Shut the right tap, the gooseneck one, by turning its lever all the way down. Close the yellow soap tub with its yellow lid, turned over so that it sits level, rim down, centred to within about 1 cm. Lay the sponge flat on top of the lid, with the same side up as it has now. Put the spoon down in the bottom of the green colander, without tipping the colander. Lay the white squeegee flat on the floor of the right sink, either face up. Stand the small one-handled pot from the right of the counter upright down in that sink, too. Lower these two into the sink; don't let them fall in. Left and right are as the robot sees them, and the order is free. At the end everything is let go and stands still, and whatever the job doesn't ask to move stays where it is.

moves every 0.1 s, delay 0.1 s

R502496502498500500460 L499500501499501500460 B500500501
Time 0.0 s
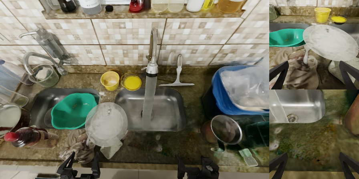C560 R555646250500565576600501500099e565653146 L442640254501534594600499499099e429653138

R504493503496499500460 L499503502497502500460
R510481511494498499460 L497503505494504501460
R516473516492497499475 L493503507492505501468
R522467521491498499491 L489503510491505502484
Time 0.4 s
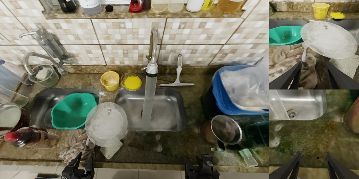C560 R556643250498572569600501502046e570651152 L443641254505540592600499495042e428653140

R522469519488498499500 L488506510489505502500
R517477516492498499500e597443542 L490505508492504502500
R531482514491495487500e599423538 L489505508492504502500
R517484516487494497500 L491509507489506501500
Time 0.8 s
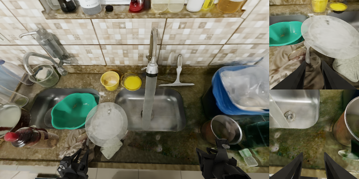C560 R563632257494581559600504505040e595635169 L440643257510551585599501488031e421651146

R518484516493495494500 L490504509493504502500
R526488520495497496500 L489504509493504502500
R519500517492494499500e518467512 L493508506490505501500
R525497520494497497500e520462513 L490506508492504502500
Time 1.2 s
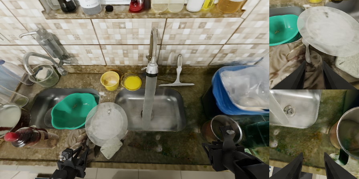C560 R567628262490587548599503515040e611616178 L438645259515562577598501481031e415648152

R532493518497499495500 L492503507494503501500
R519501513496498499500 L495506504494503501500
R513505511496498499500e509479506 L497505503495503501500
R511502510498498499500e511474506 L496504503496502501500
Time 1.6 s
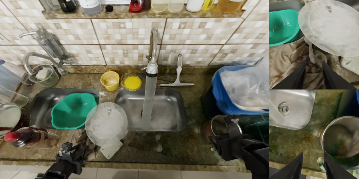C560 R575627268490590543598501520040e617606181 L435646261516568572597501477031e412646157

R516498508499499497500 L497503503497502500500
R513499505 L498503502497502500500
R507501505498499500500e506482503 L497503502497501500500
R507500505e508478504 L498502503497502500500
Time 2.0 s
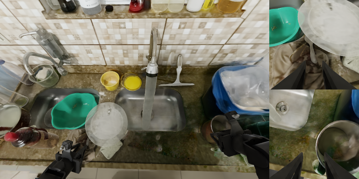C560 R578627270490590541597501522040e619600182 L435646262517570569597501476031e410645158

R515498506499499497500 L498502503497502500500e487492506
R512500505 L497502503e486492505
R506501503 L496503501
R503499502e503491502 L498503501
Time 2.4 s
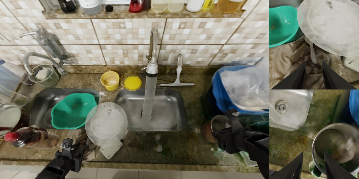C560 R581627272491591540597499524040e621595183 L434647262518572567597501474031e407644160

R501497501e503491502 L500502500
R505497501 L500502500
R504498500
R503498500 L498501501
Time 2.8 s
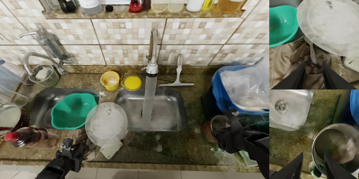C560 R580627272490591540597500525040e621593184 L435647262518572567596500474031e407643160

R503498500 L498500501
R502498501
hold
hold
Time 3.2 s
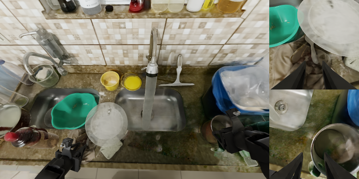C560 R581627272490591540597500524040e621593183 L434647263518572567596500474031e406643160

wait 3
R499505501 L501505503
R498511502 L502511507500501501500
R497521503 L503519509
R495529503498499500500e496502505 L504523510
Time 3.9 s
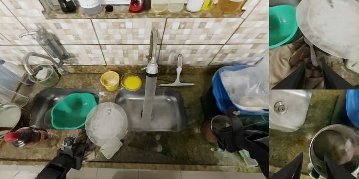C560 R582628273490590541597499524040e621593184 L435649264519572567596500473031e407643161

R493532501497499500500e495503506 L503523507
R494528500496499499500 L504520504
R494517502 L503515503
R494515502 L505512502
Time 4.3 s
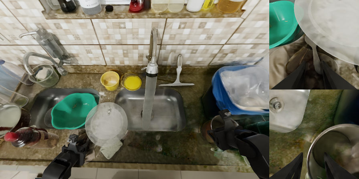C560 R582637275491591539597499524040e620593185 L434656267518572567596501473031e407643162

R494510500 L505509500
R495508498 L506509498
R495507498500499500460 L506508498498501500468
R495507498500499500460 L506508498498501500468
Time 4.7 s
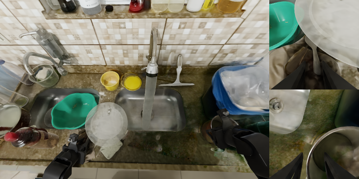C560 R581638276491591540597500524033e620594186 L434657268518571568596502473024e407643162

R495507497499499500475 L505509497497500500483
R496507497499500500495 L505509497498500500486
R496506497499500501494 L505508498498500499486
R496506497499499501494 L505507497498500499486
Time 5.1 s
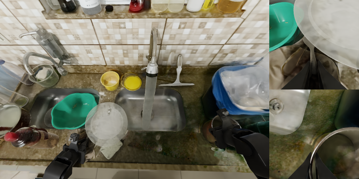C560 R581638276491591540597499524007e620594186 L434657269517572568596503473015e407643163

R496502497 L504505497
R496497497 L504504497
R497487498 L503501497497500500490
R497479499e504485503 L502498496497500500490
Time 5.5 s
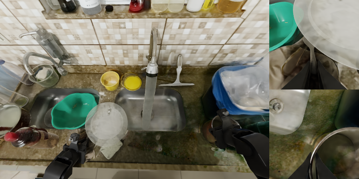C560 R581638275491591540597499524007e620594186 L434657269517572567596502473015e407643163

R496470499e505480503 L502495497498501499490
R496464499502499499494 L502493497498501500490
R498466502504499500494 L501492498
R497464504506499500494 L501491499
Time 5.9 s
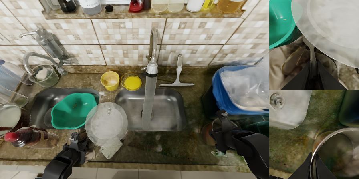C560 R579636272491594534597501524007e620591187 L434657268517575563596502473015e407642164

R498464503506500500495 L500490500
R497463503506499500495e507477501 L500489500
R498464504506499500495e507475501 L500489500501500500490
R501466505506499499495 L499489500
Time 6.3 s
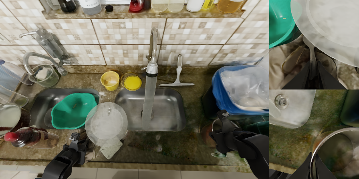C560 R576632270490594534597502524007e621589187 L434656267516576562596502472015e407642164

R500470505506500500495 L500488501
R499472503505500500495 L499488501
R498470503505499500495e505479500 L499488501e492495503
R499469504506499500495e506477500 L499488501e492494503
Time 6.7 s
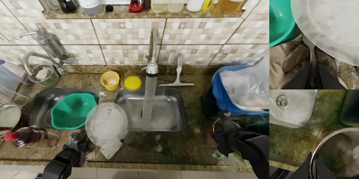C560 R575629270490594534597502524007e622586187 L434656267516577562596501473015e407642164

R503470506506499499495 L500489501
R504475506506500500495 L496488502
R503479506505500500495 L496488502
R503479506505500500495 L496488502
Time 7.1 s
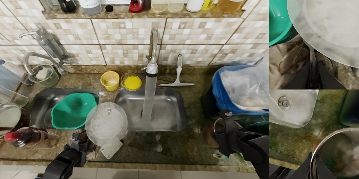C560 R575627269490593534597501524007e622583188 L436656267517577561596500473015e407642164

R502479506505500500495 L497489502
R503478506505500500495 L499492502
R502481505504500500495 L500495502
R501488503 L499497501
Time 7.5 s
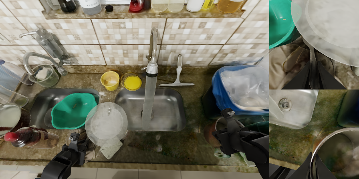C560 R576624270491593537597500524007e623582187 L435654267517576563596501472015e406642164

R500494501 L499498501
R500496501
R501497501
R501498501
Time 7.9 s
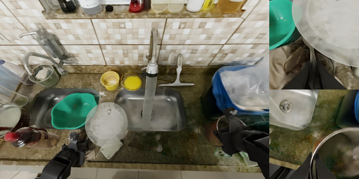C560 R576622271491592538597500525007e623581187 L435654267517576563596501472015e406641165

hold
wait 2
R493499500 L497499498
R485500500 L495499497
R469500501 L489499494
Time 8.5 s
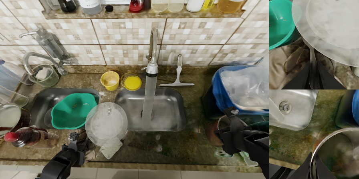C560 R576622271492592538597500522007e622581188 L435654267517576563596501472015e405641165

R455502501501497501495 L486499492
R454504500500495501495e483498522 L486501492
R456504498499496500495e483495522 L488503490
R460502499 L490502489
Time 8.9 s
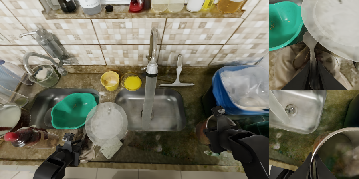C560 R564622272491592539598501522007e618582194 L430651266517575564596501472015e402640163

R459503500 L489499490e488494492
R453505498500496500495 L490496492498500500490e488493495
R453505498500496500495 L492494493
R457503499500497500495e475493524 L497492495
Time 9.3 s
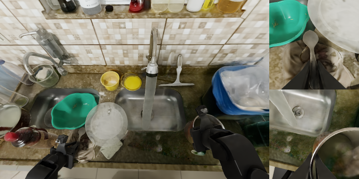C560 R551622273491592539598500521007e611582202 L426649264518576562596501472014e398638162

R457503499500497499495e473490524 L498489496
R457501498500497498495 L495485497500499501490
R456503499500497499495 L494484499e487489504
R456506498499497500495 L497484502499500501490e486487508
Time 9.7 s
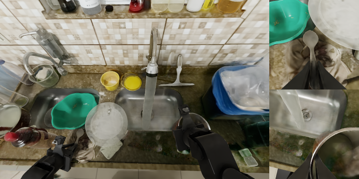C560 R536622273491591540598500522007e601580210 L425646262518577561596500473014e397637162

R459505501 L496487502497501503490
R462504502e468490520 L501489505498500500490
R461504502e466488519 L502494507496500501490
R461503502500498498495 L501497509493500501490e488482519
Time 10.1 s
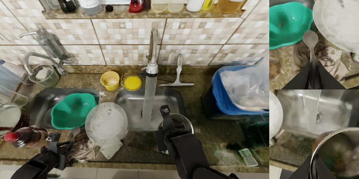C560 R521622273489591539597501523007e590580217 L424640264516579559596501473014e393632166

R461505503 L500498512493499501490e485478521
R466506501 L491502510493499504490
R472504502 L495505508494498502490
R477503503e476491509 L499507507494499501490
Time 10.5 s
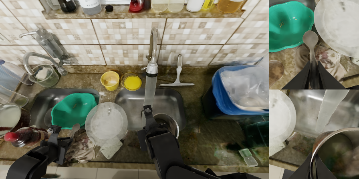C560 R508623274489591539597502525007e579578223 L424637267514584553596501473014e389626173

R481504503e479490508 L500506506495499500490e489483511
R485503501 L501505506496499500490e486480510
R487504501 L494504502496500504490
R489505500 L494503503497499502490
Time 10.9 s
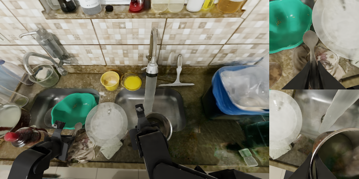C560 R502623275489591539597501525007e573576225 L424638269514586549596500473014e386621178

R489504500 L498505503
R488504500 L499505503497499500490e490484506
R488503500 L500505502497499500490e488481507
R488503501e486493504 L493502502498500504490
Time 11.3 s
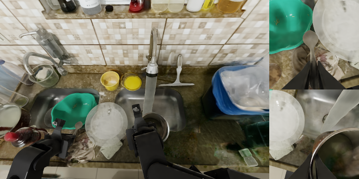C560 R499623275489591539597501524007e571576226 L425638270514587546596498474014e385618180

R491503501e489492503 L495503502
R495502501 L499505501
R496503501 L499506500e497494502
R497504500 L499505500e497493502
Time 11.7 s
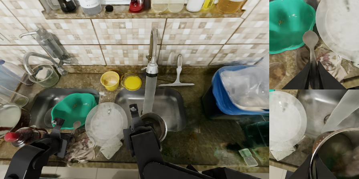C560 R497623275489591539597501525007e569574227 L424637271513588546596500474014e383614181

R496504500 L496504499
R496504500 L497502501
R496503500 L499502501
R498501500
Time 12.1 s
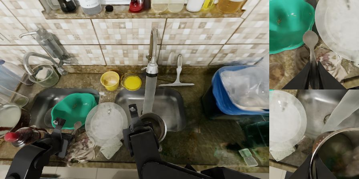C560 R497624275489591539597501525007e568574227 L424638271512588545596500473014e382613181

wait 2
B504501500
B509503500
B513505500
B517506500
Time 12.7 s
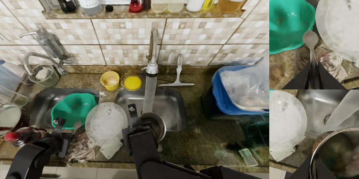C560 R497624276490591539597500525007e568574228 L424639272512588545597500474014e382613182

B519507500
B519507499
B519507499
B519507500
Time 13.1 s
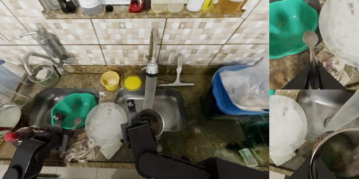C560 R495624280490591539597500525007e566574232 L422639276512588545597500474014e381613186

B519508500
B519508499
B519508499
B519508500
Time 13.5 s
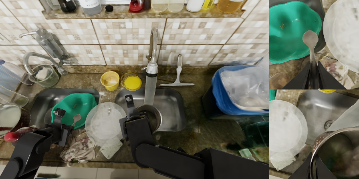C560 R494624284490591539597500525007e565574236 L421638281512588545597500474014e379613190

B519507500
B519507499
B519507499
B519507500
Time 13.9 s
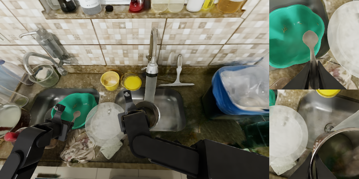C560 R492624289490591539597500525007e563574241 L419639285512588545597500474014e377613195

B518508500
B518508499
B518508499
B519507500
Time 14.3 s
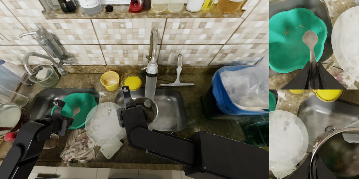C560 R491624294490591539597500525007e562574246 L417639290512588545597500474014e376613200

B519507500
B519507499
B519507499
B519508499
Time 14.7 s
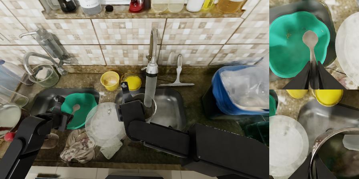C560 R489624298490591539597500525007e560574250 L416639294512588545597500474014e375613204

B519508499
B519508499
B519507499
B519507499
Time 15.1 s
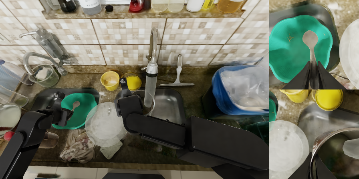C560 R488624303490591539597500525007e559574255 L415639299512588545596500474014e373613209

B519507499
B518507499
B518508500
B518508500
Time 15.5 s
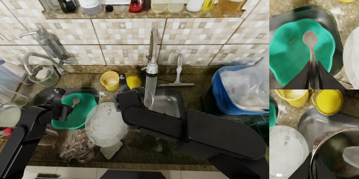C560 R487624307490591539597500524007e558574259 L414638304512588545596500474014e372613214

B519508499
B519508499
B519507499
B519507499
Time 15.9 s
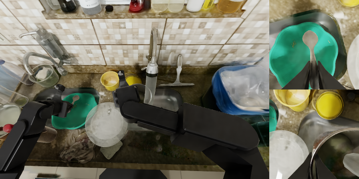C560 R485624312490591539597500524007e556574263 L412638308512588545596500474014e370613218

B519507499
B519507499
B519508499
B519508499
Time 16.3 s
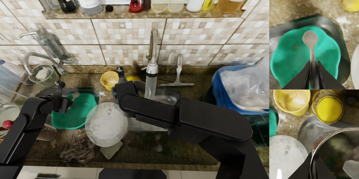C560 R484624316490591539597500524007e555574268 L411638313512588545596500473014e369613223

B519508500
B519508500
B514506499
B509504500
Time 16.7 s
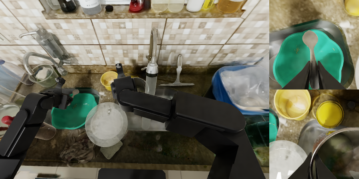C560 R482624321490591539597500524007e553574272 L409638318512588545596500473014e367613227

B505502500
hold
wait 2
R501502501500502499495 L500502498499498500490
R503503502500505499495 L499505497499496500490
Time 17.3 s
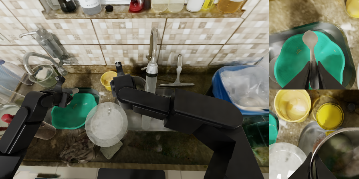C560 R482624323490591540597500524007e553574274 L409638319512588545597500474014e367613229

R504508503499509499495 L500509496499494500490
R506511504499512498495 L501516493498493500490e497497498
R508516505498515498495 L503522490497491499490e498498498
R509518506498517497495 L501522487496490501490
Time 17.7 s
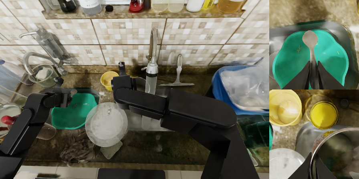C560 R485626324498591540600499509007e549575275 L406643318507589545599499487014e367613229

R510519508498518497495 L498519489497489501490
R510519508498518497495 L504522489497489499490
R511522508499518498495 L505524489497489499490
R511526508499518499495 L511526490496491498490e507507503
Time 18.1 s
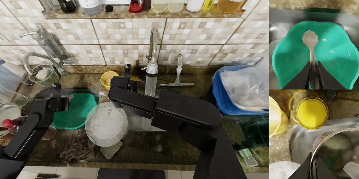C560 R488633327511592538598495483007e542579275 L401650314496591542600502507014e367615227

R508533505499517501495 L512527492497494498490e506504504
R505537504500515503495 L508526494497496499490
R503530500498510503495 L503518497498496499490
R502530498498507502495 L507522497
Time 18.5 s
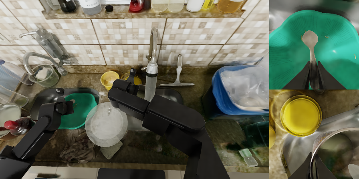C560 R491645329518592536593497463007e537589273 L401658312492592539599502517014e368616227

R502530502501506502495 L511525498
R500532500500506503495 L511526497499500498490
R500536495497504502495 L510527496
R500536497498502501495 L510529497498500497490e508509500
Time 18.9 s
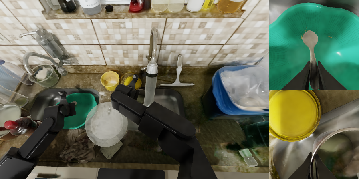C560 R492657330518592536590499456007e534600269 L401666312490592539598502518014e370619226

R500528500e491525487 L510527497498500497490e508508501
R500523498e492520489 L509524498
R498520495497502502495 L511519498
R498514496 L512518496498501498490
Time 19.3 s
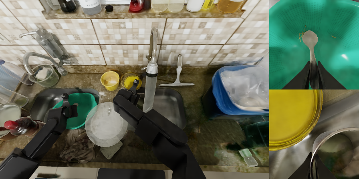C560 R493668330519592535589499454007e531609265 L400673312490592539598502519014e371621226

R498506499 L512513497
R497504499 L512511497498501498490
R497503498499499501525 L513508498499501497517
R497502497499499501525 L513506498499501497517
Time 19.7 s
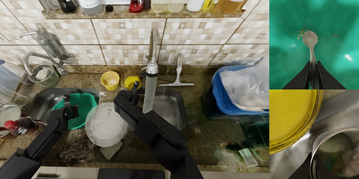C560 R493671330519592535589499454009e530610264 L400676312490592538598503519015e372622226

R498502497499500501519 L512506498499501497514
R498502497 L512506498
R497503497 L512506497
R497503496 L509504498
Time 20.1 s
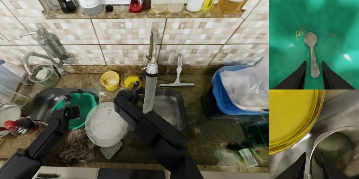C560 R493670330519592535589499454029e530610264 L401677312491592538598502519029e373622226

R498502497 L505502499
R498498498 L502495500
R499495498 L502491500
R498488498 L502480502
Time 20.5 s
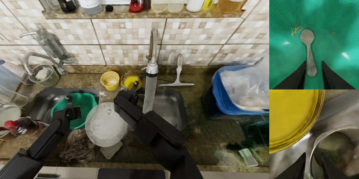C560 R493670330519592534589499454029e530610264 L403678311493593537598501518029e373623226

R500484498 L501469503
R501478502 L502459506503501501500
R505475505 L501453509504501502500
R506483505 L496460510505501503500
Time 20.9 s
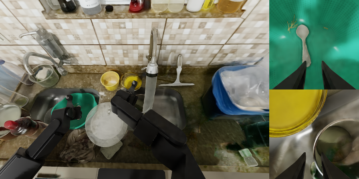C560 R490665327517593533589500454029e530608265 L407671309495594533598498519029e373622227

R505490504 L496474507504501503500
R506495502 L495483503503500503500
R506494502 L495483504503500503500
R507494503e504501499 L494483505503501503500
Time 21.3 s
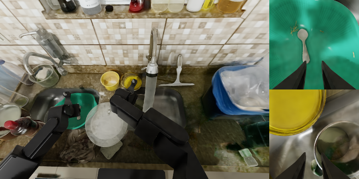C560 R490662327517593534589500455029e531606267 L408665310495594534598498519029e372620229

R507495504e504502499 L493485505503501503500e491486505
R504501501 L491487504503500503500e491486504
R504502499 L492488503502500502500
R504502499 L493489504
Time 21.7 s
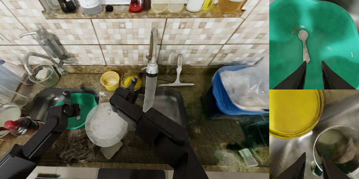C560 R491660329518592536589500455029e532606267 L408664310494593535598499518029e371618230

R504502500 L495490504
R504502500 L494491503
R504501500 L496495502
R503501500 L499498501
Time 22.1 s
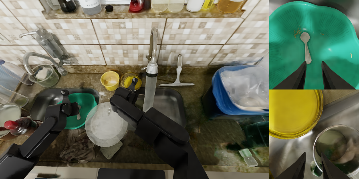C560 R491660329518592535589500455029e532606267 L406661311493593537598500518029e370617230

hold
hold
hold
R498498498501498500500 L503496502501501500470
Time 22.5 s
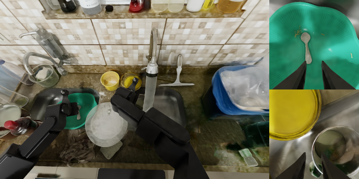C560 R492660329518592535589500454029e533606267 L406661311493593537598500518029e370616230

R497496497503496499500 L506493504503502500470
R495492495506492499500 L513486508506505500485
R494490492508489498500 L519482511507508500500
R492487490510486497500 L525476514509509500500
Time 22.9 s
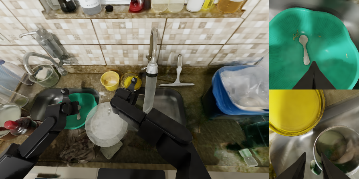C560 R490658328516590540592502460029e535607266 L409658313495591541599499514000e370616231

R489484490512484497500 L528474516510509500500
R490488491508488499500e510508495 L522482511507508500500e502494510
R491489489508489499500e510509494 L524483511507508500500e503495510
R491489488509488499500 L528480512508509500500
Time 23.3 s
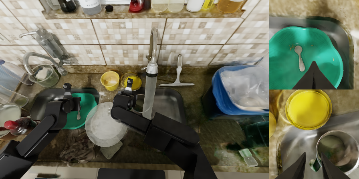C560 R487652325511583554597502477029e541608265 L415649318498585552600500504000e370614234

R494488492508489498500 L522483510507507499500
R496488486509490498500 L526482511507508499500
R497485480513489498500 L532480512508510499500
R496490480508491499500e513512491 L528482511507508499500
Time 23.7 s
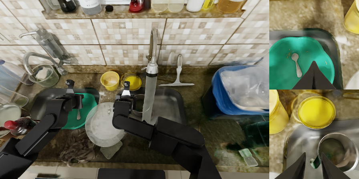C560 R486647322505575566600502490029e546610263 L422643322503580560600501494000e371612236

R500493474508493499500e514515488 L527484509506507498500
R503492469511494500500 L528486509507509498500
R503490469511492500500 L529486509506509498500
R504491468510493500500 L530487507505508497500
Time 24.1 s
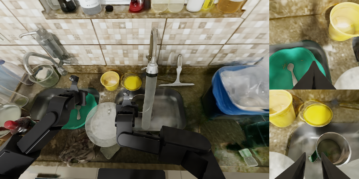C560 R487642313500564577600500499029e552614259 L429636326510574567599501483000e373612239

R506489465511494500500e516515484 L531487507506509497500
R506490462511493499500e517519480 L532489506505509497500
R514499463507495501521 L534488506504510496500
R520493470509495500521 L536487507505511496500
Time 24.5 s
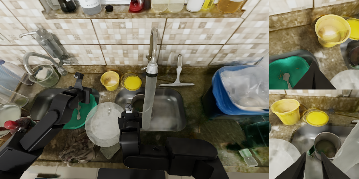C560 R490637301495550587600499506033e559619253 L438631328519568571596501473000e375612242

R520492477507496500513 L529490507504509496500
R523495483504496500500e533516467 L528493505503508496500
R528494487503496501500e538519458 L526493507504508497500e514507508
R539497488501501503500 L528492508504508497500
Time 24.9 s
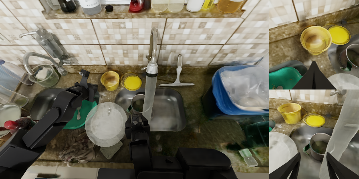C560 R498635293490541590599496513050e570622245 L448626330532562572591500459000e378612244

R538492494 L526491509504507496500
R534490496502499502500 L524490509504507497500
R536492496502499502500e539494465 L523491509503507497500
R526496496e527498471 L519496506502505497500
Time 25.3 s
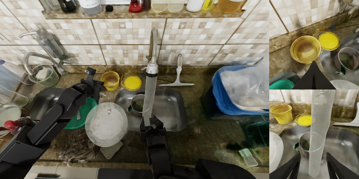C560 R513633290489539591599498513050e585621233 L457621332541556572586501449000e381612247

R527496499501501502500 L520496507502505497500
R528494502502498502500 L525496508502507497500
R542493502 L529494510502507497500
R528495501 L520497507501504498500
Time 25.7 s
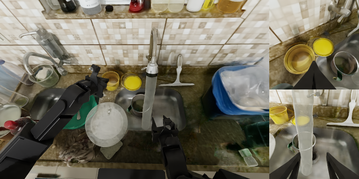C560 R525632290486538591599500515050e596618221 L464618334549551571582502442000e384611250

R522496505503500500500 L521500508501505497500
R523498510504498502500 L526500510501507497500
R541500514503502499500 L531498513501506497500
R531501512502503497500 L522498509500504497500
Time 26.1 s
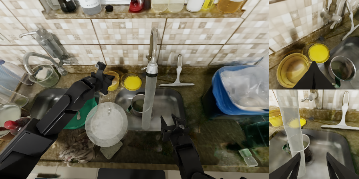C560 R534630292483534592598502517050e605612213 L471616337556547569577502436000e387610254

R526504514502503498500 L522501508500504497500
R526505518502500500500e509493486 L524502512501505497500
R539507523502502499500 L531501514500506497500
R535506518502504498500 L524500510499504498500
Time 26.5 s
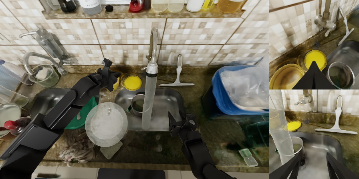C560 R543630297482531593598502519050e610607208 L479615341562543566572502431000e393609258

R531507518501503498500 L523500510500503497500e521502510
R529506519502501500500 L525502512501505497500e523501511
R540506524503503498500 L531501515501505497500
R532507518501504497500 L520498513501503498500
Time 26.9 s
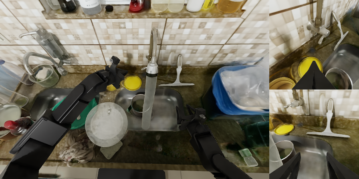C560 R553630304481527595598502519050e612603205 L488614344568540562567501426000e399608262

R527505522500504498500 L520499513501503498500
R521500529 L524503514501504498500
R526496534503503499500 L529505513500505498500
R519493539503504499500 L528506511500504499500
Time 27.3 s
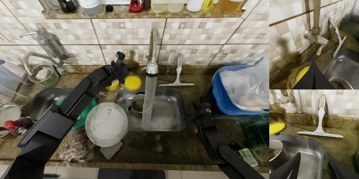C560 R563633310483528595598500517050e613601205 L495612349573535559563501422000e406606266

R506496541501503500500 L522510513499502500500
R499494541e483515525 L520512511499502500500
R501497525e489510515 L515509507
R503498521499503500500 L512508504
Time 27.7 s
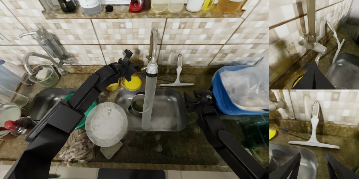C560 R565631323485526595599500516050e610604212 L502614353575533557560501420000e413603269

R500495522 L511508504
R497491525 L513508503
R494496519500501500500 L513506502
R497500516 L512505501
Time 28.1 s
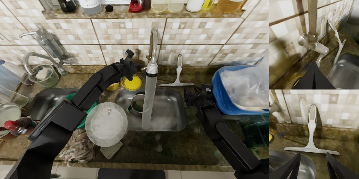C560 R566630330487527595599500513050e607605217 L504616354575533557560501420000e415602270

R497497514 L510505501
R498497512 L510505500
R497498511 L511505500
R495498512 L511504500
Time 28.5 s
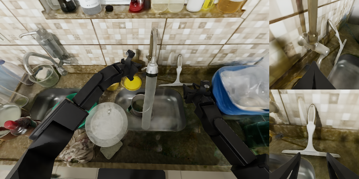C560 R566630333488528595599500512050e606606220 L505617355575534557560501420000e416602271

R495497513500501499500 L511504500
R497497511 L511504499
R497498507 L510504499
R498499505 L509503498
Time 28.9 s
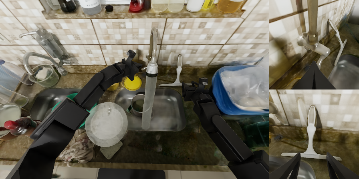C560 R565629336489528595599500512050e605606222 L505617356575534557560501420000e418601271

R498499504 L509502498
R497499504 L509502498
R497498504 L509502498
R497498503 L507501498
R499498502 L503501500
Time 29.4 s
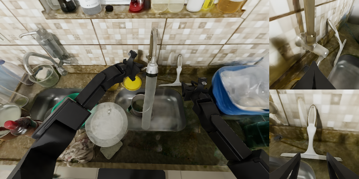C560 R565629336489528595599500512050e604606223 L507618355576534556560500420000e419601271

hold
hold
L502499499
L502498499
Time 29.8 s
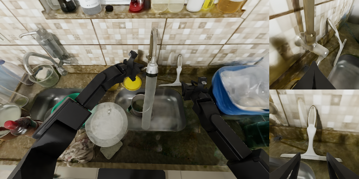C560 R565629337489528595599500512050e604606223 L507618356575534556560500420000e419601271

L501498499
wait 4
L499502500
L498504501
L497507501
L496509500
L495511501
L495513501
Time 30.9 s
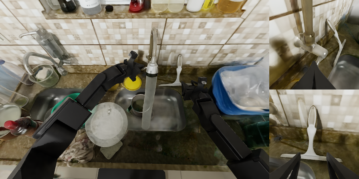C560 R565629337489528595599500512050e604606223 L508618355576533556559501419000e419601271

L495515501
L496515500
L497515500
L499516499
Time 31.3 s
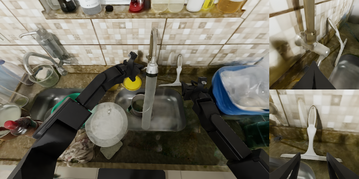C560 R565629337489528595599500512050e604606223 L507620356576532556559502419000e419601271

L500518498
L502518497
L502519497
L502519497
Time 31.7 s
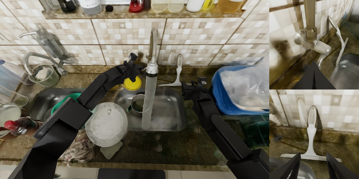C560 R565629337489528595599500512050e604606223 L507622357576532557559502420000e420602271

L502518497
L503518497
L504518497
L504518497
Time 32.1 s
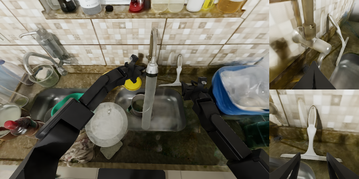C560 R565629337489528595599500512050e604606223 L509624357576532557559502420000e422602271

L504518497
L504517497
L505517497
L505516497
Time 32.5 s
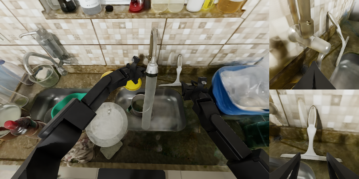C560 R565629337489528595599500512050e604606223 L510626357576532557559502420000e424602272

L505515497
L505514497
L506514497
L506514497
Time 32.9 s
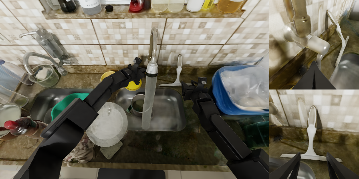C560 R565629337489528595599500512050e604606223 L513628357576533557559502420000e426602272

L507513497
L507511497
L507510497
L507509498
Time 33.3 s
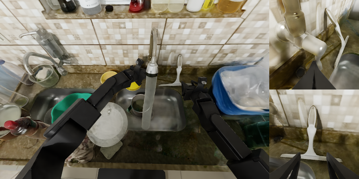C560 R565629337489528595599500512050e604606223 L515630356576533556559501419000e428602272

L508508498
L507507498
L507507498
L507506499
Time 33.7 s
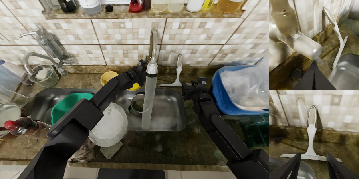C560 R565629337489528595599500512050e604606223 L518631356576533556559501419000e431602272

L508505499
L510502498
L511501498
L513499498
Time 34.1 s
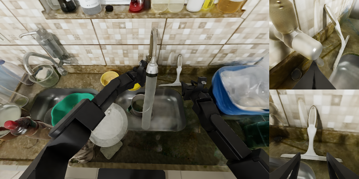C560 R564629337489528595599500512050e604606223 L519633356575534557560501420000e432602272

L500500500500500500500
L500500500
hold
hold
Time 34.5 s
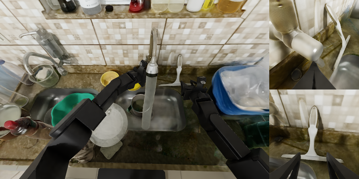C560 R564629337488528595599500512050e604606224 L519633356574534557561501421000e432602272

L496500500
L492499500
L480501497499500502500
L472500492497501503500
L464504488495502506526
L461513484492502509526
L467516481491502511519
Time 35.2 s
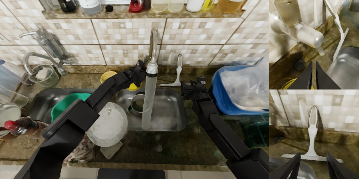C560 R564629337488528595599500512050e604606224 L511634353573544553558503418014e425603271

L475516479491503512500
L480515479491504511500
L481517480491504510500
L481514487493502508500
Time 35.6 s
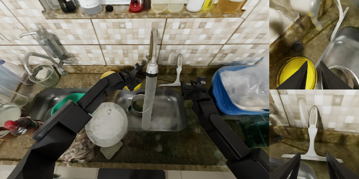C560 R564629337488528595599500512050e604606224 L504639346565563543553503415025e418603270

L482512490495501506500
L484509491495501506500
L485508492495500505500
L487507494496500504500
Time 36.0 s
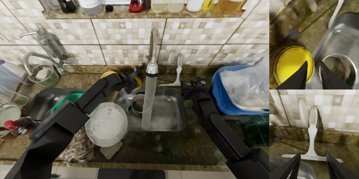C560 R564629337488528595599500512050e604606224 L500643341559572536550502413025e416603270

L487506494497500503500
L487505496
L487505496497500502500
L487507495496500503500
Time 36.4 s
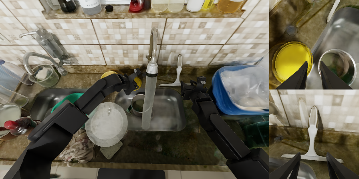C560 R564629337488528595599500512050e604606224 L498644340556576533549502413025e415603270

L487507496497500503500
L488505499
L489503500
L489502501
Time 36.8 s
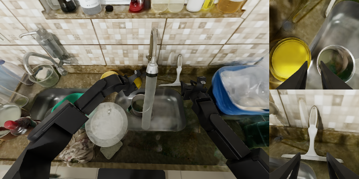C560 R564629337488528595599500512050e604606224 L497646338554578531547502412025e415603270

L489502501
L489502501
L490502501
L492501501
L498501499
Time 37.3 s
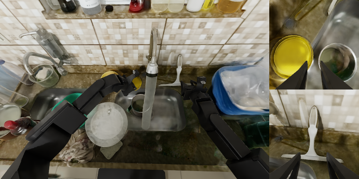C560 R564629337488528595599500512050e604606224 L495646339554578531549501413025e414602270

hold
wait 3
R499500505501500500500 L500501500
R498499509502500500500 L501502501
R495500519504500501500 L502506502
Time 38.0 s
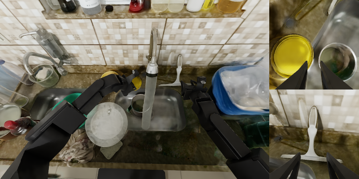C560 R564629338489528595599499512050e603606225 L495646338554578531548501412025e413602270

R491500526505500502500 L504510504
R493503528503501502500 L505513504
R495504527502501501500 L504515505
R499505523 L511513503
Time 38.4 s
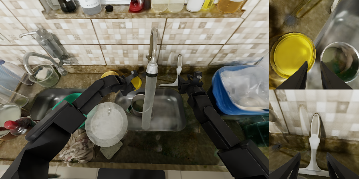C560 R561628347488521597599500513050e598608231 L493649340554578531549501413025e414602270

R499506521 L514512502
R498506519 L513509502
R497506520 L510508503
R497506520 L509507504
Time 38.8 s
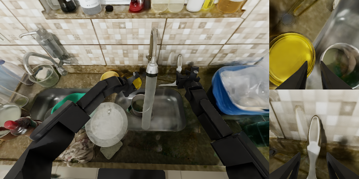C560 R561629355488521597599500512050e593608238 L496653341554578531549500413025e417603270

R498506520 L510505503
R498506519 L511503503
R499506518e484501513 L511502504
R499505513e487502510 L510502503
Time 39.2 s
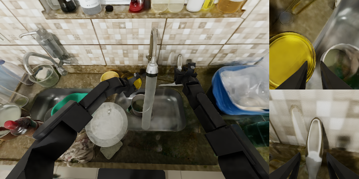C560 R560631363488521597599499513050e588607243 L497656341554578531549500413025e420603271

R500504509 L509501503
R502499505501501501460 L508500502500501501475
R502497503501501500460 L507499501500501501475
R499499502500500500464 L507499501500500501489
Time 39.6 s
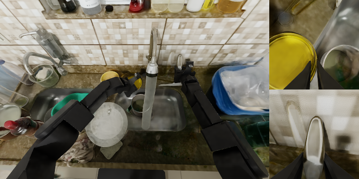C560 R560632366489521597599499512032e586607246 L498656342554578530549500413006e421602271

R498499501500500501474 L507500500
R499499501500500501475 L507500500
R498499501500500501475 L506500500
R498497500 L503496500
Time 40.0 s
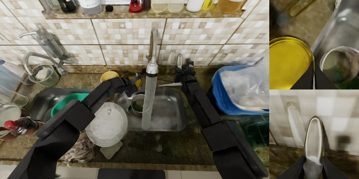C560 R560632366488521597599499512027e586607246 L499656342554579530549500413001e422602271

R497494498 L501493500
R496488495 L503485498
R495484492 L504479495500502499499
R494484491 L504469492498505497499
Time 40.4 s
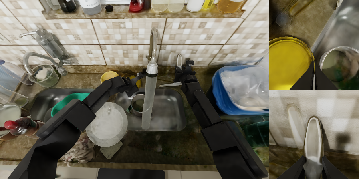C560 R559630365489522597599500511026e586607246 L500655341551581529549500413001e423601272

R499488492 L502464492498505497499
R502495494 L496470500500502498499
R502499495 L492475499499502498499
R503501495 L492480496498503499499
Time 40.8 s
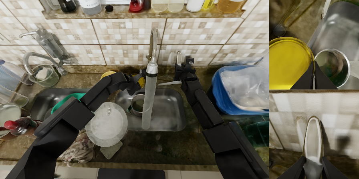C560 R557626365489520597599500512026e587606245 L503646337554581522543496410001e422600272

R504502495 L493479498499503499499
R504502495 L493480500499502498499
R503503496 L493483501500501498499
R501503498 L492487500500501499499
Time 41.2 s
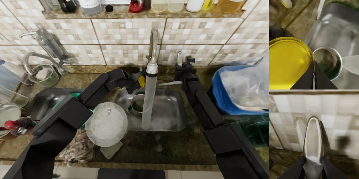C560 R558625364489520597599499512026e588606245 L503641335555582517539493408001e421598273

L493488500499501499499
L493486501
L493485501500501498499e494500499
L493487500
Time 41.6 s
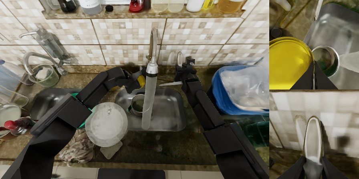C560 R558626364489520597599499512026e588607244 L502638334555582514536492407001e420597273

L494491502
L495497500
L495497500
L495497500
L495497500
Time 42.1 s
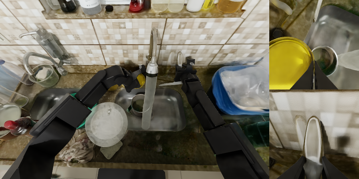C560 R558626364489520597599499512026e588607244 L502636334556582514535491407001e420597273

L494498501
L496499501
hold
hold
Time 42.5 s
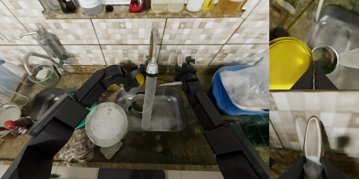C560 R558626364489520597599499512026e588607244 L501635334556581514536492407001e418597273

hold
R498501494499502500490 L499497499498499499499
R496502489497503501490 L497495498497497497499
R487504478494504502490 L494490497496494495499
R483504471492507504490 L490488494494492493499
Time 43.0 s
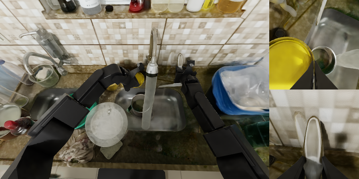C560 R558628360494525597600501506026e588608242 L500633334558580514538487409001e417598272

R476504466492506504490 L489486493494490491499
R475504466491505504490 L489483493494490490499
R479500477494502502490 L493486493496494493499
R480504480492502502490 L493484494496492493499
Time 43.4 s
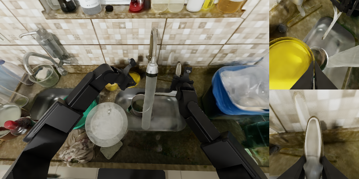C560 R554632348503539592600507493026e589613238 L496627332566574515549474417001e411603269

R484512477486505502490 L492480492493489490499
R480517476485504502490 L489479490493489488499
R477518479485503502490e487506506 L487479491493488489499
R479518481484503502490e486505508 L489480492492488489499
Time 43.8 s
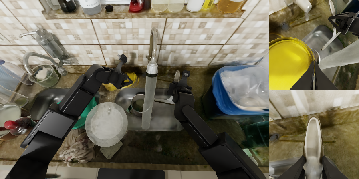C560 R551638339510557581598508482026e588614238 L492619330573566519557457430001e406608265

R480518481484503503490 L492480492493489488499
R483517481484503502490 L492485495493489489499e492509490
R484515482485503502490 L492489497493488489499e493510490
R484512488487503501490 L491493500493488490499
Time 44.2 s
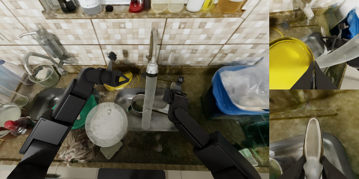C560 R547649328512578561596507472026e584615241 L488611329579556525560440447001e403612261

R485513491488503501490 L494494498492488488499
R488521496491503500490 L495495499491488489499
R493528498493503500490 L499492498492489488499
R495535499494502500490 L499491499493489488499
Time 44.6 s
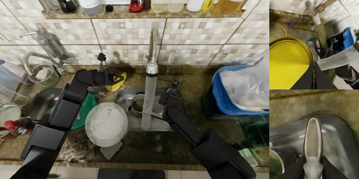C560 R542656323512587548594506467026e581615243 L482609330580549535559426469001e402617257

R496540499495502500490 L504492497493491488499
R497534497496502500490 L510495496496495492499
R498532498497502500490 L508493497496494492499
R499538498496502499490 L504493499493491489499
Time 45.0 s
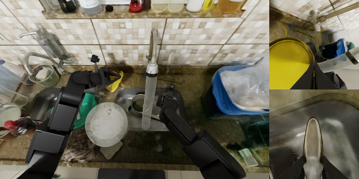C560 R541666324511588545594505466026e576620243 L479607331580542543553417484001e404622254

R500538495495503499490 L506494497495495491499
R501540493495502499490e484517493 L507495497495494491499
R502541494495502499490e483517493 L504493499493490489499
R503542492495503498490 L505491498492489486499
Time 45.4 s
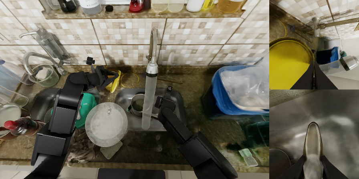C560 R540676325510589544594506466026e573624242 L477605332578537550544410498001e408625252

R504537493495502498490 L505491497492490486499
R506530494496502498490 L504490498492490487499
R508531491495503497490 L502490499492489487499
R509531488495503496490 L504490498494490488499
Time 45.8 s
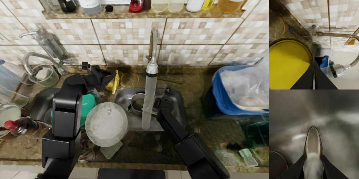C560 R538681327509589545594508466026e569627241 L474602333573532560527405517001e416630250

R510532486494503496490 L506493498494492489499
R511532486494503496490 L506496498496495492499
R513531485494503496490 L505496499498497494499
R514531485493503495519 L505500498498498497499
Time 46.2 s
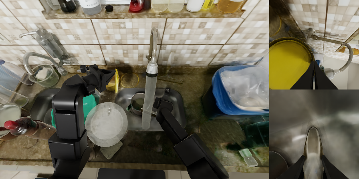C560 R538681327508589546593509466026e568627241 L474599333570527566513404526001e424632249

R514531485493503495519 L507501498
R513530485494502496517 L509501498
R502513492497500498500 L508501498
R497499502 L508501498
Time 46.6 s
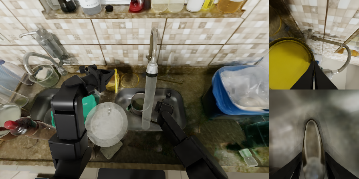C560 R542690322513591540593503463043e568629239 L474599333570527566511404527001e426633249

R496496504 L505501499
R497496504 L502501500
R498491502
R498487500
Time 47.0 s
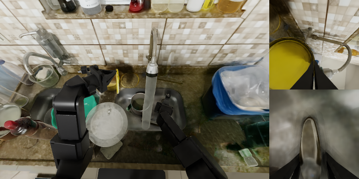C560 R542691321513591539593502463044e568629239 L475599332570527566511404527001e427633249

R499482499
R500480499
R505482499
R506486499
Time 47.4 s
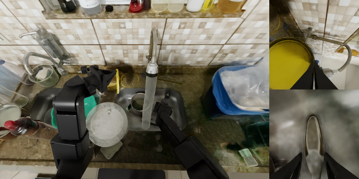C560 R540687320513592538593503463044e569628239 L475599332570527566511404527001e427633249

R504487499 Le493498501
R503491499 Le493498501
R504491500
R505490498 L496500501
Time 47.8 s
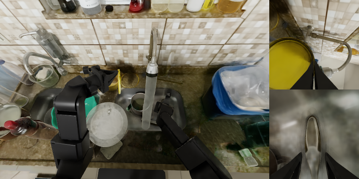C560 R540684319512591539593503463044e571628239 L477599332571526565510404527001e427633249

R505489498 L497500501
R504490499 L497500501
R504494500 L497500500
R504495501
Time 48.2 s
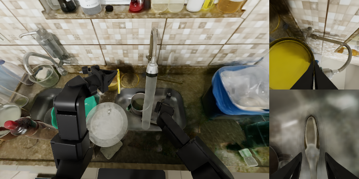C560 R540682318512591539593503463044e572627238 L476599332570527566510404527001e427633249

R504496501
R504496501
R504496501
R504497501
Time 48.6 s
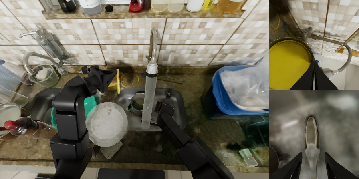C560 R541682318513591539593503463044e572627238 L476599332570527566510404528001e426633249

R502497501
R500498500
hold
hold
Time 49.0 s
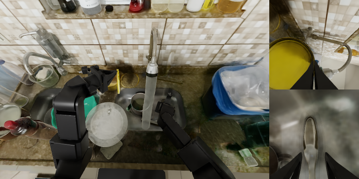C560 R541681318513591539593503463044e573627238 L476599332570527566510404527001e426633249

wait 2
R502494499501498501500
R504488497502496501500
R508476493505492502500
R508468489506489502500
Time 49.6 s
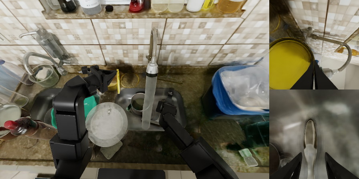C560 R543677319511590543595504468044e577625236 L476599332570527566510404527001e426633249

R510459484507486503500
R508456480508483504500
R504454477509485504500
R499455475509487504500
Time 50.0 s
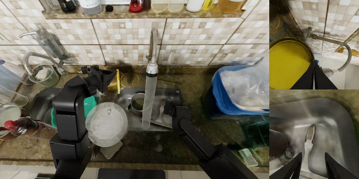C560 R547660314499584554599508489044e590619229 L476599332570527566510404527001e426633249

R483460470508489504500e517499476
R477463466508491504500e509504479
R465466463509492505500
R464466461509494504500
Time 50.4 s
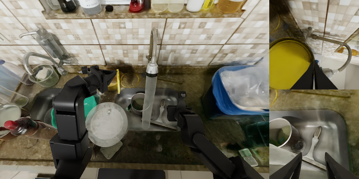C560 R542643305489576564599511503044e598617221 L476599332570527566510404527001e426633249

R458470465511494504492
R453475468512493504492
R450484475510493505495
R452488483510494505500
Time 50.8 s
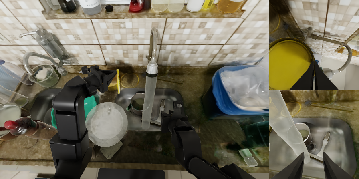C560 R528629295485563576599511510036e595620221 L476599332570527566510404527001e426633249

R460493488508496504500
R460495490508496504500e470525502
R460493493510497504500e467526501
R459497492508497505500
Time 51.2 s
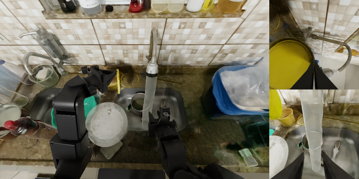C560 R514622293480548586598511517036e585627225 L476599332570527566510404527001e426633249

R461496498507498504500
R464495504505500503500
R465496508504501503500
R467491514504502503500
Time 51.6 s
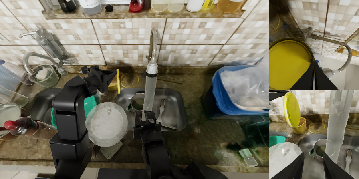C560 R500618292476535590597514520036e572633229 L476599332570527566510404527001e426633249

R470487519503503502500
R470486521502503502500
R479492515501503501500e470502511
R483496512500503501500e475502507
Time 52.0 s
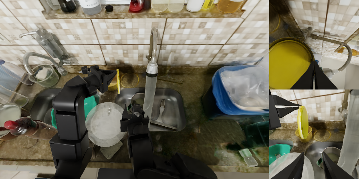C560 R489612298479529593597515518036e559634237 L476599332570527566510404527001e426633249

R485497512499503502500
R486494514500503501500
R488492513
R491495511499502501500
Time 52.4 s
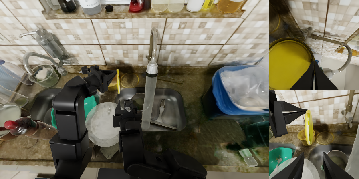C560 R484610302480528594597516516036e552634240 L476599332570527566510404527001e426633249

R494497509
R494497508500502501500
R494497507
R493497508500502501500
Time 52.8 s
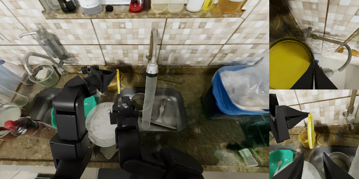C560 R482608304481528594598516514036e549633242 L476599332570527566510404527001e426633249

R493495508
R494497507
R497498505
R498500504
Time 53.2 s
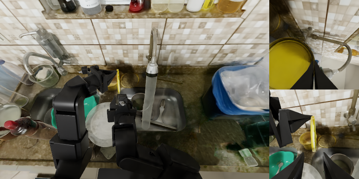C560 R480607305482527594598517514036e547633244 L476599332570527566510404527001e426633249

R499500503
R498500503
R499499503
R499499502
Re495502498
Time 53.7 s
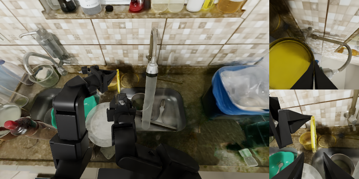C560 R480607306483528594598517513036e546633244 L476599332570527566510404527001e426633249

hold
R499502499
R499503499
R499503499
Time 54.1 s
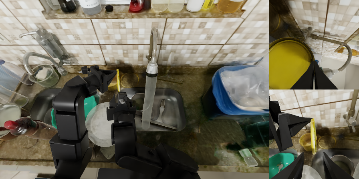C560 R480606307483527595598517513036e545633244 L476599332570527566510404527001e426633249

R499502499
R500502499
R499503503500501499500
R498504506
R496505511499501498500
R496505513499500497500
R497503515
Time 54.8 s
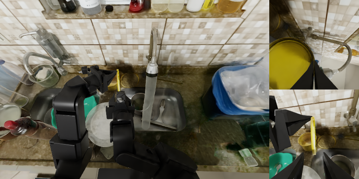C560 R479609309484529595598515512036e544633244 L476599332570527566510404527001e426633249

R500497511
R500494509502501499500
R498494509
R498496510
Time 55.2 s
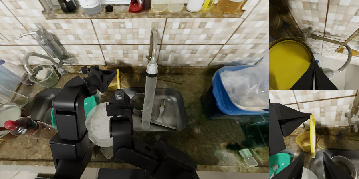C560 R478611312485529595599513511036e544633245 L476599332570527566510404527001e426633249

R499496510
R500494508
R500494508
R499494508
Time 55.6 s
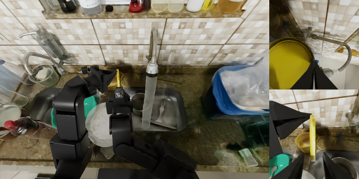C560 R478611314486529595599513511036e543632245 L476599332570527566510404527001e426633249

R500494506501500500465
R500493504501500500465
R500492503501500500479
R500493503501500500492
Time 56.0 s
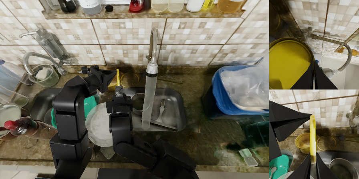C560 R478612315486529595599512511009e543632245 L476599332570527566510404527001e426633249

R500492503502500500492
R500492503502500500492
R500493503
R500493502
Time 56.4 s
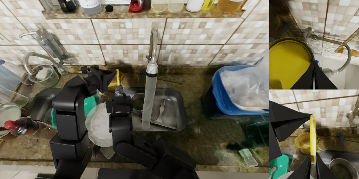C560 R478612316486530594599512511009e543632246 L476599332570526567510404527001e426633249

R500494502
R500495502
R500494502
R500494502
R500494502
R500494502
R501494502 L500500500500501500518
R501494502 L500500500500501500518
R500495501 L500501500499500500513
hold
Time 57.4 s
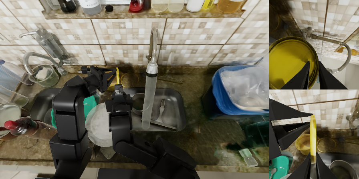C560 R478610316486528595599512511009e543631247 L476599332570526566510404527017e426633249

hold
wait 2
L498498498
L496497495
L489494490501499502500
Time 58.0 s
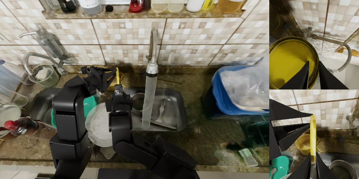C560 R477610316485528595599512512009e543631247 L476599332570527566510404528018e425633249

L484492485503499503500
R502501500 L479490482506498507500
R501502500 L477490479507497510500
R500502501500500498492 L476489480510496514500
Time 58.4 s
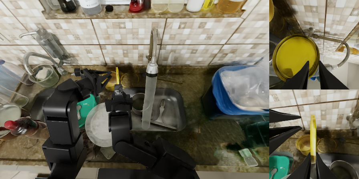C560 R477610316485528595599512512009e543631247 L470597327568529568516405525018e419633247

R500503502501499496492 L476491481512496516500
R497505504502498491492 L475499483511496517500
R497507507503498486492 L472504485511495517500
R497509510505497482492 L471507486511495517500
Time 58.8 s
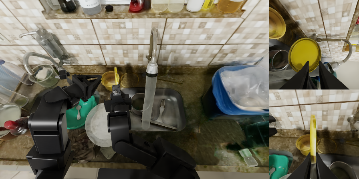C560 R476610317485527595599506514009e543630247 L459596321557532576535407513018e406632244

R497509512506496480492 L471509486510496517500
R497511512505496479492 L471510487510496517500
R497510512505497480492 L470510488510496517500
R497509512506497480492 L471512487510496516500
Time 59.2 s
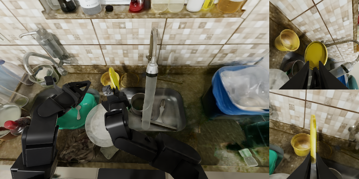C560 R473613320486525596596480520009e546625252 L447600317544532584555416503018e392631235

R497510512506497479492 L471511487510496516500e475501466
R498511513505497479492 L475511487508496515500
R498510513505497480492 L478508490507497512500
R499509513506497480492 L485504492506498509500
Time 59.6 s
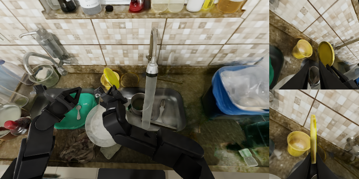C560 R470616324486522597585453523009e548619256 L436605313533528590571429496018e382631224

R499510512506497479492 L488503494504498507500
R500510513506497479492 L496499497502500503500
R499510513506497480492 L497496498
R499509513506497480492 L499496499
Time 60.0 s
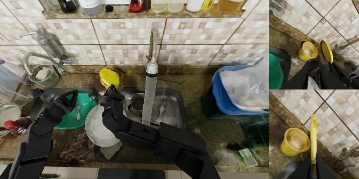C560 R467619327485519597568431524009e548614260 L432607312529527592576435495018e378631219

R499509513506497480492 L499495499
R499508514506497480492e499487508 L499496499
R499509514506497480492e498488507 L499496499
R498509513506497481492 L500497499
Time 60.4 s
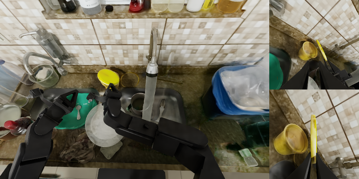C560 R465623331484517597545413522009e547608264 L433606312530527592576435495018e378631219

R496507512506496480492 L499498500
R497502509504498488492
R496501507504498490492
R494503506505497488492
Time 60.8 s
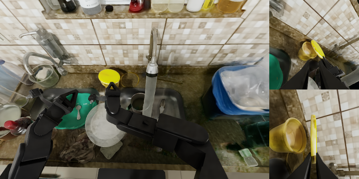C560 R465626334484515597525405519009e546604266 L433606312530526592576435494018e378631219

R494503507505497487492
R497500506503499493492
R497500505503499493492
R496502505503498490492
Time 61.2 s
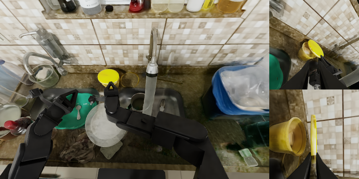C560 R463628336483514597512402516009e544601268 L433606312530526592576435494018e378631219

R496501506503498490492
R497499506504498493492
R497499505503498494492
R498501503502500495492
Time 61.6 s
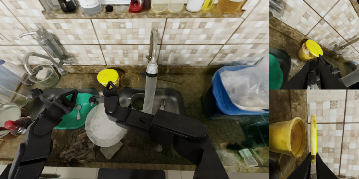C560 R462629337481513597501401514009e543599269 L433606312530526592576435494018e378631219

R498497502
R498497502
R499497502
R499497502
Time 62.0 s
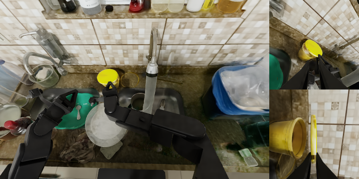C560 R462629337481513597499401513009e542599269 L433606312530526592576435494018e378631219

R500497502
R500498501
hold
hold
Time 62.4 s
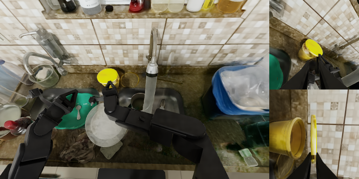C560 R462628338481512597498401512009e542598270 L433606312530526592576435494018e378631219

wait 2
R500502503499499500492
R501505505
R503509508
R503513510498499500492
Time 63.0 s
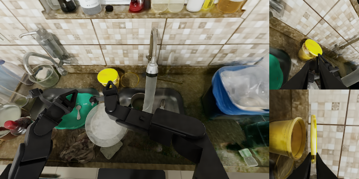C560 R462629339480512597497401512009e542598270 L433606312530526592576435494018e378631219

R503516506
R504516503
R502514499
R500516495
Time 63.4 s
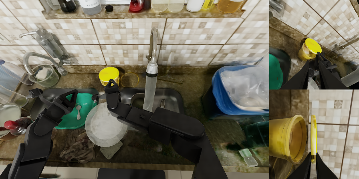C560 R463631343480512597497401511009e541598270 L433606312530526592576435494018e378631219

R500516491
R500514490
R500511490
R501509491
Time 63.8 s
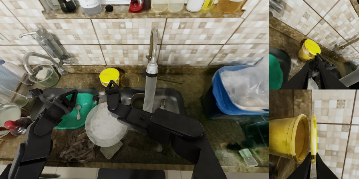C560 R463633342480513597496401512009e541599269 L433606312530526592576435494018e378631219

R500509491498499501514
R499509491498499501508
R500509492498499500506
R500509493
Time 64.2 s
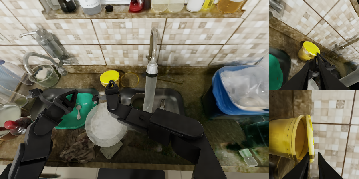C560 R463633342480512597497401512017e541599269 L433606312530526592576435494018e378631219

R500509493
R502508495
R503504496
R503501497
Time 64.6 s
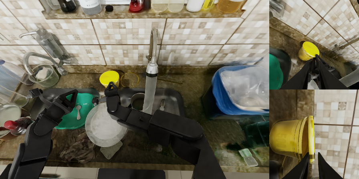C560 R463635340479514597497401513017e541600269 L433606312530526592576435494018e378631219

R502500494
R502501491
R502501490
R503501490
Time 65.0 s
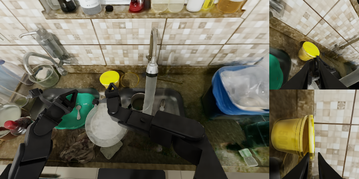C560 R463635338479514597497401513017e543601268 L433606312529526592576435494018e378631219

R503495487
R504490483
R502487483
R501485486
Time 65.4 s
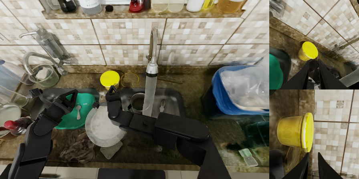C560 R465634332480515597497401514017e546601268 L433606312529526592576435494018e378631219

R500488493
R499492499
R500494503
R501494504
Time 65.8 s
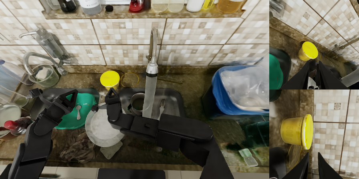C560 R465632329479515597497401515017e548601268 L433606312529526592576435494018e378631219

R501494504
R501494504
R501494504
R501495503
R501498502
hold
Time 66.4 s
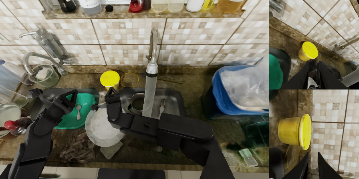C560 R465631329479514597497401514017e548600268 L433606312529526592576435494018e378631219

hold
R503498496500501501500 L501501494500501502540
R505497492499500502500 L502503489500502504540
R509495482498499504500 L506506477500506508540
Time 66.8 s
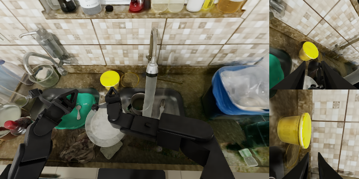C560 R466631329480514597497401514017e549600268 L432606311529526592577436494042e376630218

R513494475497499506500 L511508468500509510540
R514495469495497507500 L511511462500510512534
R514496467495497507500 L512511461500510512517
R512498468495498506500 L511509466499509510500
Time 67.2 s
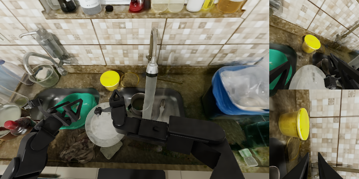C560 R472627322478515597502401515017e557599266 L433610300533530589585449486095e369626210

R511499469495498507500 L513509467499509509500e490493481
R512498469494498508500 L514510466500509510500e492494480
R513499471494498506500 L516513467499508507500
R514498473494498507500 L516513468499508508500
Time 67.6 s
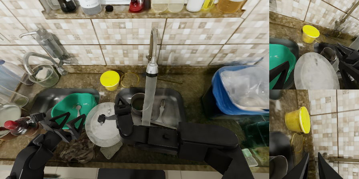C560 R478625312476517595510402520017e566600262 L436615287537536586589461477097e364623202

R514497473494498509500e522512483 L518514468500508508500
R515499474494498508500e523513482 L521516467499509508500
R516500475493499509500 L522518468498508507500
R515497477493498509500 L523517469498508507500e506508489
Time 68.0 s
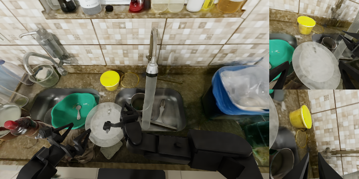C560 R484623303473520594519405526017e575602257 L441621276539539583591474469097e361620198

R515496478494498509500 L524520467497508506500e509511487
R510499484496499506500 L517512479498504501500
R509500484495498506500 L520511479498505501500
R512498481494498509500 L522512476500506504500
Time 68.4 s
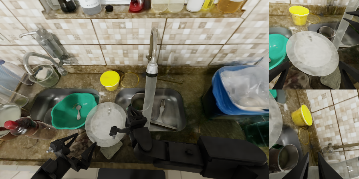C560 R490621298469522592527409531017e583602251 L445627267540545580592485462097e362621194

R520497479493499509500 L528520467497508504500
R512502484494499506500 L520512479497505500500
R510498484496499507500 L519515483497504500500e513514487
R512497482494498509500 L519520483499505503500e515515484
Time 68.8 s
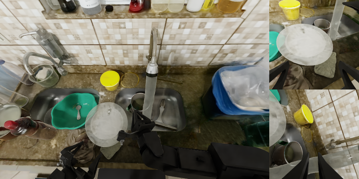C560 R496620293466524591535414536017e590601246 L451632258542548577589493455097e364624191

R517499479493498508500 L520527480497504503500
R512499486496500505500 L512522487497502503500
R506500487496499505500 L511518492497502501500
R505499487496499506500 L511517494499502501500
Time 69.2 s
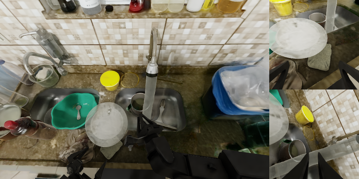C560 R501618288462525589542419541017e596600240 L455639252543551575587498451097e367627186

R509500488496500504500 L511519493498502501500
R507501489496499504500 L510517493
R504500491497499504500 L509513495499501500500
R504501492497500503500 L509510496
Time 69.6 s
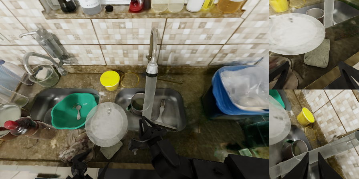C560 R503617285460526588545422543017e599599237 L457644251543552573586501449097e367628185

R503501493497500503500 L508509497498500500500
R503501493497499503500 L508509498
R503501492497499502500 L509510497499501499500
R504501493498500502500e505505490 L508510497
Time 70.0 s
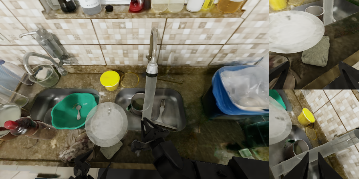C560 R505617283459526587547424545017e600599235 L458647250543553573586502448097e368629185

R501502493498500503500e503507491 L506508497
R500504494498500502500 L506505497
R499502496 L506503497
R499502496 L506503498
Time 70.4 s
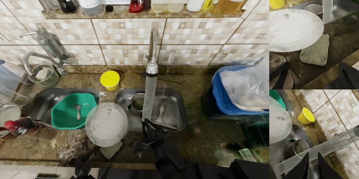C560 R505617282458526587548425545017e601599234 L458649250543553573585502448097e368629184

R500501496 L506502498
R500501496 L506502498
R500501497 L505501499
L502501500
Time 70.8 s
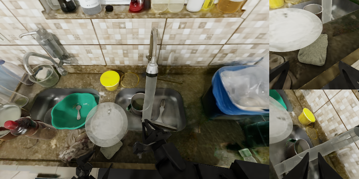C560 R505617282458526587548425546017e601600233 L459649249544553572585501448097e369629184

hold
hold
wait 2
L502502502499501501500
L503505504
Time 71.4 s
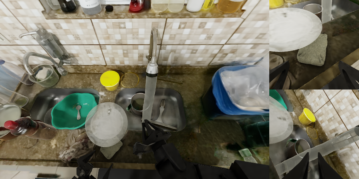C560 R505617281458526587549426546017e601600233 L460650249544554572585501447097e370630184

L505508510
L507510515501501500500
L507510515
L504509514
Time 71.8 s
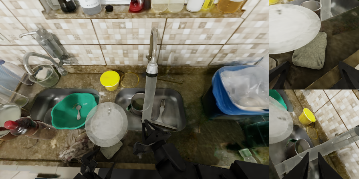C560 R505617281458526587549426546017e601600233 L462654251545555571584501446097e372632186

L503506510
L502504508
L500504505499500501460
L499503504499500501460
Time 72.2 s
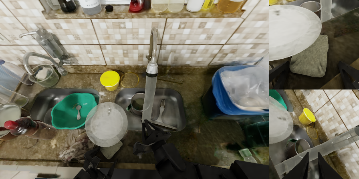C560 R505617281458526587549426546017e601600233 L464655254545554571584501446090e373633187

L498502504500500501475
L498501504500500500495
L497501504
L497500503
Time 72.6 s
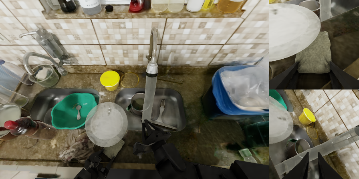C560 R505617281458526587549426546017e601600233 L464656254546554570584500445056e374634188

L497500502
L497500502
L499499501499500501500
L502498499498500502500
L506496496497500503500
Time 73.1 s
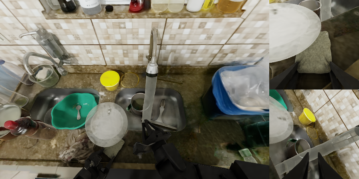C560 R505617281458526587549426546017e601600233 L464656254545556570584501445056e374634189

L510494492496500503500
L519493487496500501500
L526491483497501499500
L531488480498502496500
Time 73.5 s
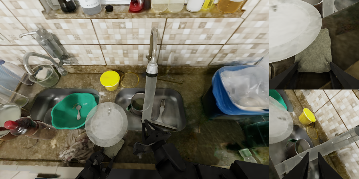C560 R505617281458526587549426546017e601600233 L465656253538562568585505448056e378637190

L529485481501501496500
L518488485500501496500
L512478489502499494500
L507467492505497495500
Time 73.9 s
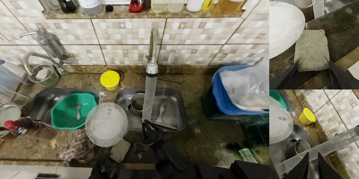C560 R505617281458526587549426546017e601600233 L473653249540561568585504447056e386642188

L509465492505497494500
L509471493504499493500
L504482495503499496500
L502489495501499497500e505501490
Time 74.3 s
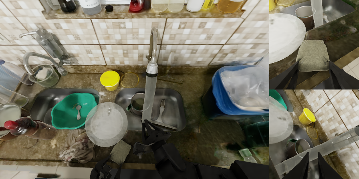C560 R505617281458526587549426546017e601600233 L475645248540556573586504450056e389644186

L503492496500500497500
L502492496
L500491498
L500492498
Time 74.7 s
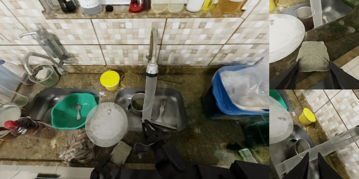C560 R505617281458526587549426546017e601600233 L475644247540556572586503450056e390644185

L500495498
L501497499
L501497500
hold
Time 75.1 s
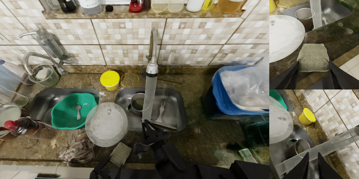C560 R505617281458526587549426546017e601600233 L475643246541555573586502450056e390645184

hold
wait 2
R503499499499501501500 L504500502
R507499499498503503500 L507501504
R515498497496506507500 L516502510
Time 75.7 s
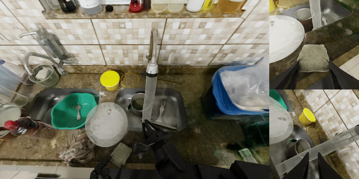C560 R506617281458526587550427546017e602600232 L476643246542555572586501450056e392645184

R520497496494508509500 L522503515
R525496494494509511500 L527505520502501500500
R528493494494510513500 L527506519
R530496493492511512500 L521513512
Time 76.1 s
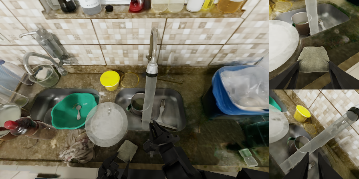C560 R514616280465527590567440544017e606600226 L484642251542553573587499450056e400649187

R529493493493511513500 L518515508
R528492493493510514500 L508520502
R529493492493510513500 L502522500
R527492494495510511500e512494478 L500524496498502502500
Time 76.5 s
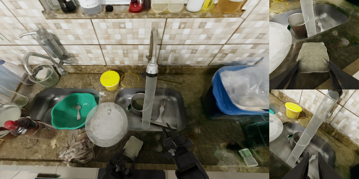C560 R527615277474531591584460537017e611597218 L489646253543552574587500450056e405651189

R521494494495508510500e509496481 L498525495498501503500
R515496496496506507500 L496526494498501504500
R511494498499504504500 L495527494497501504500
R504497499 L494522495497501504500
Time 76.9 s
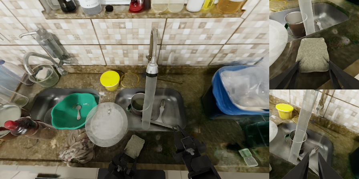C560 R535613275480534592592474530017e614595212 L491650253544551574586499449056e404651187

L495518496498501504500
L495514497498501503534
L495513496498501503534
L495511497499501503520
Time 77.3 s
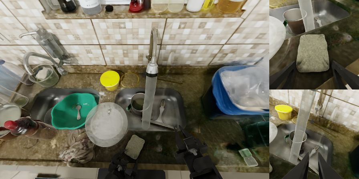C560 R535613275480534592592475529017e614595211 L490653253544551574586499449078e403650187

L495511497498501503500
L495512497498501503500
L496511497498501503500e496498497
L497508498e498499496
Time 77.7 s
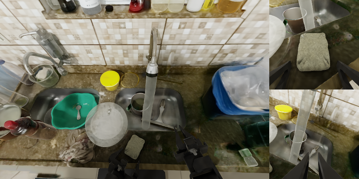C560 R535613275480534592592475529017e614595211 L490654252544552573586499449089e403650187

L501504502498500502500
L503502508496499503500
L507501515493499505500
L509504521491499506500
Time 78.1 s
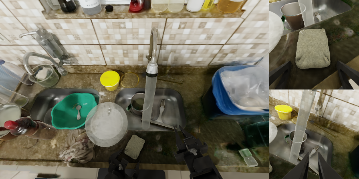C560 R535613275480534592592475529017e614595211 L490655252543558569585499448089e403650188

L511504525494499505500
L512502524495500504500
L510499516496500502500
L509498515498499501500
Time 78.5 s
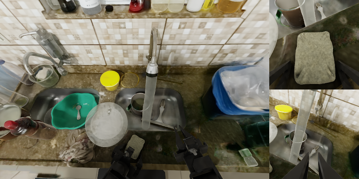C560 R535613275480534592592475529017e614595211 L492657258537568563586501448089e410652196

L506499509499500500467
L505498508501500500467
L502498507501499500481
L501498507
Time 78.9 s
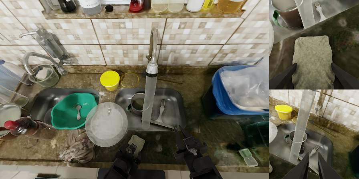C560 R535613275480534592592475529017e614595211 L494657259538569562585500447056e412652198

L501498507
L501498507
L501498507
L501493506
L501487505
Re500503495 L501480505
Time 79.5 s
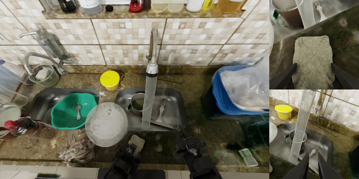C560 R535613275480534592592475529017e614595211 L494657259537570561585501448056e412652198

Re500504495 L502476504
R501499501 L504474505503500497500
R500498501 L506473506504500497500
R499498501 L506475506504500497500
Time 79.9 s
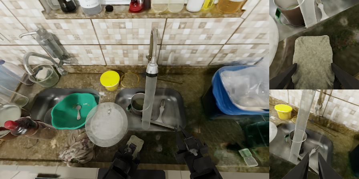C560 R536613274480534592593475529017e614595210 L493655258534573560586502449056e413652199

R499498501 L506477505504500497500
R500498501 L506478504503500497500e512502500
L506477505504500497500e513502499
L505478505503499496500
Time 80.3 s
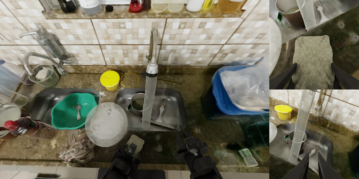C560 R536612275480534592593475529017e614596210 L493651259535572560585502448056e414653200

L503484503502499497500
L503486504503499497500
L504487504503499497500
L504488504502500497500
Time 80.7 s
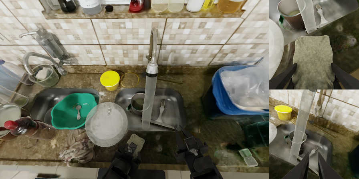C560 R536612275480534592592475529017e614596210 L493649259535572561586502448056e416653200

L503488504502500498500
L503488504502499498500
L504490502502500498500
L502494502
L499497502
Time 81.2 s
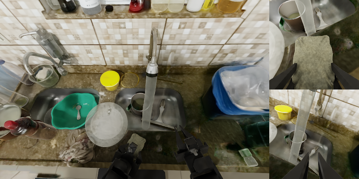C560 R536612275480534592593475529017e614596210 L494647259536570561586501449056e417653200

L499498502
hold
hold
hold
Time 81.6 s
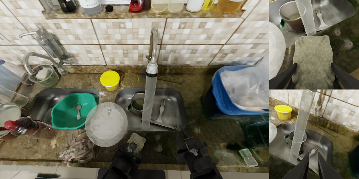C560 R536612275480534592593475529017e614596210 L494646259536570562586501449056e417653201

hold
L496495503
L492490507
L484479515
L477471521
L471466530e486491529
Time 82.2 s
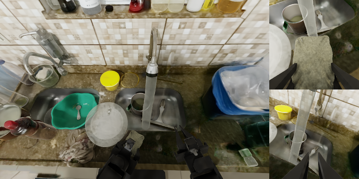C560 R536612275480534592593475529017e614596210 L492641263537570560585499448056e417652206

L466469533502498501500e481488530
L468480533502496500500
L472488533502498501500
L474497529499498503500
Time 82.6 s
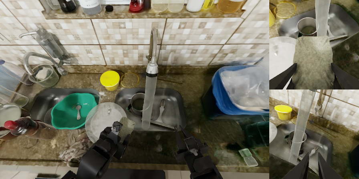C560 R536612275480534592593475529017e614596210 L482629275539568562586498449056e412648218

L474499532500496503500
L476504533499497502500
L474507534498497503500e472481519
L479507524498496504500e476483516
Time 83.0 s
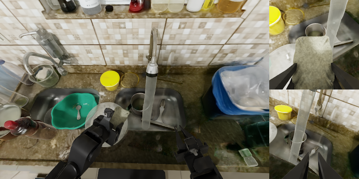C560 R536612275480534592593475529017e614596210 L476626287539567564586498450056e406644224

L479505524499497504500
L482506525498498502500
L474507534497496503500
L478505525498496502500e479482513
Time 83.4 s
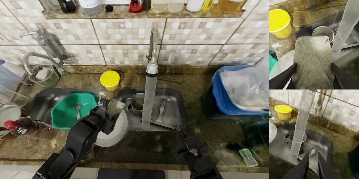C560 R536612275480534592593475529017e614596210 L470625296536567564588499452056e400638231

L480507524498496502500e479481513
L480508527498498504500
L476507536498496503500
L478509537498496502500
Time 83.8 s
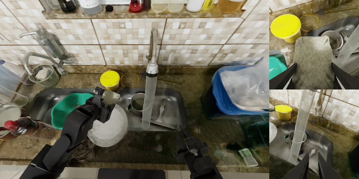C560 R536612275480534592593475529017e614596210 L465624307535567566589499454056e395632236

L477511539498494502500
L479512538496494502500e492482516
L482512539497494502500e495482518
L481512540498494503500
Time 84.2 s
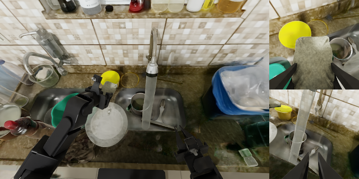C560 R536612275480534592593475529017e614596210 L461624322532566567591499458056e394628242

L483517537496494502500
L490516522496496501500
L492513524497496501500
L497514530498497500500
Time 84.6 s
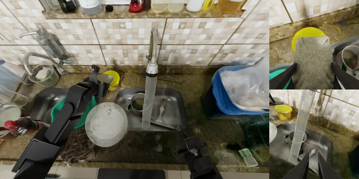C560 R536612275480534592593475529017e614596210 L455626334525567569593501464056e394623248

L497514531497496500500
L499519525496497500500
L502524524497498500500
L503526517496499500500
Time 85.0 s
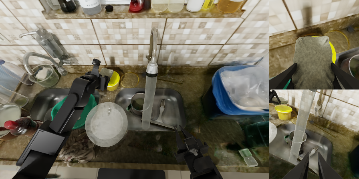C560 R536612275480534592593475529017e614596210 L455628346523567571595501468056e398620252

L504524510496500500500
L502518505497500500500
L502515502
L503509500498500500531
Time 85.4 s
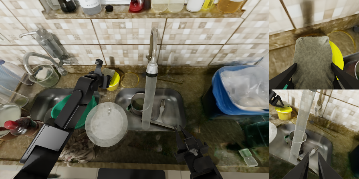C560 R536612275480534592593475529017e614596210 L455634350523568570595501468056e400620254

L504507499498500500531
L504507499498500500518
L504507499
L503506499
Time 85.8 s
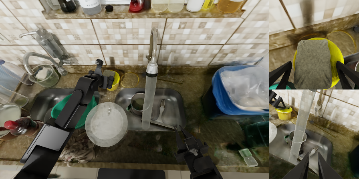C560 R536612275480534592593475529017e614596210 L455635350523568570595501468086e401620254

L503507499
L502505500
L501500498
L499494496
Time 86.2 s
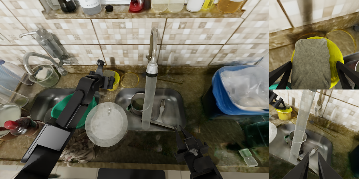C560 R536612275480534592593475529017e614596210 L456636350523569569595501468086e401620254

L499483490
L499474484
L501466478503501500500
L499467474
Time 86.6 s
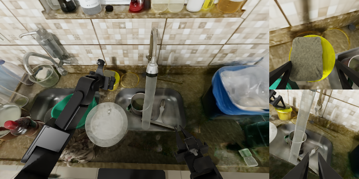C560 R536612275480534592593475529017e614596210 L458631345524571567595499468086e401620254

L495473479503500501500
L493483483503499501500
L491494490
L490500495
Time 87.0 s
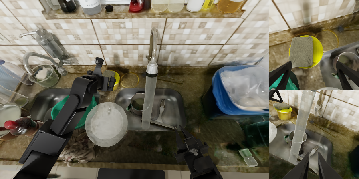C560 R536612275480534592593475529017e614596210 L461621338525569568594499466086e400620254

L488503498
L487503498
L487503498
L487503498
L490502499
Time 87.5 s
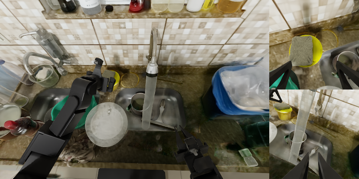C560 R536612275480534592593475529017e614596210 L460621337525569568594499467086e399620253

L496500500
hold
hold
hold
L497499494500499501513
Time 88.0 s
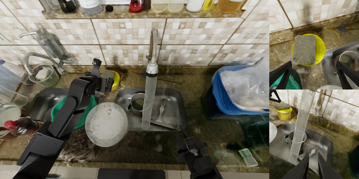C560 R536612275480534592593475529017e614596210 L458621337524569569595500468086e398620252

L496498487501498501513
L494496475503498500507
L493496467503497500500
L495496473503498500500
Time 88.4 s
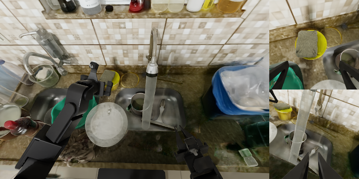C560 R536612275480534592593475529017e614596210 L455621331519568571596501472099e396622249

L496493474504499500500e485500488
L493492469504497501500e483499487
L492494463504498503500
L501498473
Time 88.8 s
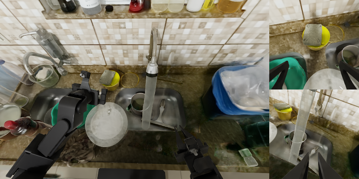C560 R536612275480534592593475529017e614596210 L449618320514564575598503479099e390624243

L502497473502500500500
L494495469503496501500
L494497462503497501500e484499484
L500499473e486495492
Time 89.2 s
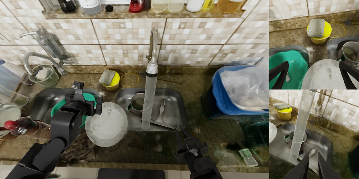C560 R536612275480534592593475529017e614596210 L446617309509561578599504485099e386627237

L498496475503500502500
L494496470504497501500
L494501461503498500500
L497501476
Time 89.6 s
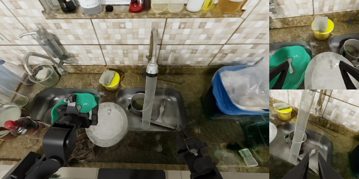C560 R536612275480534592593475529017e614596210 L442615298504557582599506491099e382627232

L495501478502497500500
L487501474505493501500
L491506471503496500500
L485510473504493502500
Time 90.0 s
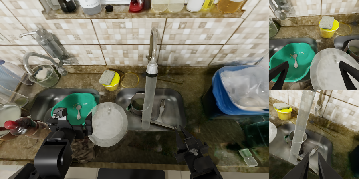C560 R536612275480534592592475529017e614596210 L437615288497551586600507499099e380630223

L480507476508490502500
L486513478503493501500e506518457
L483512480504492501500e509518453
L476507479509487499500
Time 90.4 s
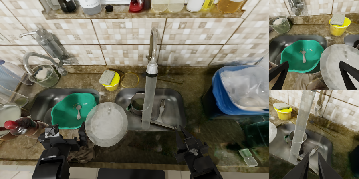C560 R536612275480534592592475529017e614596210 L428618279483542589598512513099e378635208

L487512481504491498500
L487513482504491499500
L480508481509488500500e511508461
L485517482503491499500e511507463
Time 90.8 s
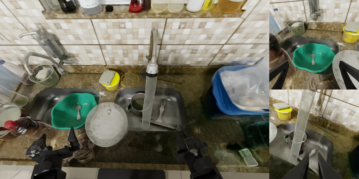C560 R536612275480534592592475529017e614596210 L418618272469528591595509529099e378637194

L484519481503489500500
L478513482508487501500
L484519484503490500500
L482521490501491501500
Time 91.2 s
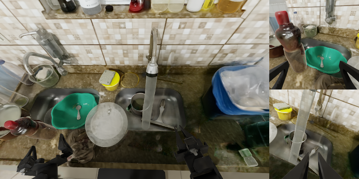C560 R536612275480534592592475529017e614596210 L409621264455518588589505544099e379638181

L476516494505490501500
L480519496502492501500
L483517501500495502500e500498492
L486515504500496501500e504501492
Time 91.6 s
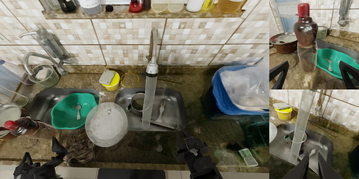C560 R536612275480534592592475529017e614596210 L401625261445511583583500555099e378636178

L485512501500494501500
L490512504500496500500
L492510505e510505492
L497508505e516508487
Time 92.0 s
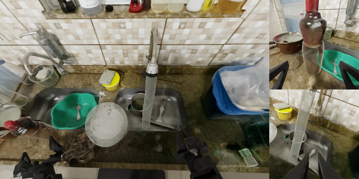C560 R536612275480534592592475529017e614596210 L396627263441507580581501559099e378636176

L494508499500496498500
L499512501499498497500
L497511504
L496510505499498498500e515508493
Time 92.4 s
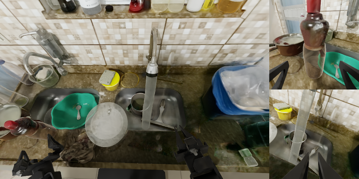C560 R536612275480534592592475529017e614596210 L393628263440506579580501560099e380637173

L496507505e519510490
L497511500499496497500
L502512500497499498500
L503511500497500498500
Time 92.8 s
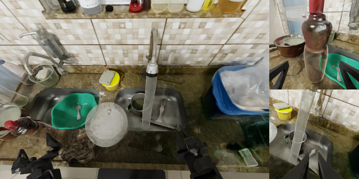C560 R536612275480534592592475529017e614596210 L391628265438505578578500562099e383638171

L503509500
L502508500
L502508500
L502507500
L502505500
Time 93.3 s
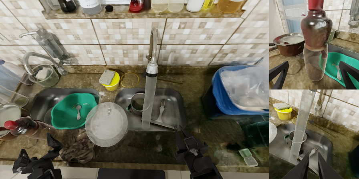C560 R536612275480534592592475529017e614596210 L391629265438506578579501562099e383638171

L501503500
hold
hold
hold
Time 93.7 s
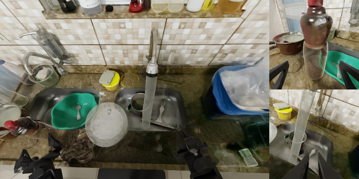C560 R536612275480534592592475529017e614596210 L392630265438507578578500562099e384639171

hold
L498502504
L496503507
L489504515
L484504523e497501513
L480500526503499503500e497502515
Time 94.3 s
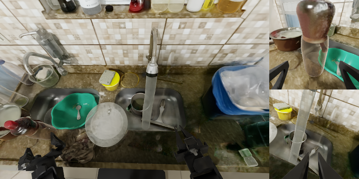C560 R536612275480534592592475529017e614596210 L391635267439511579579500561099e384639171

L478500523503498501500
L482498521
L483494518502499502500
L486491514502499503500
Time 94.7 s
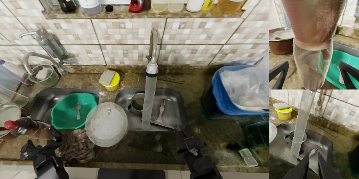C560 R536612275480534592592475529017e614596210 L385638275439511578578498562099e383640175

L488490511502499503500
L491489508502500503466
L493490506502500502466
L494490505502500503480
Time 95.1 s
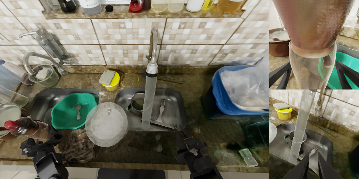C560 R536612275480534592592475529017e614596210 L383638278438510578578499563077e383640177

L495490505
L495490504
L495490505
L496489504502500502506
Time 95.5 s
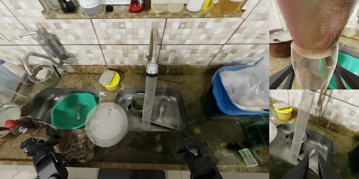C560 R536612275480534592592475529017e614596210 L383638278438510578578499563069e383639178

L497488502
L501488498
L502486496
L507487491
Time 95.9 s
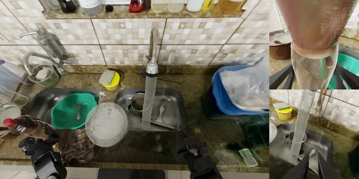C560 R536612275480534592592475529017e614596210 L382636278437510577577500563069e381639178

L511489486
L514494482
L515498479
L514500482
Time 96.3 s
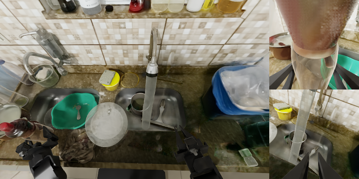C560 R536612275480534592592475529017e614596210 L384633274437507577577501563069e381638176

L512500485
L509503490
L508505493
L506505495
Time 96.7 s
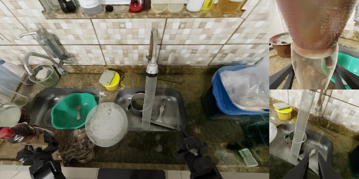C560 R536612275480534592592475529017e614596210 L386633270437505578578501563069e382638173

L505508495499500497500
L505506496499500498531
L505505496499500498531
L505504496499500498520
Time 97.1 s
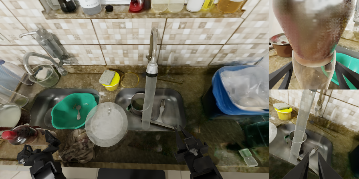C560 R536612275480534592592475529017e614596210 L386634270437505578578501563088e382638172

L505505496
L505504496
L504504496
L503501498
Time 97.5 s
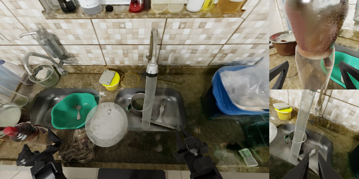C560 R536612275480534592592475529017e614596210 L387635269437507578578500563099e383639172

L503499497
L505498495
L510498489e511503488
L513498484e514503484
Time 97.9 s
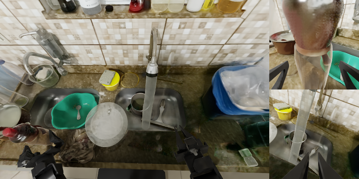C560 R536612275480534592592475529017e614596210 L388635268438506578578501563099e384639170

L517499479
L517496480
L513497486
L510497489
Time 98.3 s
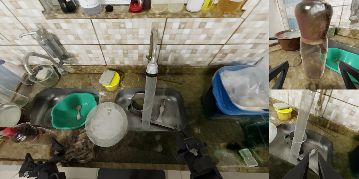C560 R536612275480534592592475529017e614596210 L394634260438507578578501562099e389640164

L509495489
L510497488e513501486
L508498490e512501487
L505498492
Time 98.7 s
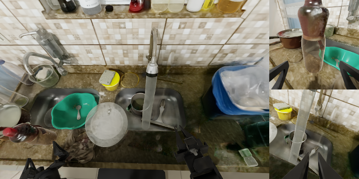C560 R536612275480534592592475529017e614596210 L398634256438507578578501562099e392640160

L503496496
L503497496
L505497495
L506498493
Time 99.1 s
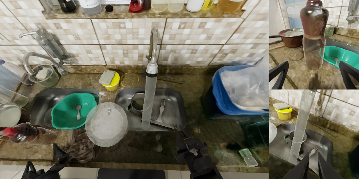C560 R536612275480534592592475529017e614596210 L399633254437507578578501563099e395641157

L505498495
L502498497
L500498499
hold
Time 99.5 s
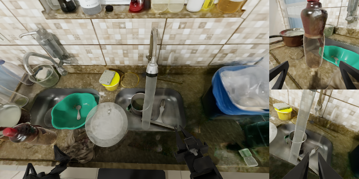C560 R536612275480534592592475529017e614596210 L400633252437507578578500563099e396641156

hold
L497499503
L494499507501500501500
L486497515503500502500
L480497523504500504500
L473493529506500507500
L472496530505500507500
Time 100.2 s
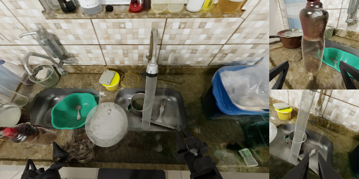C560 R536612275480534592592475529017e614596210 L397633257438505578578497562099e393641160

L473496528504500507500
L474496527503500506500
L476495523502499505500
L478496521501499504500e490498514
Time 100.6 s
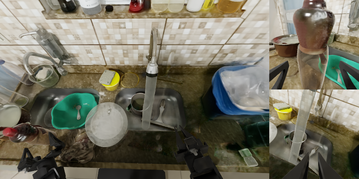C560 R536612275480534592592475529017e614596210 L390632267438497579579497562099e387640167

L481496518501500503500
L481497515
L485496513
L487496511
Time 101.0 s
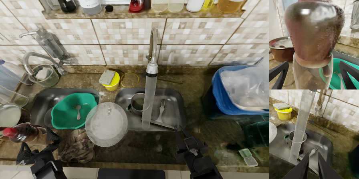C560 R536612275480534592592475529017e614596210 L385632272439496579579498561099e386640170

L491497507500499502461
L492497505500499502461
L493495505500499502475
L493496505500499502491
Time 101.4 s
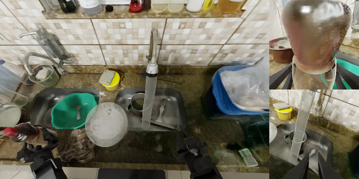C560 R536612275480534592592475529017e614596210 L384632273438496579579498562069e385640171

L494495505501500503491
L494496505501500503491
L495494503
L497493502
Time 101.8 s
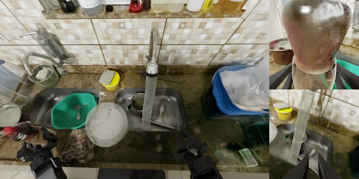C560 R536612275480534592592475529017e614596210 L383632274438495578579499562069e384639172

L499491500
L501490499
L505490496
L508491494
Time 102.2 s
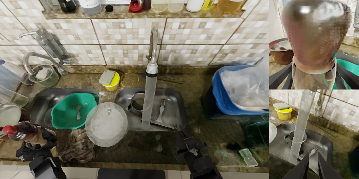C560 R536612275480534592592475529017e614596210 L383632274437496578578500563069e384639173

L508493495
L508496494
L509498492
L508500492
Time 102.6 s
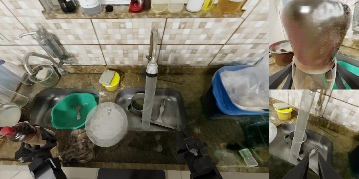C560 R536612275480534592592475529017e614596210 L384630273438494578578500562069e384639172

L506501494
L505503496
L505504496
L505506496
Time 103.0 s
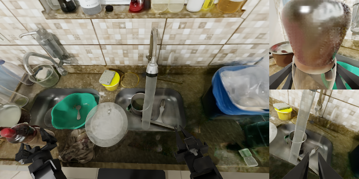C560 R536612275480534592592475529017e614596210 L384629272438492578578501562069e384639172

L505507496
L505506497
L504506497
L504506497
L504506497
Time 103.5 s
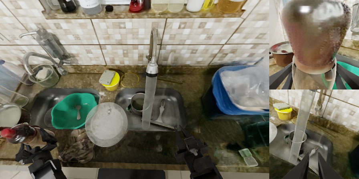C560 R536612275480534592592475529017e614596210 L385629272438492578578501562069e384639171

L503504497
L502502499
hold
hold
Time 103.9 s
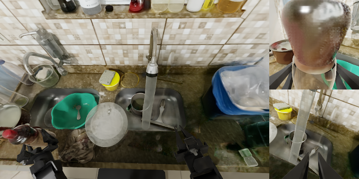C560 R536612275480534592592475529017e614596210 L385631271438494578578500562069e385640170

hold
L502499499
L503498498
L505498496
L506496494
L505494495
L504495496
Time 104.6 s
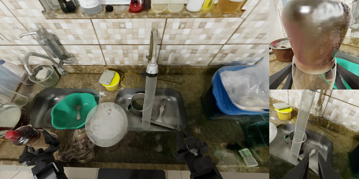C560 R536612275480534592592475529017e614596210 L387632270438495579579500562069e386640170

L504495496
L503498497
L502499498
L501501499
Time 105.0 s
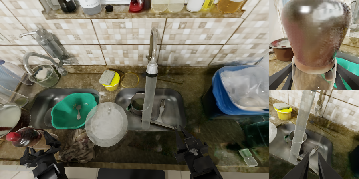C560 R536612275480534592592475529017e614596210 L388632269438494578579500562069e387640169

L500503499
L499505500
L499504500
L499502500499500500531
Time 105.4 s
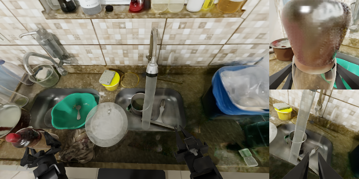C560 R536612275480534592592475529017e614596210 L389632269438493578579499562069e387640168

L499502500499499500531
L499501500499499500522
hold
hold
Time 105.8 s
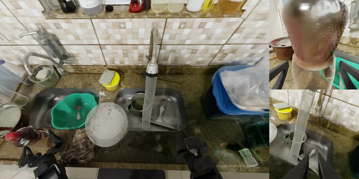C560 R536612275480534592592475529017e614596210 L389632269438494578579499562099e387641168

hold
hold
L501501498
L503501495
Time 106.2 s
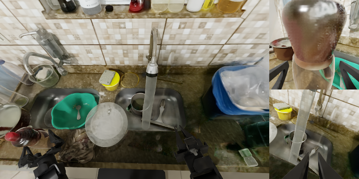C560 R536612275480534592592475529017e614596210 L389632269438494578578499562099e388641168

L504500496
L504500495
L505499494
L506500492
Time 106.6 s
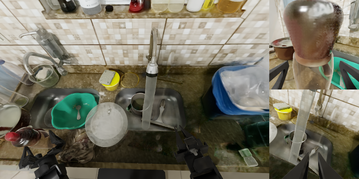C560 R536612275480534592592475529017e614596210 L390632268438493578578500562099e388641168

L506500492
L506498492
L505496493
L506497493
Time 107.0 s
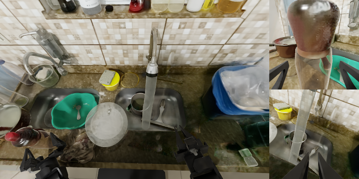C560 R536612275480534592592475529017e614596210 L391633265438494578578501562099e390641166

L506496493
L506496493
L506496492500501498500
L506496492
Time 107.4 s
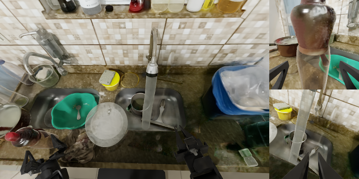C560 R536612275480534592592475529017e614596210 L393633263438494578578501562099e391641164

L506495492499500499500
L506496493
L506497493
L505497492500501498500
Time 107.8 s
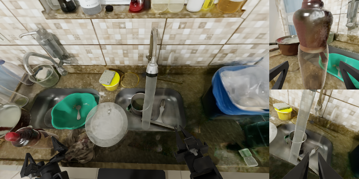C560 R536612275480534592592475529017e614596210 L395632261438496578578501562099e392641163

L505496492499501498500
L506494492
L506495493500500498500e509501492
L506496493
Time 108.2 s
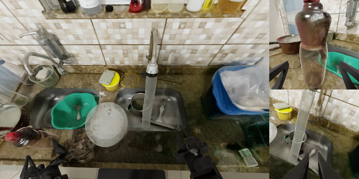C560 R536612275480534592592475529017e614596210 L397632259438497578578501562099e393641160

L505496492500500497500
L504495492499500498500
L504494492
L505496494
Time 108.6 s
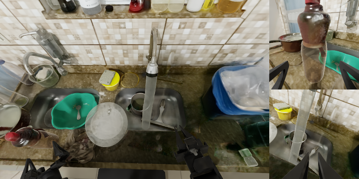C560 R536612275480534592592475529017e614596210 L398632256437500578578501563099e395641158

L505496494499501498500
L505495494
L505494493
L505496494500500498500
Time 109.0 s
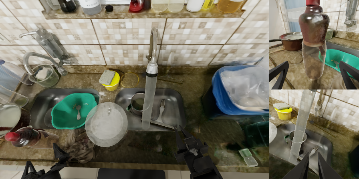C560 R536612275480534592592475529017e614596210 L400631254437501578578501563099e397641156

L503497496
L502497498
L501497498
L501497498
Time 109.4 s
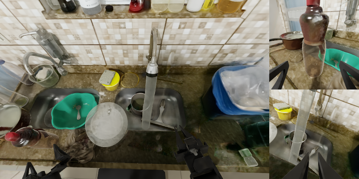C560 R536612275480534592592475529017e614596210 L401631253437502578578501563099e398641155

L501497498
L500498499
hold
hold
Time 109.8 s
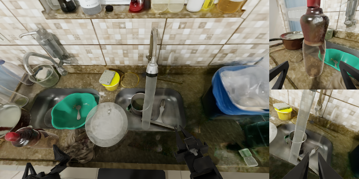C560 R536612275480534592592475529017e614596210 L401630253437503578578500563099e398641155

hold
hold
hold
hold
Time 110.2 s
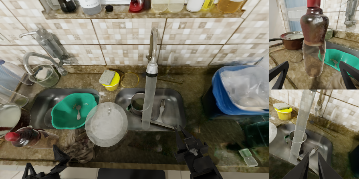C560 R536612275480534592592475529017e614596210 L401630253437503578578500563099e398641155

hold
hold
hold
hold
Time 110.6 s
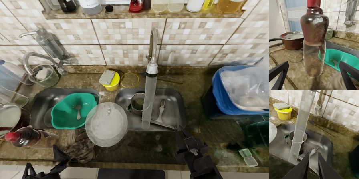C560 R536612275480534592592475529017e614596210 L401630253437503578578500563099e398641155

hold
hold
hold
hold
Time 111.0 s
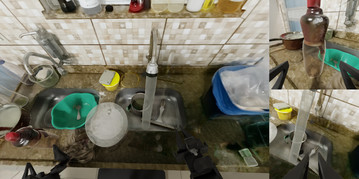C560 R536612275480534592592475529017e614596210 L401630253437503578578500563099e398641155

done
